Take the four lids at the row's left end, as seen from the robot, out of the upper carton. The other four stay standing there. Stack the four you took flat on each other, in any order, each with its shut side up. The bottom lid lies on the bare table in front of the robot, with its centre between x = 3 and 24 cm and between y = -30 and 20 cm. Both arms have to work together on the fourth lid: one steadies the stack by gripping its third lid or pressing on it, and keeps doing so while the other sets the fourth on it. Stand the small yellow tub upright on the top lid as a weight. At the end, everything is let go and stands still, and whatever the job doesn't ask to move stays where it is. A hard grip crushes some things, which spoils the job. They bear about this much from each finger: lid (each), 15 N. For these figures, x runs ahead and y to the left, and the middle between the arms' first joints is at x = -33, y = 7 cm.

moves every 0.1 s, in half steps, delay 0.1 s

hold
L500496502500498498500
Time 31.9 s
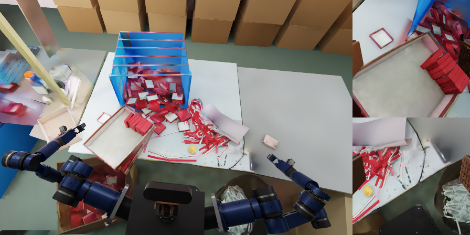C558 R633730329507581558576533444075 L377729374507561579589461522076

L494494505499496494500
L488492505497494494500
L486490505495490492500
L482490506495488490500
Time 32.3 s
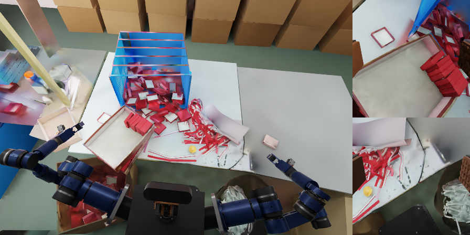C558 R633730329507581558576533444075 L375728375505562578586458528076

L483486508493486489500
L483484510493484489500
L481484512493484489500
L483482516491482485500
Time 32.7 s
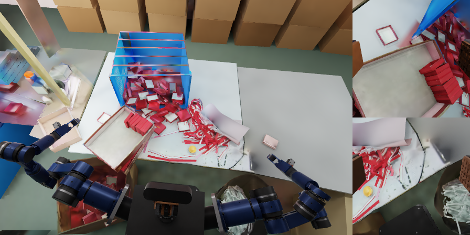C558 R633730329507581558576533444075 L370725377502566575578452540076

L488480517491480485500
L492480519491478485500
L496480522488478483500
L503480528486478481500
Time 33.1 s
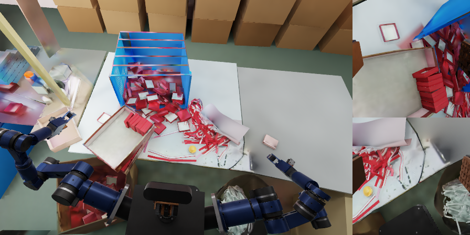C558 R633730329507581558576533444075 L368720381499571570562446556076

L509482531486476481500
L515488535486474481500
L524494538486472481500
L530500541484470481500
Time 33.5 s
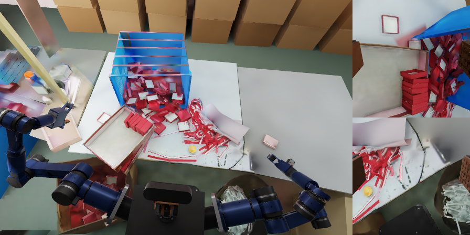C558 R633730329507581558576533444075 L370717388497578562540444573076

L538504545484470481500
L545514546484470481500
L551524545482470482500
L556532545482468482500
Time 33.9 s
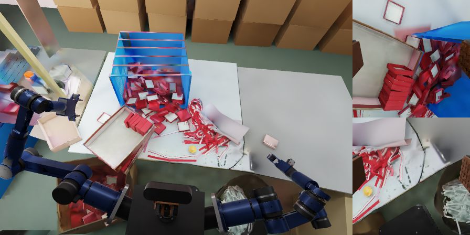C558 R633730329507581558576533444075 L378718398495586551511449586076

L561540546482466484500
L564550544480468484500
L566560540480466484500
L567568534481466486500
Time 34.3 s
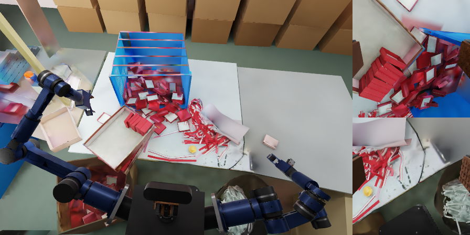C558 R633730329507581558576533444075 L391728408496593538480462590076

L569572530481466488500
L567578526481466488500
L566580520483468490500
L563582512483468492500
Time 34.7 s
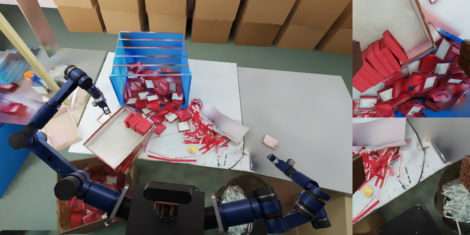C558 R633730329507581558576533444075 L405744415497597524452478585076

L559580506483470492500
L555578505485472491500
L550574499485474493500
L544566496485476495500
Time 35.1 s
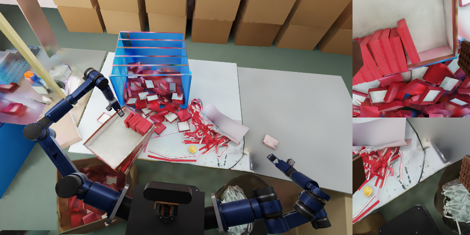C558 R633730329507581558576533444075 L417761417499599511432491573076

L540560494488480497500
L534550495492482497500
L528540495494486497500
L520528494494492499500
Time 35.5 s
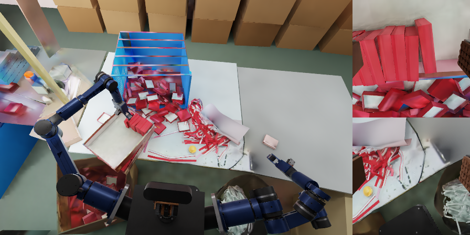C558 R633730329507581558576533444075 L425773416500600503422498562076

L512514497
L506504499
hold
hold
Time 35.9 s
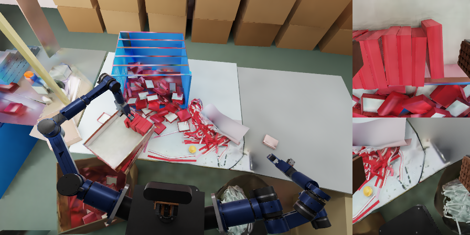C558 R633730329507581558576533444075 L427776415500600501420500560076

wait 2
L511506515504498496500
L541522548511498491500
L570540580519500486500
L583546591522502482500
L574540579521502484500
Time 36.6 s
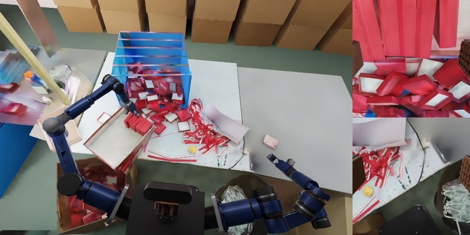C558 R633730329507581558576533444075 L438782428510599512420501559076

L547526548513500491500
L520510516
L504502502
hold
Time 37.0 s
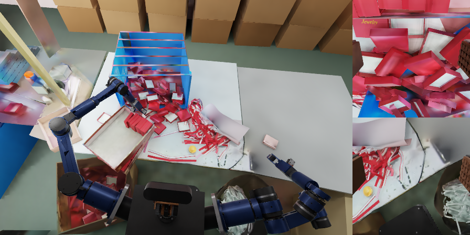C558 R633730329507581558576533444075 L447786437516597520420501560076

hold
hold
L500512502500500500460
L500524502500500500460
L498526500500500500468
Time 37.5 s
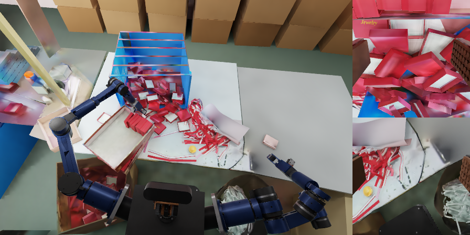C558 R633730329507581558576533444075 L447788437516597520420501560058

L498526500500500500487
L500528500
L500524498
L493512489
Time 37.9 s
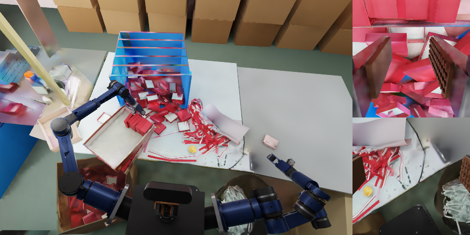C558 R633730329507581558576533444075 L447794437516597520420501560033

L486504481
L482500480
L482498478
L484500481
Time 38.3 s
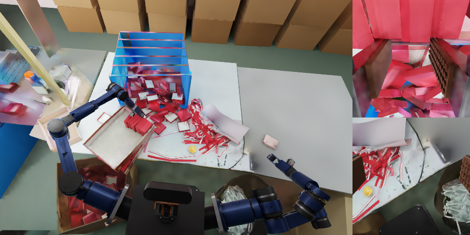C558 R633730329507581558576533444075 L444795433516597520420501560033

L484500483
L484500479
L484500477
L482500480
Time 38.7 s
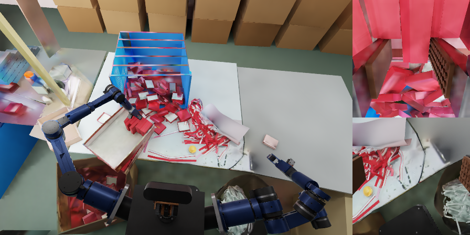C558 R633730329507581558576533444075 L441795429516597520420501560033

L484500483
L491470493
L498440498
L483432469513500491500
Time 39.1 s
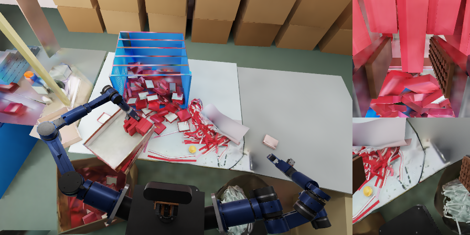C558 R633730329507581558576533444075 L438791426515597520420500560033

L462438435525500484500
L447438425526500481500
L447438425526498479500
L447440425526498481500
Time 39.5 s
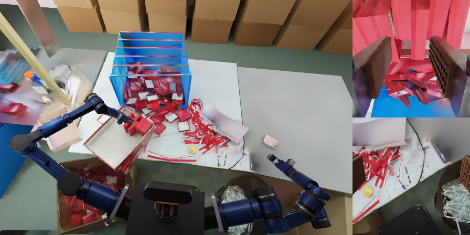C558 R633730329507581558576533444075 L431778412527590535420501560033

L447440425526498481500
L447440425526496479500
L447440425526496479500
L464466459513496489500
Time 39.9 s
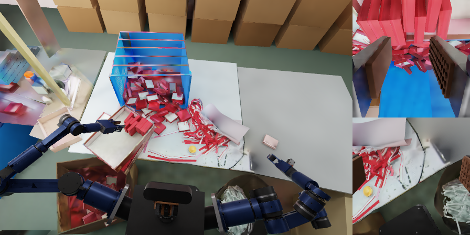C558 R633730329507581558576533444075 L422764396540575552421499562033

L481496494500494498500
hold
hold
hold
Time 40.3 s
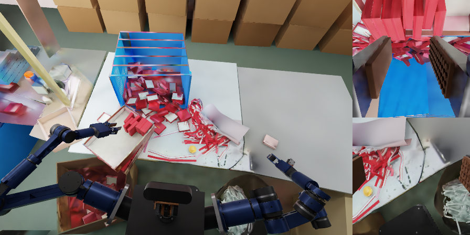C558 R633730329507581558576533444075 L418762392542572555420500560033

hold
L500500502
L497504508502498500500
L496512518504498502500
L494520527506498501500
L495524531508498501500
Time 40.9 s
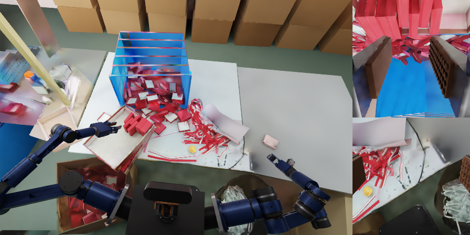C558 R633730329507581558576533444075 L418763396541571558419498559033

L493530533508498501500
L493536535508500501500
L495542533508500501500
L497546530510500499500
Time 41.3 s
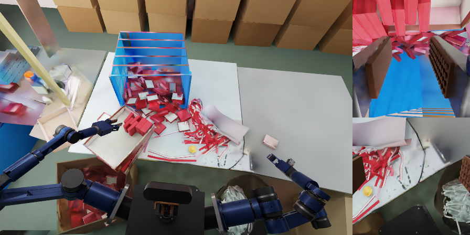C558 R633730329507581558576533444075 L416769404540566564419493558033

L500550524512502497500
L502556516510504497500
L505558506510504495500
L506556497509504493500
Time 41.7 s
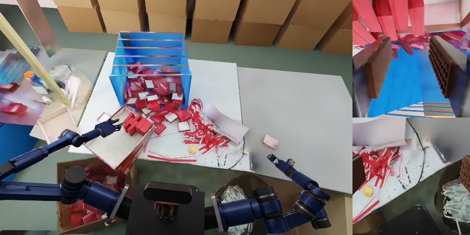C558 R633730329507581558576533444075 L417778410542558569419490558033

L507556489507504493500
L510552481509504491500
L509548471507504487500
L507544463507504487500
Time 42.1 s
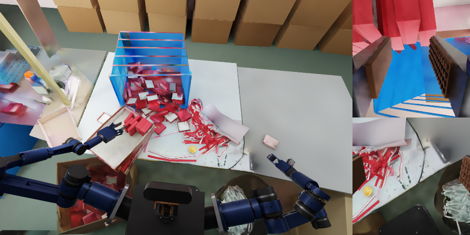C558 R633730329507581558576533444075 L419788408548549573420490560033

L506534461509502487500
L504532457505500485500
L504526457503500486500
L502518460505500487500
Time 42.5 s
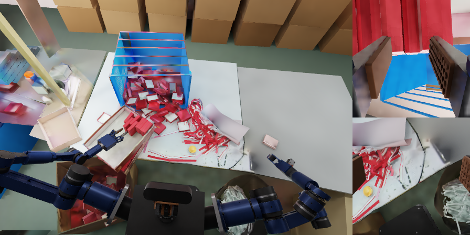C558 R633730329507581558576533444075 L420794400554539575420495560033

L499514464503500490500
L499512470501500492500
L498506478501500494500
L499504486
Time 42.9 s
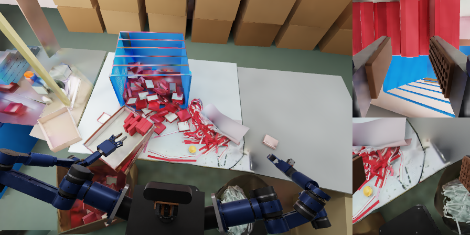C558 R633730329507581558576533444075 L420796393557532576420499560033

L499504494
hold
hold
hold
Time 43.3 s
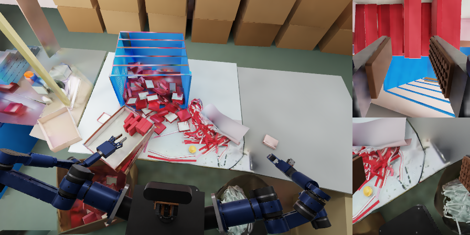C558 R633730329507581558576533444075 L420797392557532576420500560033

hold
L507506509
L512512519502502498500
L514512521
L514512519
L514512521
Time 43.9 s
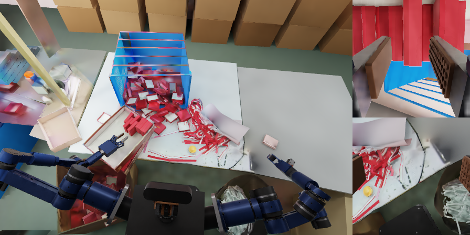C558 R633730329507581558576533444075 L422799395558531575421500561033

L514512521500502500500
L509508513
L511506515
L516508519
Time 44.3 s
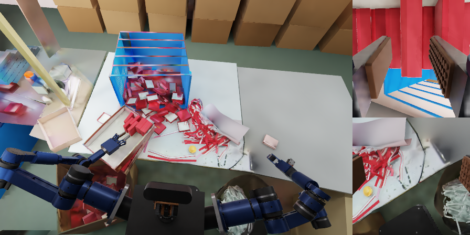C558 R633730329507581558576533444075 L424801399558531575421500562033

L518508520
L518508520
L518508520
L509504513
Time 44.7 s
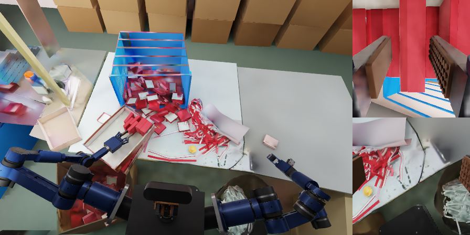C558 R633730329507581558576533444075 L428803403558531575421500562033

L502500504
L500500500500500500485
L500500500500500500485
L500500500500500500490
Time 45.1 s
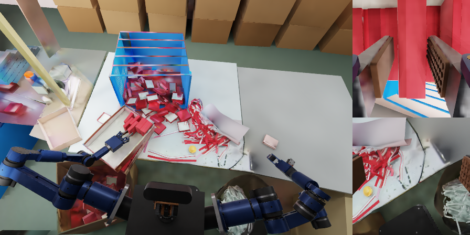C558 R633730329507581558576533444075 L429804404559531575421500562025

hold
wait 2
L495466492
L491434487
L485426487
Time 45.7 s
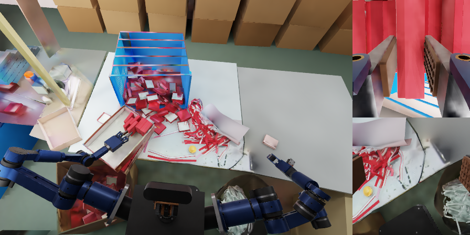C558 R633730329507581558576533444075 L428799403559531575421501561021

L483424488
L485424487
L487424487
L529432489495494488500
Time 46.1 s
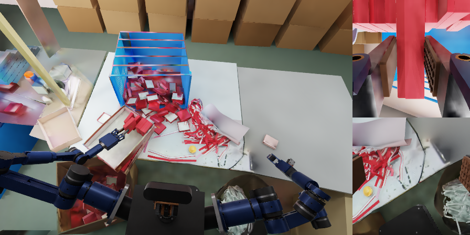C558 R633730329507581558576533444075 L426783400559531575421501561021

L571438491488486475500
L589440490483484469500
L591440489483484469500
L593442487483486469500
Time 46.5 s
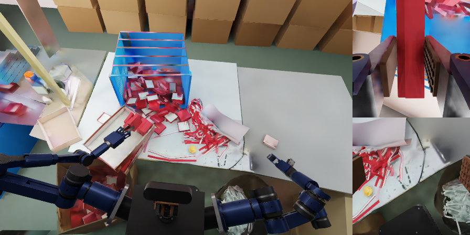C558 R633730329507581558576533444075 L440769398556528578417520552021

L593444485481484470500
L593442485483484469500
L597442485483486467500
L599442483483488467500
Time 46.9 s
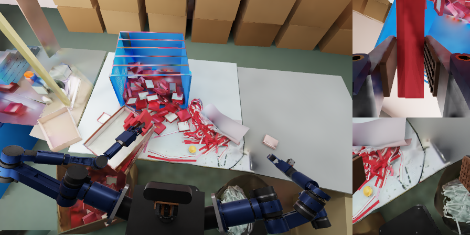C558 R633730329507581558576533444075 L458757397551526582418545536021

L603442480483488469500
L563464486490496483500
L529486487498504496500
hold
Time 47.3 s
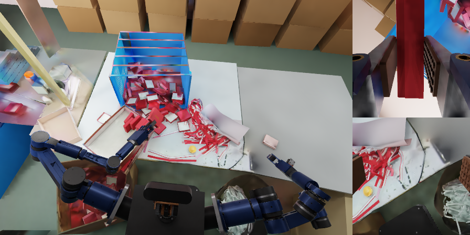C558 R633730329507581558576533444075 L474748394549526583425561526021

hold
hold
hold
L500506504500500498500
L505520516495496492500
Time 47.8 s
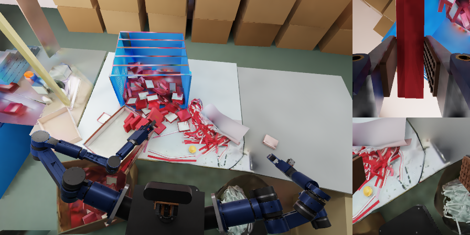C558 R633730329507581558576533444075 L474748394549526583425561525021

L513540527491492487500
L523558534488490483500
L528578538484488477500
L535594535479486474500
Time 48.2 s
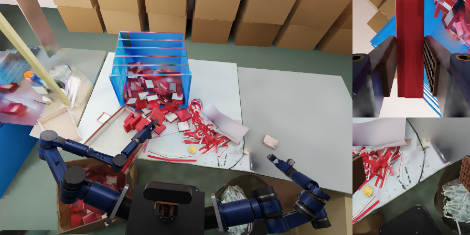C558 R633730329507581558576533444075 L477758401546527584431571515021

L541610530479482472500
L548620520479482468500
L553628503477482466500
L551628489479480466500
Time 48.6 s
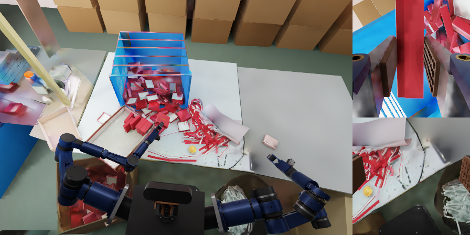C558 R633730329507581558576533444075 L486782407541530586450587494021

L556626475479480466500
L553620465479480468500
L552606453483482469500
L549592447485484471500
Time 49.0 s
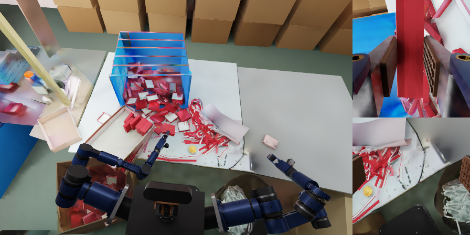C558 R633730329507581558576533444075 L497808402536533587477594474021

L543576448486486475500
L536556454488488481500
L527540463493490487500
L516522476495494492500
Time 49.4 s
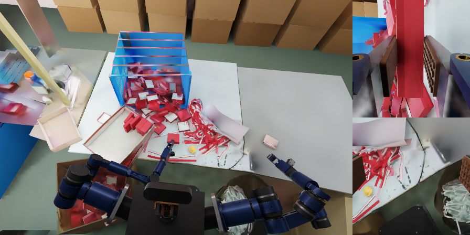C558 R633730329507581558576533444075 L505822392532535588497593464021

L505508489
hold
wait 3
L502512500
L502524502500502500500
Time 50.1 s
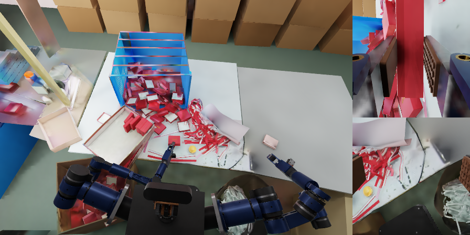C558 R633730329507581558576533444075 L506825390531535588500593463021

L500526500
L498522500
L500518500
L500510500
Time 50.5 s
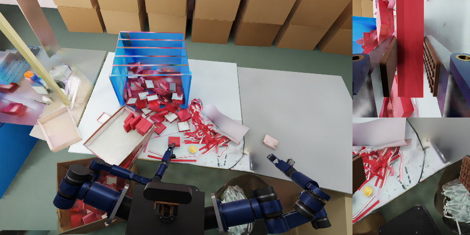C558 R633730329507581558576533444075 L506830391532536588499593463021

hold
L500500500500500498515
L500500500500500498515
L500500500500500500511
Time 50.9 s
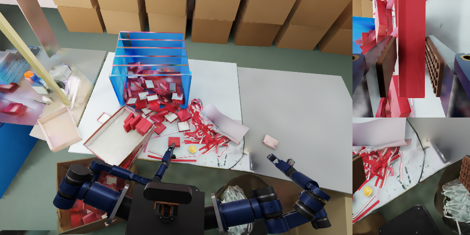C558 R633730329507581558576533444075 L506830390532535588500593463029

hold
hold
hold
hold
L501500488494500501500
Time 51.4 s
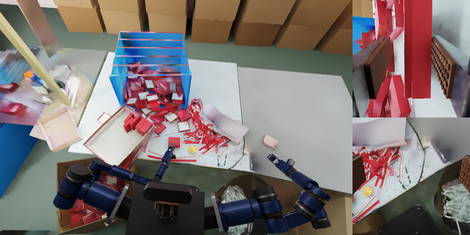C558 R633730329507581558576533444075 L506830390532535588500593463035

L500502476488500501500
L500500474486500499500
L499500472484500500500
L500500482490500501500
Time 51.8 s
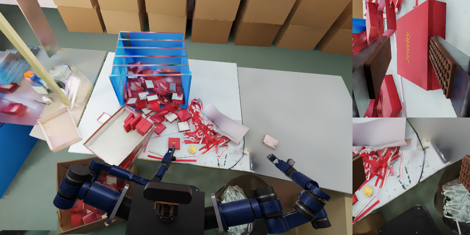C558 R633730329507581558576533444075 L506831385533544584500589454035

L488458481
L477420470
L452420478509508511500
L427430491516516523500
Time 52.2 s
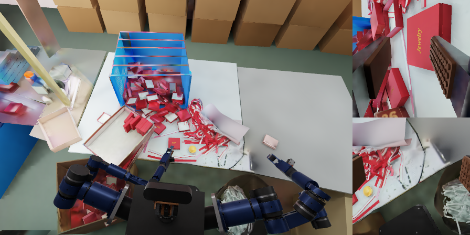C558 R633730329507581558576533444075 L502820380533545583497588453035

L415436496517518527500
L415436496517518527500
L415438496519516526500
L417436496519516526500
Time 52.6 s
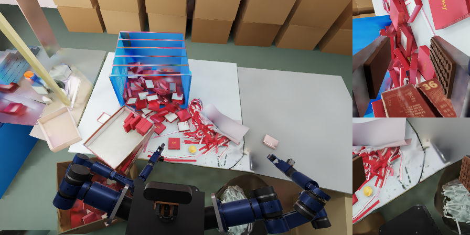C558 R633730329507581558576533444075 L485805378536540584473591468035

L415436494517516527500
L415436494517516527500
L415436496519516528500
L415436496519516528500
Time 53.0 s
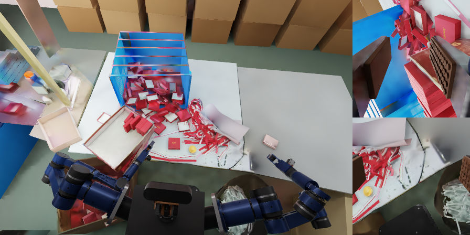C558 R633730329507581558576533444075 L468790377539536585451586486035

L448466499509508515500
L482496502
hold
hold
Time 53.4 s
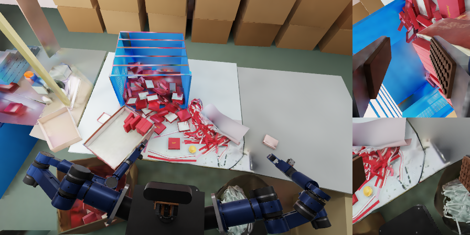C558 R633730329507581558576533444075 L459784377540534585443582494035

hold
L497498508504502502500
L486494523515504507500
L470490543525508514500
L457490552534514521500
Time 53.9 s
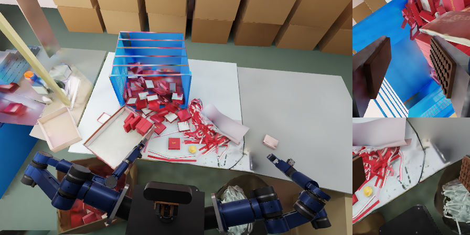C558 R633730329507581558576533444075 L457783380542529586440580502035

L445494555543520530500
L433504553544524540500
L420518546539528551500
L405534537534528557500
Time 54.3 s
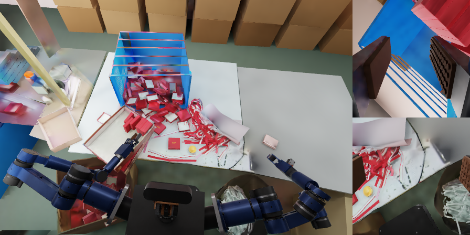C558 R633730329507581558576533444075 L445783391552515584426557535035

L389542533528526560500
L380546527520522558500
L380540523515516553500
L399530516510512541500
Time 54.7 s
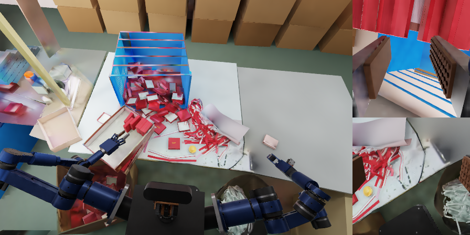C558 R633730329507581558576533444075 L422793397559525577419515557035

L437518510504506526500
L476504504501502510500
L496500500
hold
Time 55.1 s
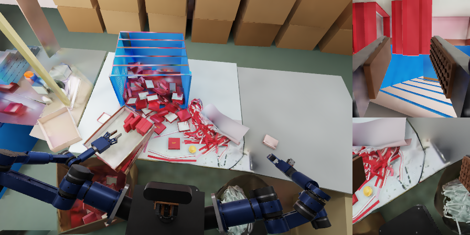C558 R633730329507581558576533444075 L410796398558532575421500561035

hold
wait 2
L507506509
L514512517
L516514519
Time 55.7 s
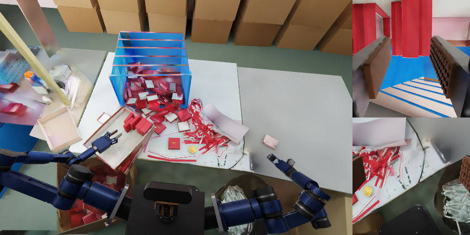C558 R633730329507581558576533444075 L411797400558532575421500561035

L516514517500498498500
L516514517
L516514519
L514512517
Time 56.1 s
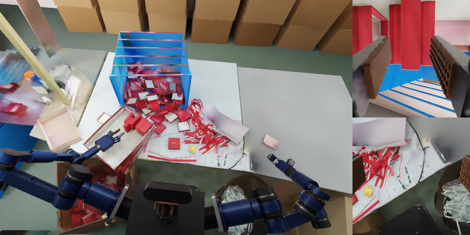C558 R633730329507581558576533444075 L414800404558531575420500561035

L516510519
L516508521
L516508521
L516508521
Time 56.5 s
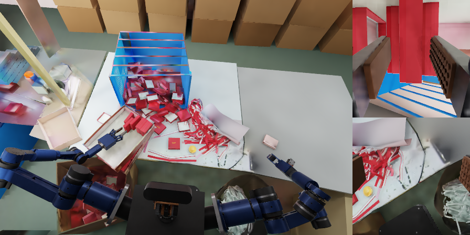C558 R633730329507581558576533444075 L417802408558531575420500561035

L518508520
L511504511
L502500504
L500500502500500500483
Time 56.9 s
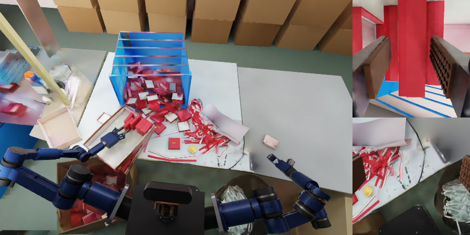C558 R633730329507581558576533444075 L420803411558531575420500561035

L500500500500500500483
L500500500500500500489
hold
hold
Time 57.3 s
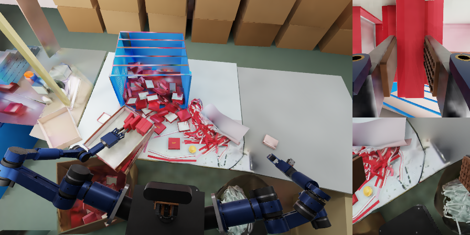C558 R633730329507581558576533444075 L420803411558531576420500561021

hold
L495468492
L491434487
L485424487
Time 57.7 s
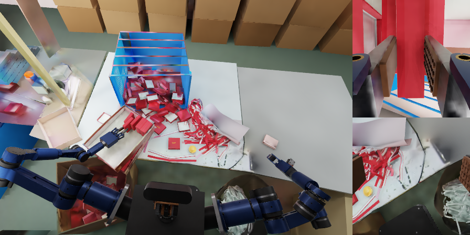C558 R633730329507581558576533444075 L420799410558532575420501560022

L485424487
L485422487
L485422487
L529432487495494488500
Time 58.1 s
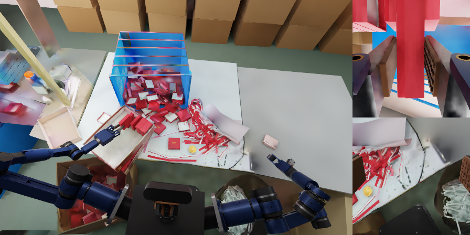C558 R633730329507581558576533444075 L417783407558532575420502560022

L571438487486488475500
L587442484481486470500
L587440486483486469500
L589440484483488469500
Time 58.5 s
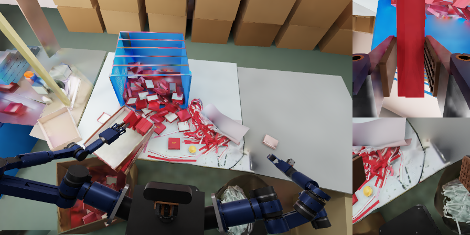C558 R633730329507581558576533444075 L431769404556530577417522552022

L589442484483488469500
L589442484481486470500
L591444481481488468500
L590444479481488468500
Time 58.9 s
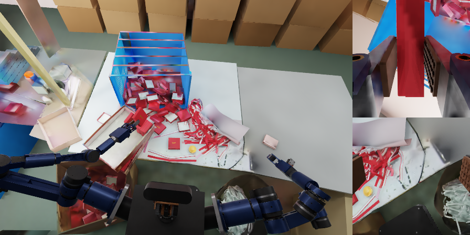C558 R633730329507581558576533444075 L449757401554528580420547538021

L593444481481488470500
L596444479481490470500
L596442477481490470500
L598440477483490469500
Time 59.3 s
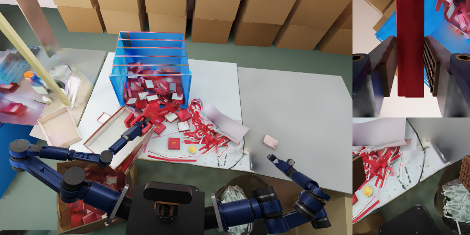C558 R633730329507581558576533444075 L468745398551527582430569521021

L600440476483492469500
L559464482492496483500
L521486490
hold
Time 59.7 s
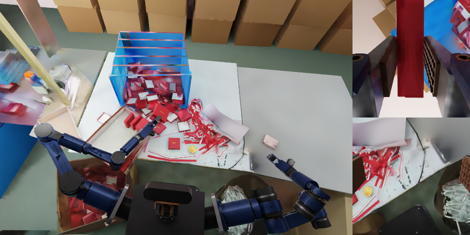C558 R633730329507581558576533444075 L483736394551526582442581510022

hold
hold
L503504506498500498500
L510518519495498494500
L520538536493494489500
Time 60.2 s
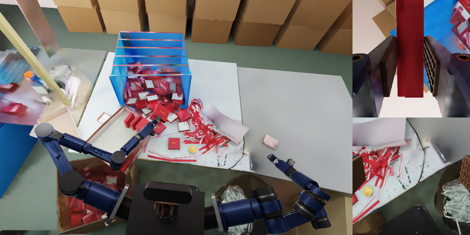C558 R633730329507581558576533444075 L483737396551526582443582509022

L528562546488492483500
L535588549486490479500
L537612547486488477500
L537636533484488477500
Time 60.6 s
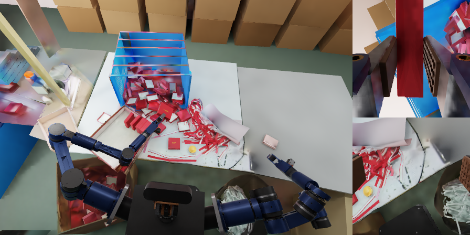C558 R633730329507581558576533444075 L490751406548525584456590498022

L538656515484488475500
L536664495484488475500
L535668471482490476500
L533660451484490477500
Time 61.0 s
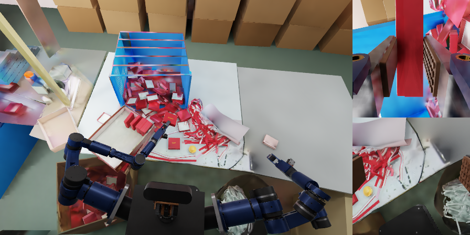C558 R633730329507581558576533444075 L497784409545526585475596484021

L528646437484492481500
L525626429484494481500
L520600434489494485500
L515574444491496491500
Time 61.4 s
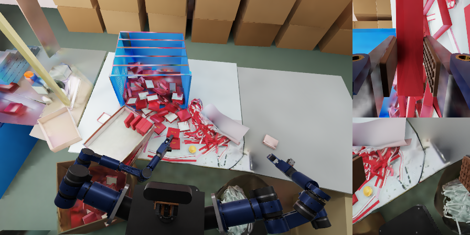C558 R633730329507581558576533444075 L503813396544528585491596473021

L511540465495500494500
L505514487
L500504498
hold
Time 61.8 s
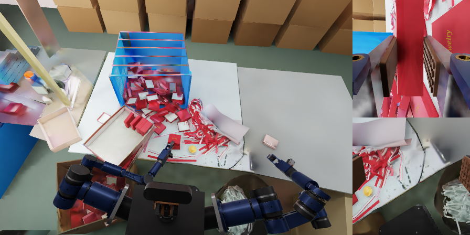C558 R633730329507581558576533444075 L505820390545529585495595470021

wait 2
L500512500
L500524500
L498524500500498500500
L498520500
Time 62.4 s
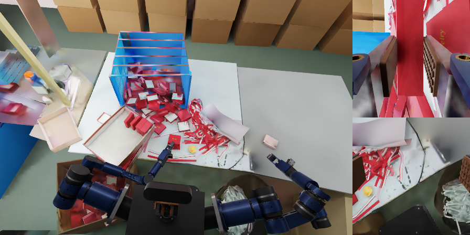C558 R633730329507581558576533444075 L505823390545529585495595470021

L502520500
L500512500
hold
L500500500500500500515
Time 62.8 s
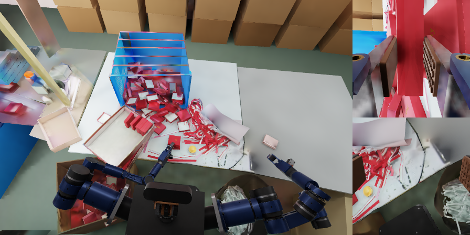C558 R633730329507581558576533444075 L505826390544529585495595470021

L500500500500500500515
L500500500500500500511
hold
hold
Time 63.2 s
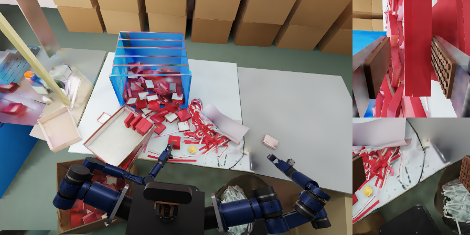C558 R633730329507581558576533444075 L505826390544529585495595470035

hold
hold
L499500488492500501500
L496500476486500503500
L497498472486500503500
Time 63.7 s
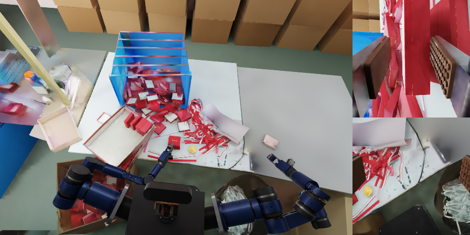C558 R633730329507581558576533444075 L505827388545533583495594466035

L495500472484500502500
L498500482490500501500
L484460483
L471420475
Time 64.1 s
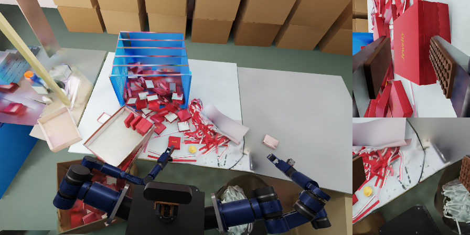C558 R633730329507581558576533444075 L504825383544540580494591458035

L452412480505504510500
L437416490512510519500
L431418492514510521500
L429420493512508521500
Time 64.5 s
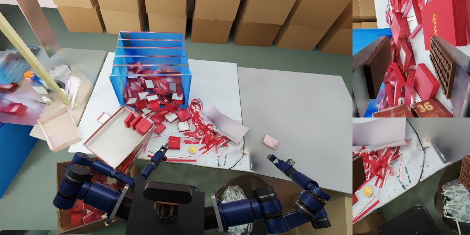C558 R633730329507581558576533444075 L493806379544540581483592464035

L431418492512508521500
L431418492514510521500
L429418493512510521500
L427418493512508523500
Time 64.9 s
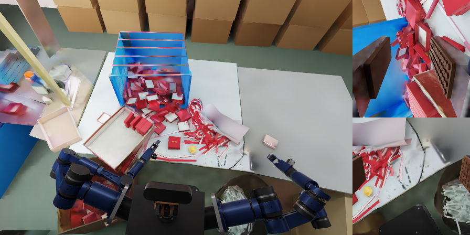C558 R633730329507581558576533444075 L478788377544539581465591476035

L460454498507504513500
L490490501
hold
hold
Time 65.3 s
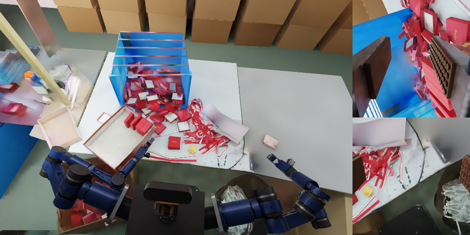C558 R633730329507581558576533444075 L470780377542538582457588481035

L495500509504502502500
L481500530515502507500
L457500556526504518500
L439504574537508529500
L421506582544510540500
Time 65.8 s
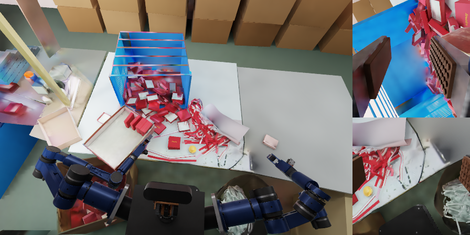C558 R633730329507581558576533444075 L465779385543530585449586495035

L407514577545516550500
L394526568542520560500
L377538560537520569500
L370546547531522569500
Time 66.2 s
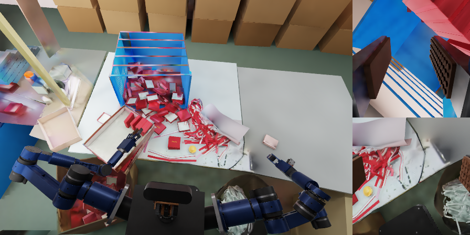C558 R633730329507581558576533444075 L445784400546519587422555529035

L365548535525520568500
L370544524516514561500
L395534514509510547500
L434518508505506530500
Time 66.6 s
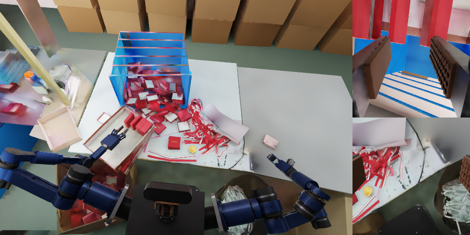C558 R633730329507581558576533444075 L419794407547528584412509546035

L474506504503502512500
L494500501
hold
hold
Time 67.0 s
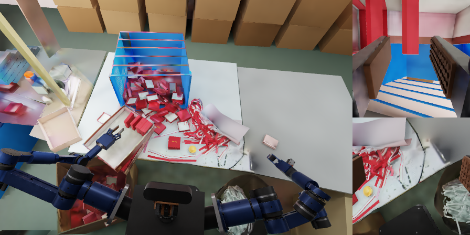C558 R633730329507581558576533444075 L412795407546531583412500548035

hold
L505508510
L510514519
L514514521
L514514519
L512514519
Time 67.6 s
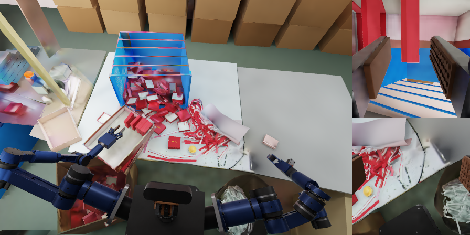C558 R633730329507581558576533444075 L414798411546531583412499548035

L512514521498500498500
L512514521
L507508511
L509506513
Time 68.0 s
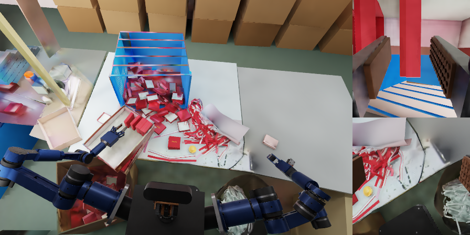C558 R633730329507581558576533444075 L416801415546532583412501548035

L512508521
L514506523
L514506523
L512508523
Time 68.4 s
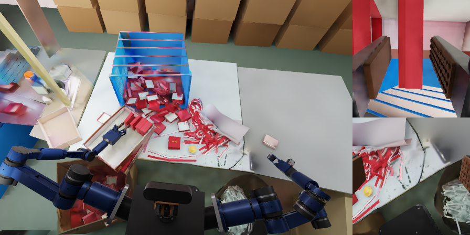C558 R633730329507581558576533444075 L419803419546532583412501548035

L507504513
L504500502
L500500500500500500483
L500500500500502500483
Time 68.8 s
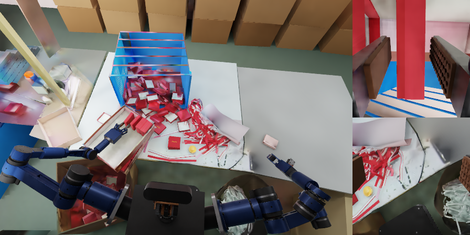C558 R633730329507581558576533444075 L420804421546532583412500548032

L500500500500500500489
hold
hold
hold
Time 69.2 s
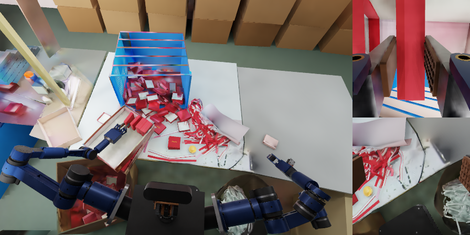C558 R633730329507581558576533444075 L420804421546532583412500548021

L495468492
L491434487
L487424487
L485424487
L485424487
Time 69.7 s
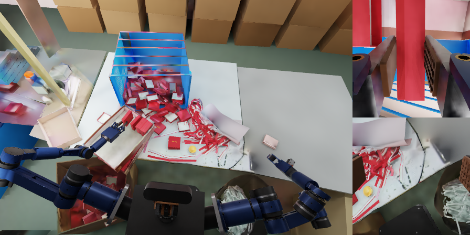C558 R633730329507581558576533444075 L418791418546532583412501548021

L485422487
L527430483497494486500
L566440480491488473500
L582446476487486469500
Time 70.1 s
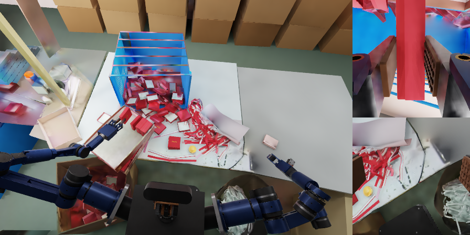C558 R633730329507581558576533444075 L421776415545531584411509545021

L584446476487486467500
L586444474487486465500
L586446474487488467500
L588446472485488467500
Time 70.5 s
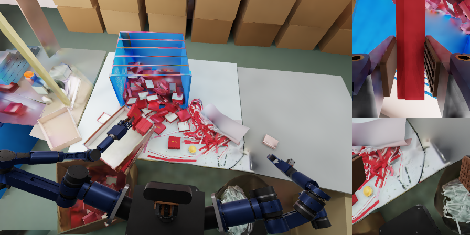C558 R633730329507581558576533444075 L439764410543528586412534533021

L586446474485486467500
L590444471487488467500
L592446469487490467500
L592444471487488467500
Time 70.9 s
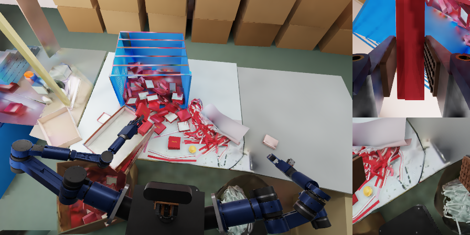C558 R633730329507581558576533444075 L456752405539527588421558518021

L592442471489488469500
L560466478494498482500
L523490488
hold
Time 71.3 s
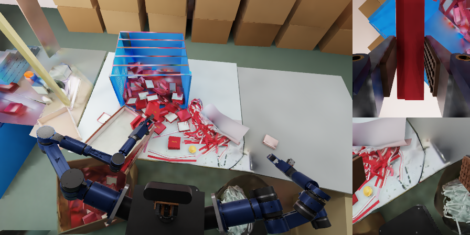C558 R633730329507581558576533444075 L471743401539525589432572509021

hold
hold
L502506504500498498500
L511522515497496494500
L525544528493494487500
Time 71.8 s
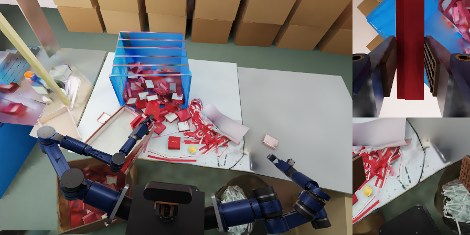C558 R633730329507581558576533444075 L471744402538525589432573508021

L535566535490492479500
L545588534488488475500
L553610527485486473500
L559626512485486469500
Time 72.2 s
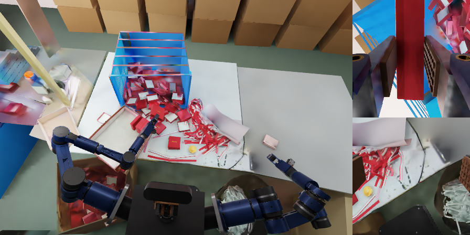C558 R633730329507581558576533444075 L479760409535526590446584497021

L562638496485486467500
L564640476485486465500
L562638458483486465500
L563626442485486469500
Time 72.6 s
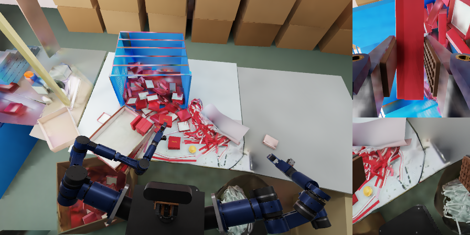C558 R633730329507581558576533444075 L492788408531527591472594482021

L556610434487486471500
L552592431489488473500
L542572436490490479500
L531548449493494485500
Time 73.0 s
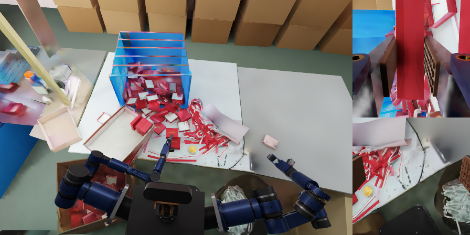C558 R633730329507581558576533444075 L503810395528528592495596472021

L519526468495498490500
L507510487
hold
hold
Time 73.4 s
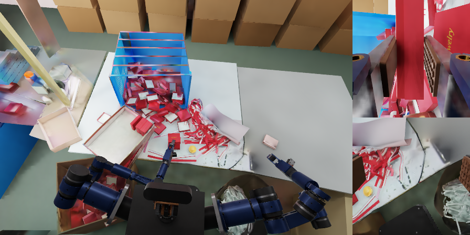C558 R633730329507581558576533444075 L506814390528529591501595469021

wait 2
L498512500502498502500
L498524500
L500526498
L500522500
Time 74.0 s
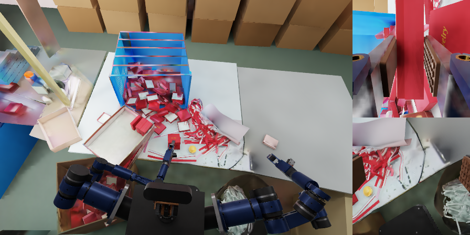C558 R633730329507581558576533444075 L506818390527529592501595470021

L500520500
L500510500
hold
L500500500500500500515
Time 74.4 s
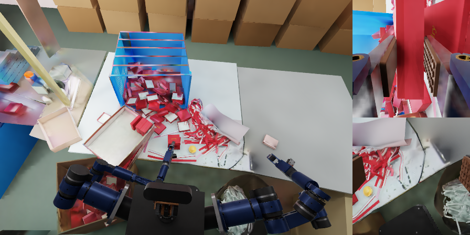C558 R633730329507581558576533444075 L506821390527529592501595470021

L500500500500500500515
L500500500500500500511
hold
hold
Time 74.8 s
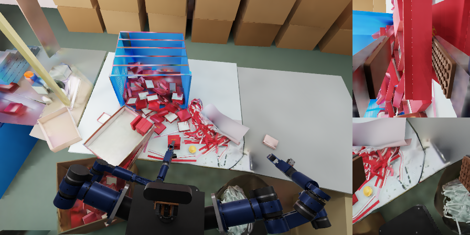C558 R633730329507581558576533444075 L506821390527529592501595470035

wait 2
L501502488494500499500
L502502476486500499500
L501500472484500500500
L501500472486500499500
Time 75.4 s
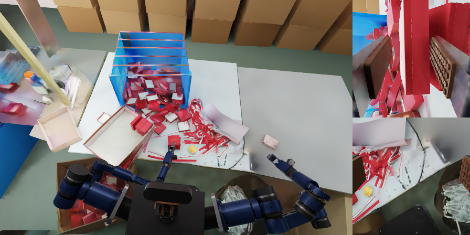C558 R633730329507581558576533444075 L507821386527535590502593463035

L500500484492500499500
L490458481
L479420468
L450424477505510514500
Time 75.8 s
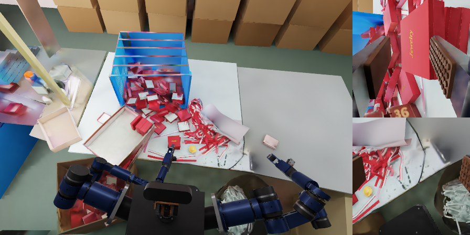C558 R633730329507581558576533444075 L505815381527539588502591459035

L419438494512518525500
L404446501515518527500
L404446501515516529500
L405446499513516529500
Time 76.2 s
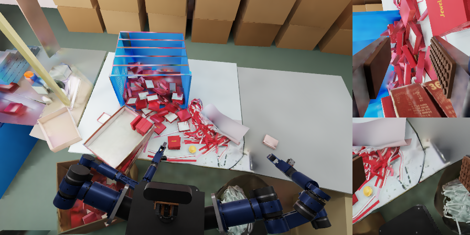C558 R633730329507581558576533444075 L488800379531536588481593469035

L405446499513518529500
L404444501515518529500
L404446501515516529500
L442472501507508515500
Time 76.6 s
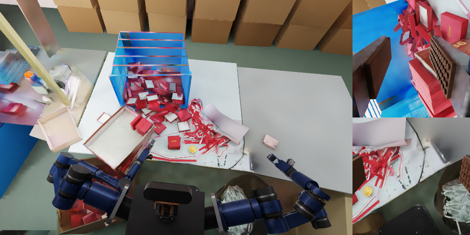C558 R633730329507581558576533444075 L468788378536534587457589483035

L482496504
hold
hold
hold
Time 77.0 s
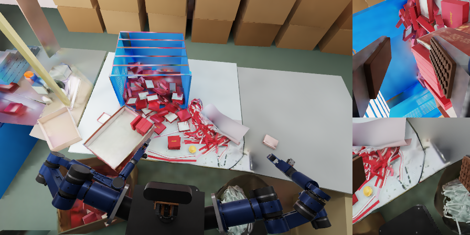C558 R633730329507581558576533444075 L464785379537533587453587486035

L498498504502502502500
L498490516511506505500
L493482533521512510500
L488478545530518517500
L481478550535524527500
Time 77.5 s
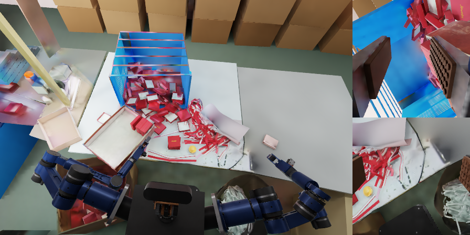C558 R633730329507581558576533444075 L463783383542526587447585499035

L474486547537528535500
L462496546538530541500
L448510543535530549500
L428524543532528557500
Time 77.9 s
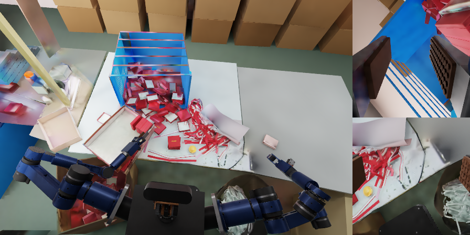C558 R633730329507581558576533444075 L458782392556517581431563535035

L411536541526524560500
L395542538520520560500
L387540535515514557500
L391530532512508547500
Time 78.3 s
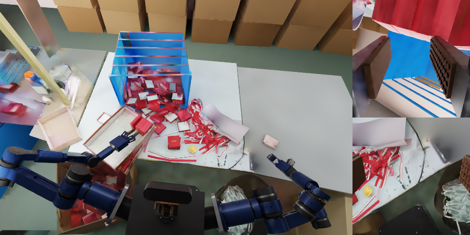C558 R633730329507581558576533444075 L439790400561530574420522557035

L412522524507504535500
L445510517504502522500
L479502508501500508500
L496500502
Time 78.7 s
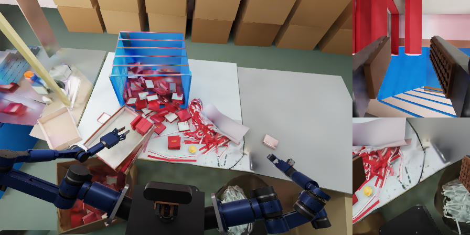C558 R633730329507581558576533444075 L423794404555540573420501560035

L500500500
hold
hold
L505506508
L509514515
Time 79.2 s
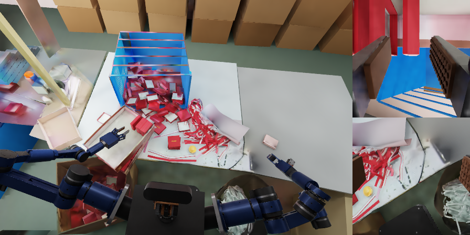C558 R633730329507581558576533444075 L423794405555540573420500560035

L514516517
L514518517
L514518517502502500500
L514518517
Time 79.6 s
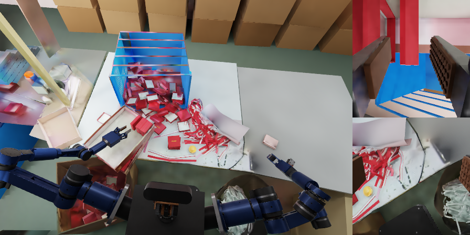C558 R633730329507581558576533444075 L425798408555540573420500560035

L514518517
L511510511
L511508511
L514510517
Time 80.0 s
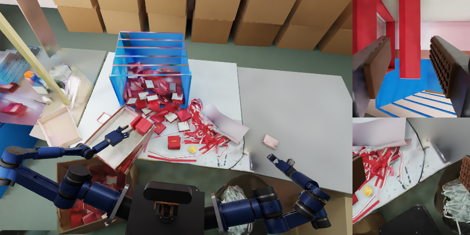C558 R633730329507581558576533444075 L428801411555539573420500560035

L516510521
L518508520
L518510520
L509506511
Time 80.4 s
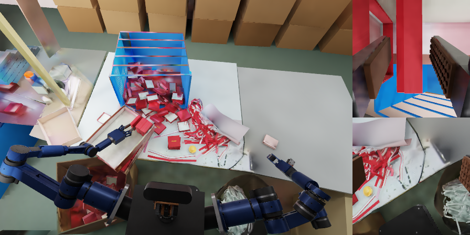C558 R633730329507581558576533444075 L431803416555539573420500560035

hold
L500500500500500500484
L500500500500500500484
L500500500500500500489
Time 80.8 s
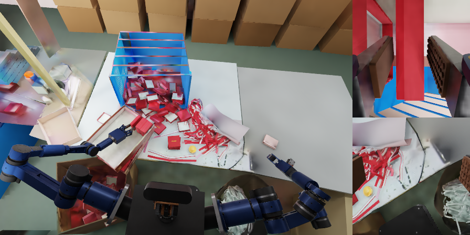C558 R633730329507581558576533444075 L432804417556539573420500560026

hold
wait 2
L495466492
L491434487
L485424487
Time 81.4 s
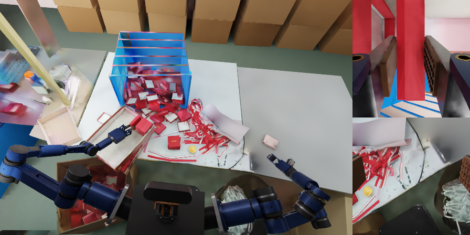C558 R633730329507581558576533444075 L431799415556540573420500561021

L487424487
L487424487
L485422487
L527430483497490486500
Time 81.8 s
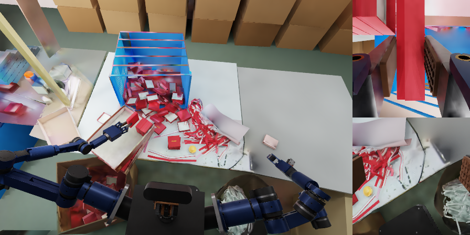C558 R633730329507581558576533444075 L429783412556540573420501560021

L570436477494482474500
L585446468489482469500
L585446468489482467500
L585446468489480467500
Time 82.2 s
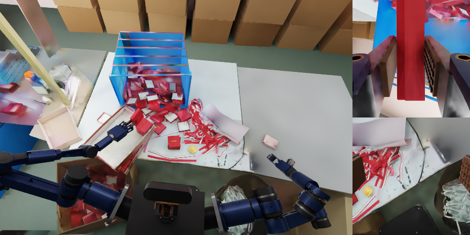C558 R633730329507581558576533444075 L442769407553533578415518549021

L589446465489482467500
L591448465489484469500
L593446465489484469500
L597446463489484467500
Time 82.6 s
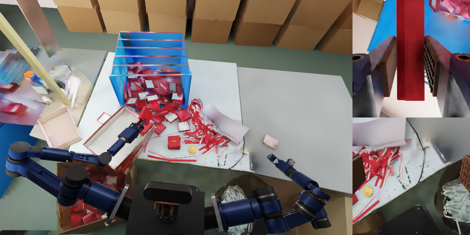C558 R633730329507581558576533444075 L459757402547527584415542533021

L597444463489484467500
L599442460491486469500
L599440460493486469500
L562466474496494482500
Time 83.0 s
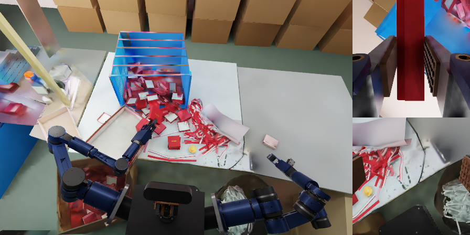C558 R633730329507581558576533444075 L478745395539523589425564517021

L525488488
hold
hold
hold
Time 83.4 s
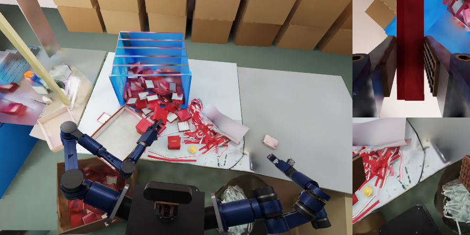C558 R633730329507581558576533444075 L484742392540522589428568516021

L502506504498500498500
L509522513495496490500
L517542527490488483500
L525566532486484475500
L531584533485480469500
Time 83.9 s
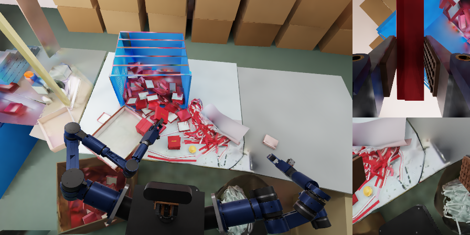C558 R633730329507581558576533444075 L486749397536523590434575507021

L533604527485476465500
L536616515484476463500
L534626501484474461500
L533628487486472461500
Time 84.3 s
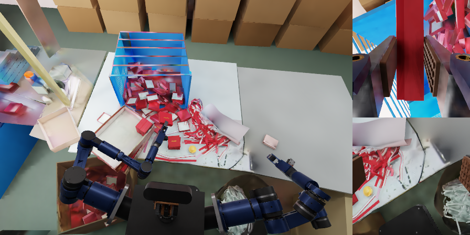C558 R633730329507581558576533444075 L493771403525524594459590488021

L531626469486474461500
L526616455488476463500
L521602450491478469500
L519584446493480473500
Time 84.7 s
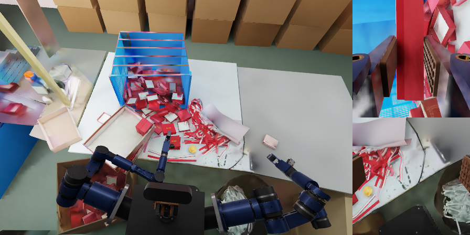C558 R633730329507581558576533444075 L498796396514527595491596474021

L515566450494484476500
L510546461496488484500
L506526475499494492500
L503510490
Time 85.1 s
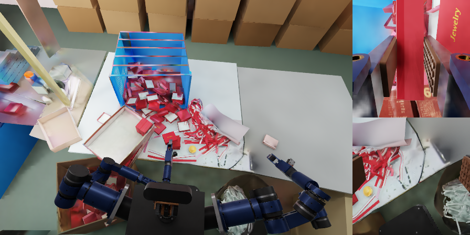C558 R633730329507581558576533444075 L501808387507528596509595472021

hold
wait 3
R500498502
R500492504500502502500
R499484508498506502500
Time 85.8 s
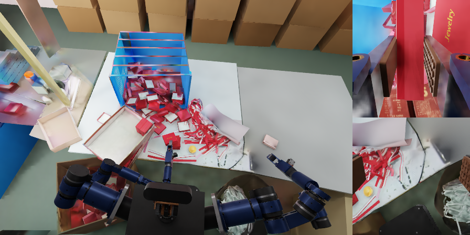C558 R633729329507581558575534443075 L501809387507528596510595472021

R498474516498508502500
R498466522498510504500
R495462531498510504500
R490458543498512504500
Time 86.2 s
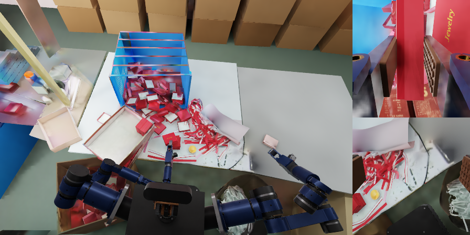C558 R631723333508582557571536439075 L501809387507528596510595472021

R483454556498512504500
R476456569498512502500
R466460584498512500500
R455468597498510500500
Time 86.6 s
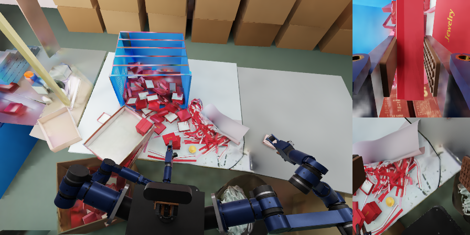C558 R626713347510582556563538433075 L501809387507528596510595472021

R444480612498508500500
R431498623496504500500
R418520632
R406546635496500500500
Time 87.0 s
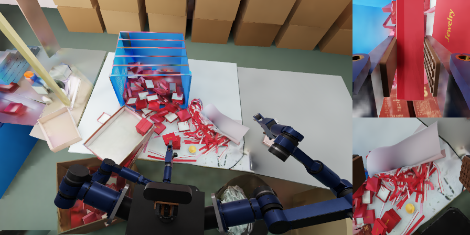C558 R612710373511583555559539430075 L501809387507528596510595472021

R394574635494498503500
R384600630492496505500
R376624616492494505500
R371648599491490507500
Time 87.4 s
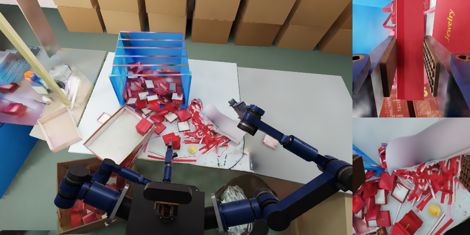C558 R588726402506585553559540430075 L501809387507528596510595472021

R367664577489488509500
R367676555487490511500
R368680533487490511500
R374678510487490511500
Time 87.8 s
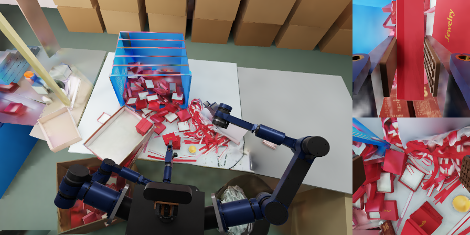C558 R559761418495588547560540431075 L501809387507528596510595472021

R380668489487490513500
R389656472487490513500
R402636467487492513500
R416614464489494513500
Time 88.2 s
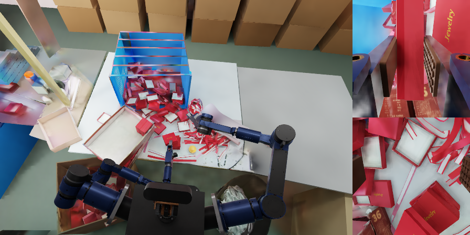C558 R534795416482591538561541432075 L501809387507528596510595472021

R432590462491496509500
R453564470493496507500
R472536483496496504500
R491514493
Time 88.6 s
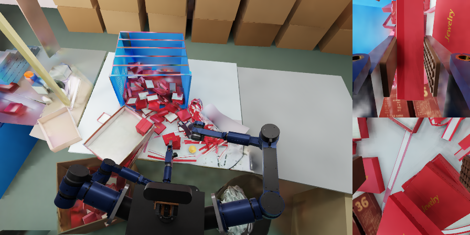C558 R521811410475591532560541431075 L501809387507528596510595472021

R498504498
hold
hold
hold
R496508498500500500460
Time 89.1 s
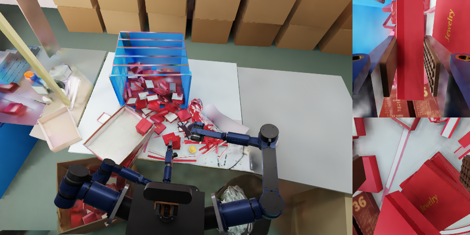C558 R520812410474591532560541431075 L501809387507528596510595472021

R494514497500500500460
R494516497500500500460
R494514499500500500461
R494512499500500500478
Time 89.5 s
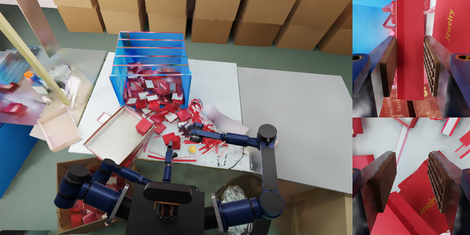C558 R519815409474591532560541431021 L501809387507528596510595472021

R496512496500502500493
R496512496500502500505
R496510498500500500505
R498508498500500500505
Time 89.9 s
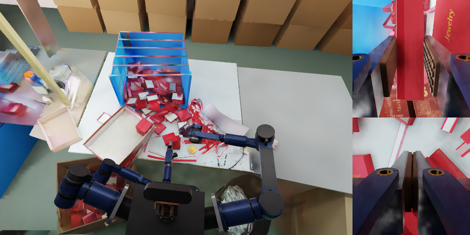C558 R518817409475591532560541431000 L501809387507528596510595472021

R498508498500500500505
R496508498500500500505
R498506500500500500505
R498506500500500500505
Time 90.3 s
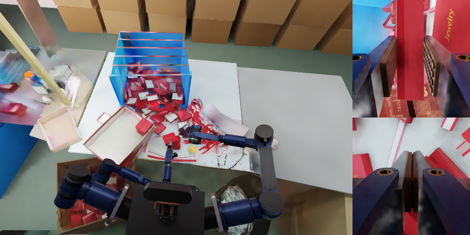C558 R518819409475591532560541431000 L501809387507528596510595472021

R498504498500500500505
R498504498500500500505
R498506500500500500505
R498506498498500500505
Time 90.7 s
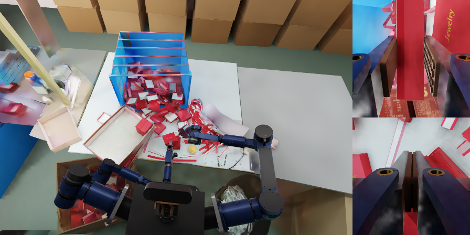C558 R517819408475591532560541431000 L501809387507528596510595472021

R498504498500500500505
R498504500500500500505
R498504498500500500505
R498504498500500500505
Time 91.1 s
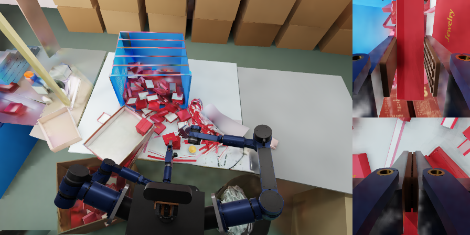C558 R517820409475591532559541431000 L501809387507528596510595472021

R498506498500500500505
R498506500500500500505
R498504500500500500505
R500500500500500500505
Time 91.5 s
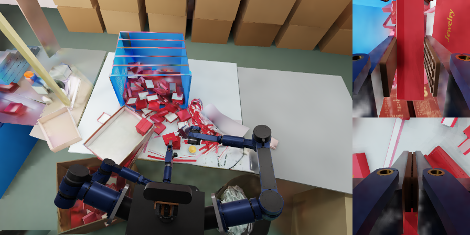C558 R517821408475591532559541431000 L501809387507528596510595472021

R500500500500498500505
R500500500500500500505
R500500500500500500505
R500502500500498500505
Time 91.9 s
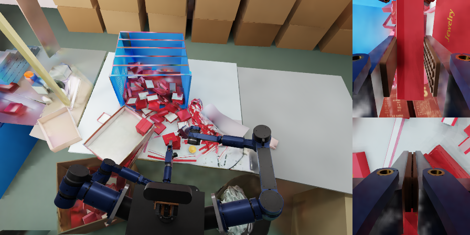C558 R516821408475591532560541431000 L501809387507528596510595472021

R500502500500500500505
R500502500500500500505
R500504498500500500505
R500504500500500500505
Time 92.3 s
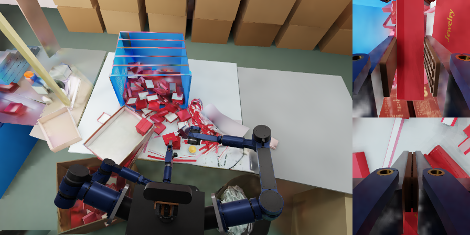C558 R517822408475591532560541431000 L501809387507528596510595472021

R500504500500500500505
R500504500500500500505
R500504500500500500505
R500502500500500500505
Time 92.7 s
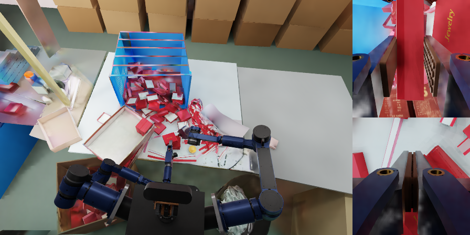C558 R517822408475591532560541431000 L501809387507528596510595472021

R500502498500500500505
R502504500500500500505
R502504500500500500505
R500504500500500500505
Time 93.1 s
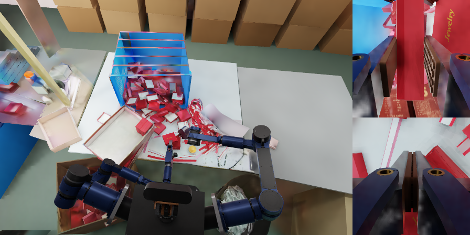C558 R517823408475591532560541431000 L501809387507528596510595472021

R500504500500500500505
R500502500500500500505
R500500500500500500505
R500500500500500500505
R500500500500500500505
R502496498500500500505
R502494498500500500505
R500496500500500500505
R500500500500500500505
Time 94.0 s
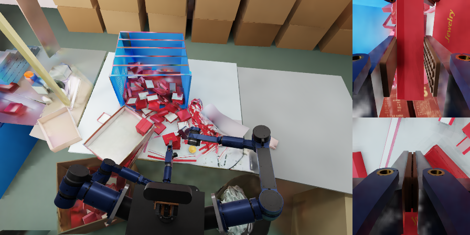C558 R516823408475591532560541431000 L501809387507528596510595472021

R500502500500500500505
R500502500500500500505
R500500500500500500505
R500500500500500500505
R500500500500500500505
R500500500500500500505
R500502502500500500505
R500502500500500500505
R500500498500500500505
R500500500500500500505
R500500500500500500505
R500500500500500500505
R500502500500500500505
R500504500500500500505
R500502500500500500505
R500500500500500500505
R500500500500500500505
R500498500500500500505
R500496500500500500505
R500498500500500500505
R500500500500500500505
R500500500500500500505
R500500500500500500505
R500500500500500500505
R500500500500500500505
R500500500500500500505
R500500500500500500505
R500502500500500500505
R500502500500500500505
R500500500500500500505
R500500500500500500505
R500500500500500500505
R500500500500500500505
R500502500500500500505
R500502500500500500505
R500500500500500500505
R500500500500500500505
R500500500500500500505
R500502500500500500505
R500502500500500500505
R500500500500500500505
R500500500500500500505
R500500498500500500505
R500500500500500500505
R502502500500500500505
R500500498500500500505
R500500500500500500505
R500500500500500500505
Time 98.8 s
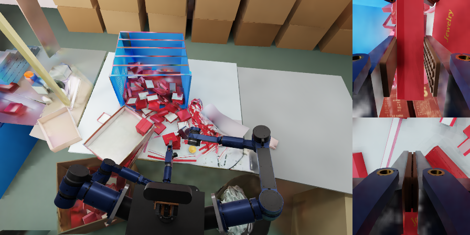C558 R516823408474591532560541431000 L501809387507528596510595472021

R500498500500500500505
R500500500500500500505
R500500500500500500505
R500500500500500500505
R500500500500500500505 L508508503
R500500500500500500505 L517514508
R500500500500500500505 L521516510498498500500
R500500500500500500505 L521516508
R500500500500500500505 L517510506
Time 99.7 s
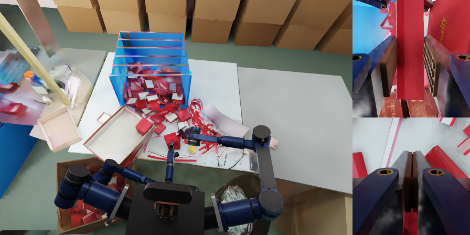C558 R516823408474591532560541431000 L504812388506528596510595471021

R500500500500500500505 L506514503
R500500500500500500505 L502516500
R500500500500500500505 L500510500
R500500500500500500505
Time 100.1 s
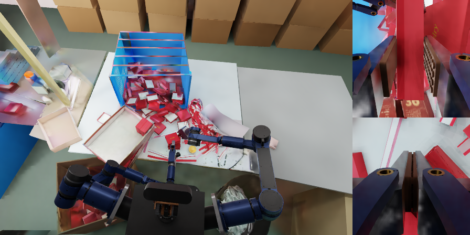C558 R516823408474591532560541431000 L506815389506529596510595471021

R500500500500500500505 L500500500500500498515
R500500500500500500505 L500500500500500498515
R500500500500500500505 L500500500500500500511
R500500500500500500505
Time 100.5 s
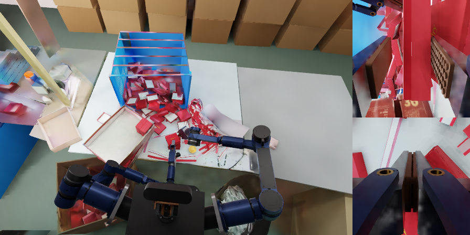C558 R516823408474591532560541431000 L506815389506529596511595471034

R500500500500500500505
R500500500500500500505
R500500500500500500505
R500500500500500500505 L503502488494504499500
R500500500500500500505 L508502475490508497500
R500500500500500500505 L507500473487508495500
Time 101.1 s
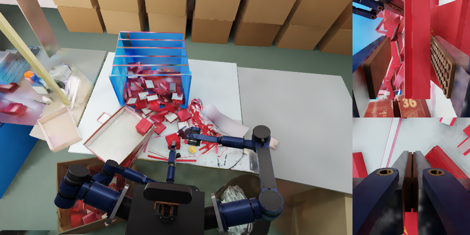C558 R516823408474591532560541431000 L507815387509531595512594468035

R500500500500500500505 L508500475487506495500
R500500500500500500505 L506500479490506497500
R500500500500500500505 L493460471496512498500
R500500500500500500505 L480418462500516500500
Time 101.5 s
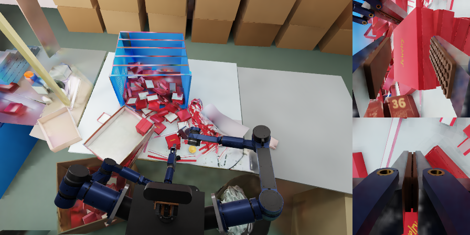C558 R516823408474591532560541431000 L508814381516539591512591459035

R500500500500500500505 L460422500503512506500
R500500500500500500505 L441432540505508510500
R500500500500500500505 L436434550507506511500
R500500500500500500505 L436434550507508511500
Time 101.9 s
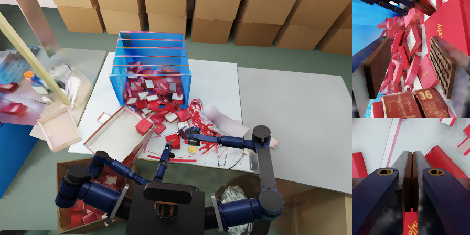C558 R516823408474591532560541431000 L499798382522538590503592461035

R500500500500500500505 L436434550507508511500
R500500500500500500505 L434432550507506511500
R500500500500500500505 L436432550507506511500
R500500500500500500505 L436430550507506511500
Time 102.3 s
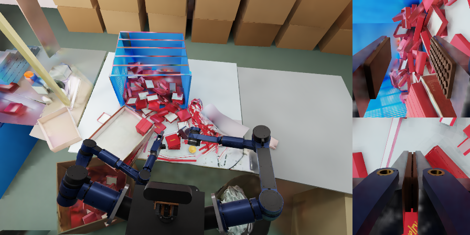C558 R516823408474591532560541431000 L485784393524536590493593465035

R500500500500500500505 L463460530505502506500
R500500500500500500505 L489488509
R500500500500500500505
R500500500500500500505
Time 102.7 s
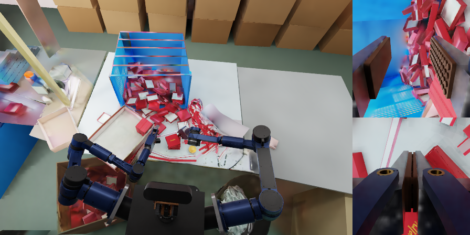C558 R516823408474591532560541431000 L479776398524534591489594468035

R499464510500500500505
R500428520500500500505
R529424487503490488540
R560434450504478476540
R537464468503486486540
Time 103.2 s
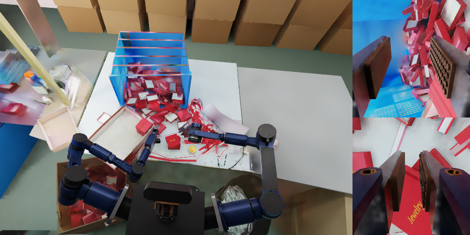C558 R521811405479593531566537435022 L479776398524534591489594468035

R508490497502498498540
R500500500500500500532
R500500500500500500518
R500500500500500500505
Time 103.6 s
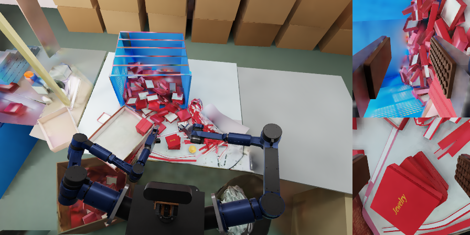C558 R524808403482593531570535438072 L479776398524534591489594468035

hold
hold
R509514493499496494500
R536550475502484478500
R558586452504470461500
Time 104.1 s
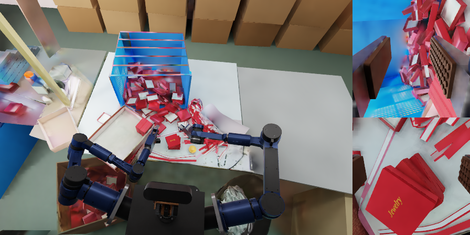C558 R527811403485594531574532440074 L479776398524534591489594468035

R566598435504460455500
R560588434504460457500
R545564446503468466500
R524538462502480478500
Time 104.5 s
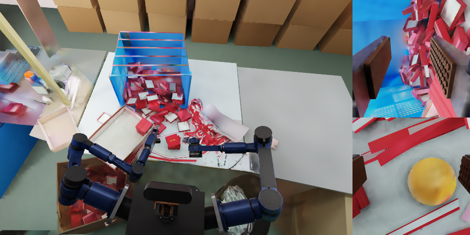C558 R541829391507594534593506464074 L479776398524534591489594468035

R509514485501492492500
R500504496
hold
hold
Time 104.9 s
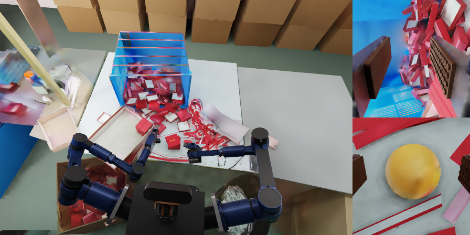C558 R543832388511593535596500471074 L479776398524534591489594468035

hold
R500512498
R499524494
R499524492
R500524496
R500528498
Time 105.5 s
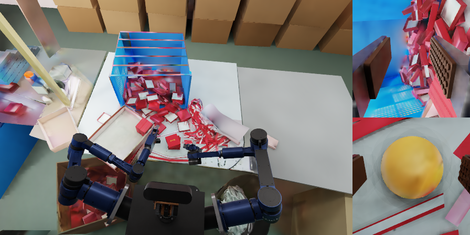C558 R543836387511593536596500471074 L479776398524534591489594468035

R502528498
R502516498
R500504500
R500500500498500500481
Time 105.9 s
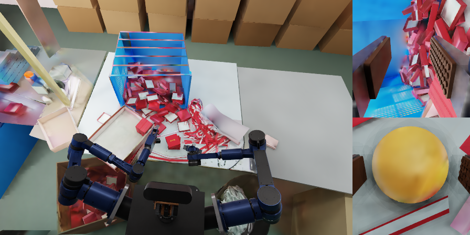C558 R543840386511593535596500471074 L479776398524534591489594468035

R500500500498500500481
R500500500500500500487
hold
hold
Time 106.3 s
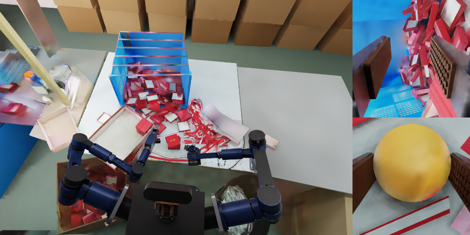C558 R543840386511593535596500471059 L479776398524534591489594468035

hold
R500456500500500500507
R500410500
R490394519502484500500
R481394532502466502500
R481394536502464502500
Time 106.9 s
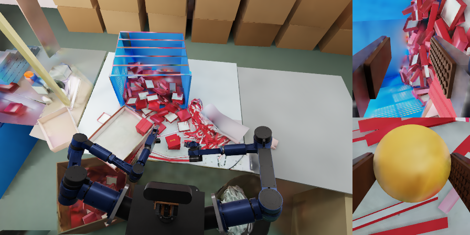C558 R541823388507593535598500481059 L479776398524534591489594468035

R483394536502466500500
R490438521502482500500
R499484508
hold
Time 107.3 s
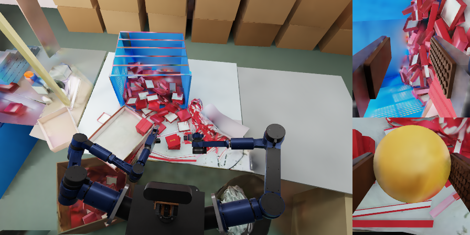C558 R538806394500593537600500499059 L479776398524534591489594468035

hold
R486502503498494500500
R449510509498480500500
R407516515498464500500
R379520514500456500500
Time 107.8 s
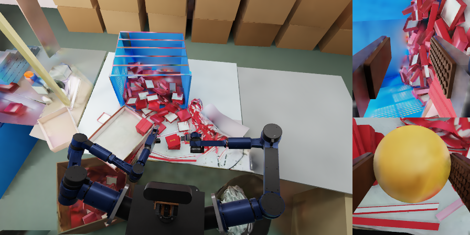C558 R530808395496593535599500511059 L479776398524534591489594468035

R374520510502456500500
R392516502500462500500
R432510500500476502500
R476504498502492502500
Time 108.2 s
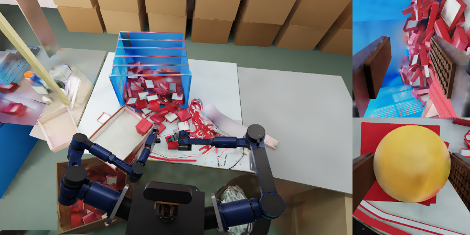C558 R507812397485593533591500540059 L479776398524534591489594468035

R496502498
hold
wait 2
R502512498
R504522498
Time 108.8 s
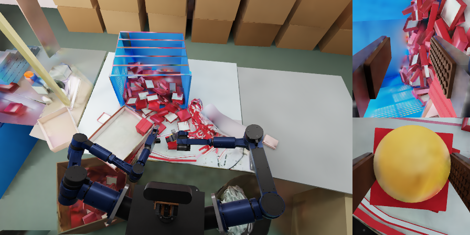C558 R505812397484593534591500542059 L479776398524534591489594468035

R504528496
R502518496
R500512498
R500512500
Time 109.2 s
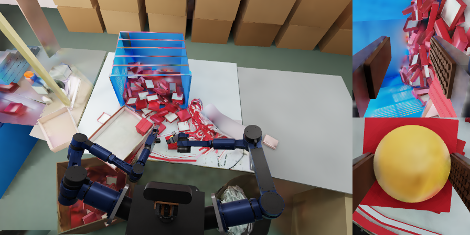C558 R505817396484593534591500542059 L479776398524534591489594468035

R500508500
hold
R500500500500500500517
R500500500500500500517
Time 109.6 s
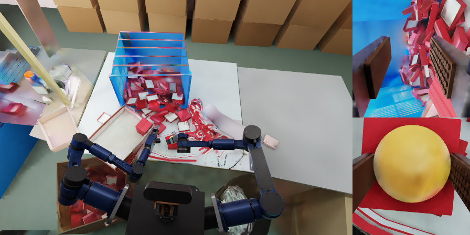C558 R505818396484593534591500542061 L479776398524534591489594468035

R500500500500500500513
hold
hold
hold
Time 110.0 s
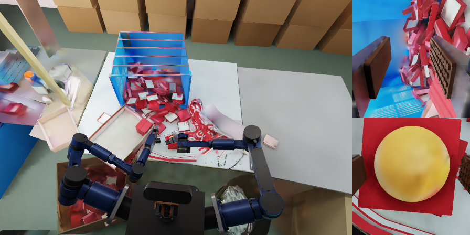C558 R505818396484593534591500542074 L479776398524534591489594468035

hold
R500460500
R500420500
R522404498
R543404492
R530446499
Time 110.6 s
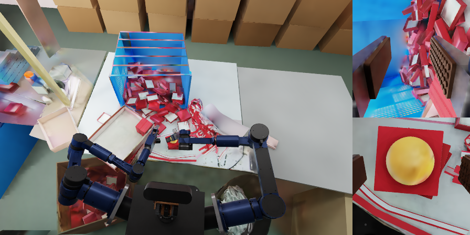C558 R508803395484593533591501542074 L479776398524534591489594468035

R509486505
hold
hold
hold
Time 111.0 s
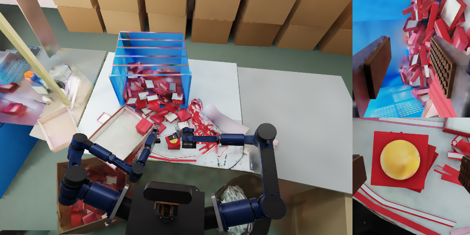C558 R511798395484593534591500542074 L479776398524534591489594468035

hold
hold
hold
hold
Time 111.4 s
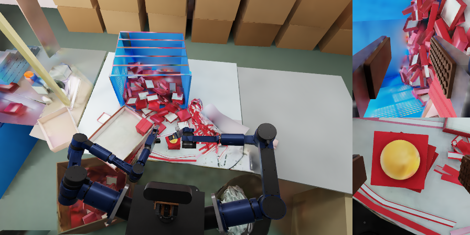C558 R511798395484593534591500542074 L479776398524534591489594468035

hold
hold
hold
hold
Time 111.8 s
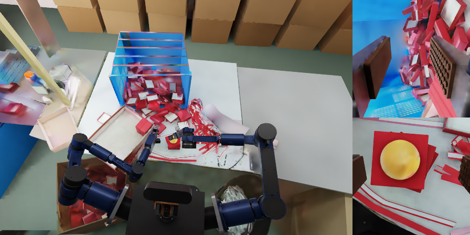C558 R511798395484593534591500542074 L479776398524534591489594468035

hold
hold
hold
hold
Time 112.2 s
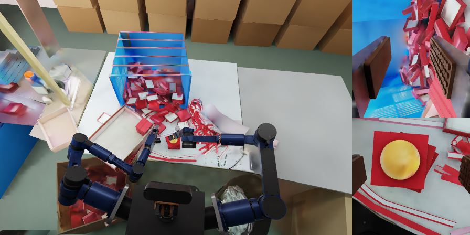C558 R511798395484593534591500542074 L479776398524534591489594468035

done
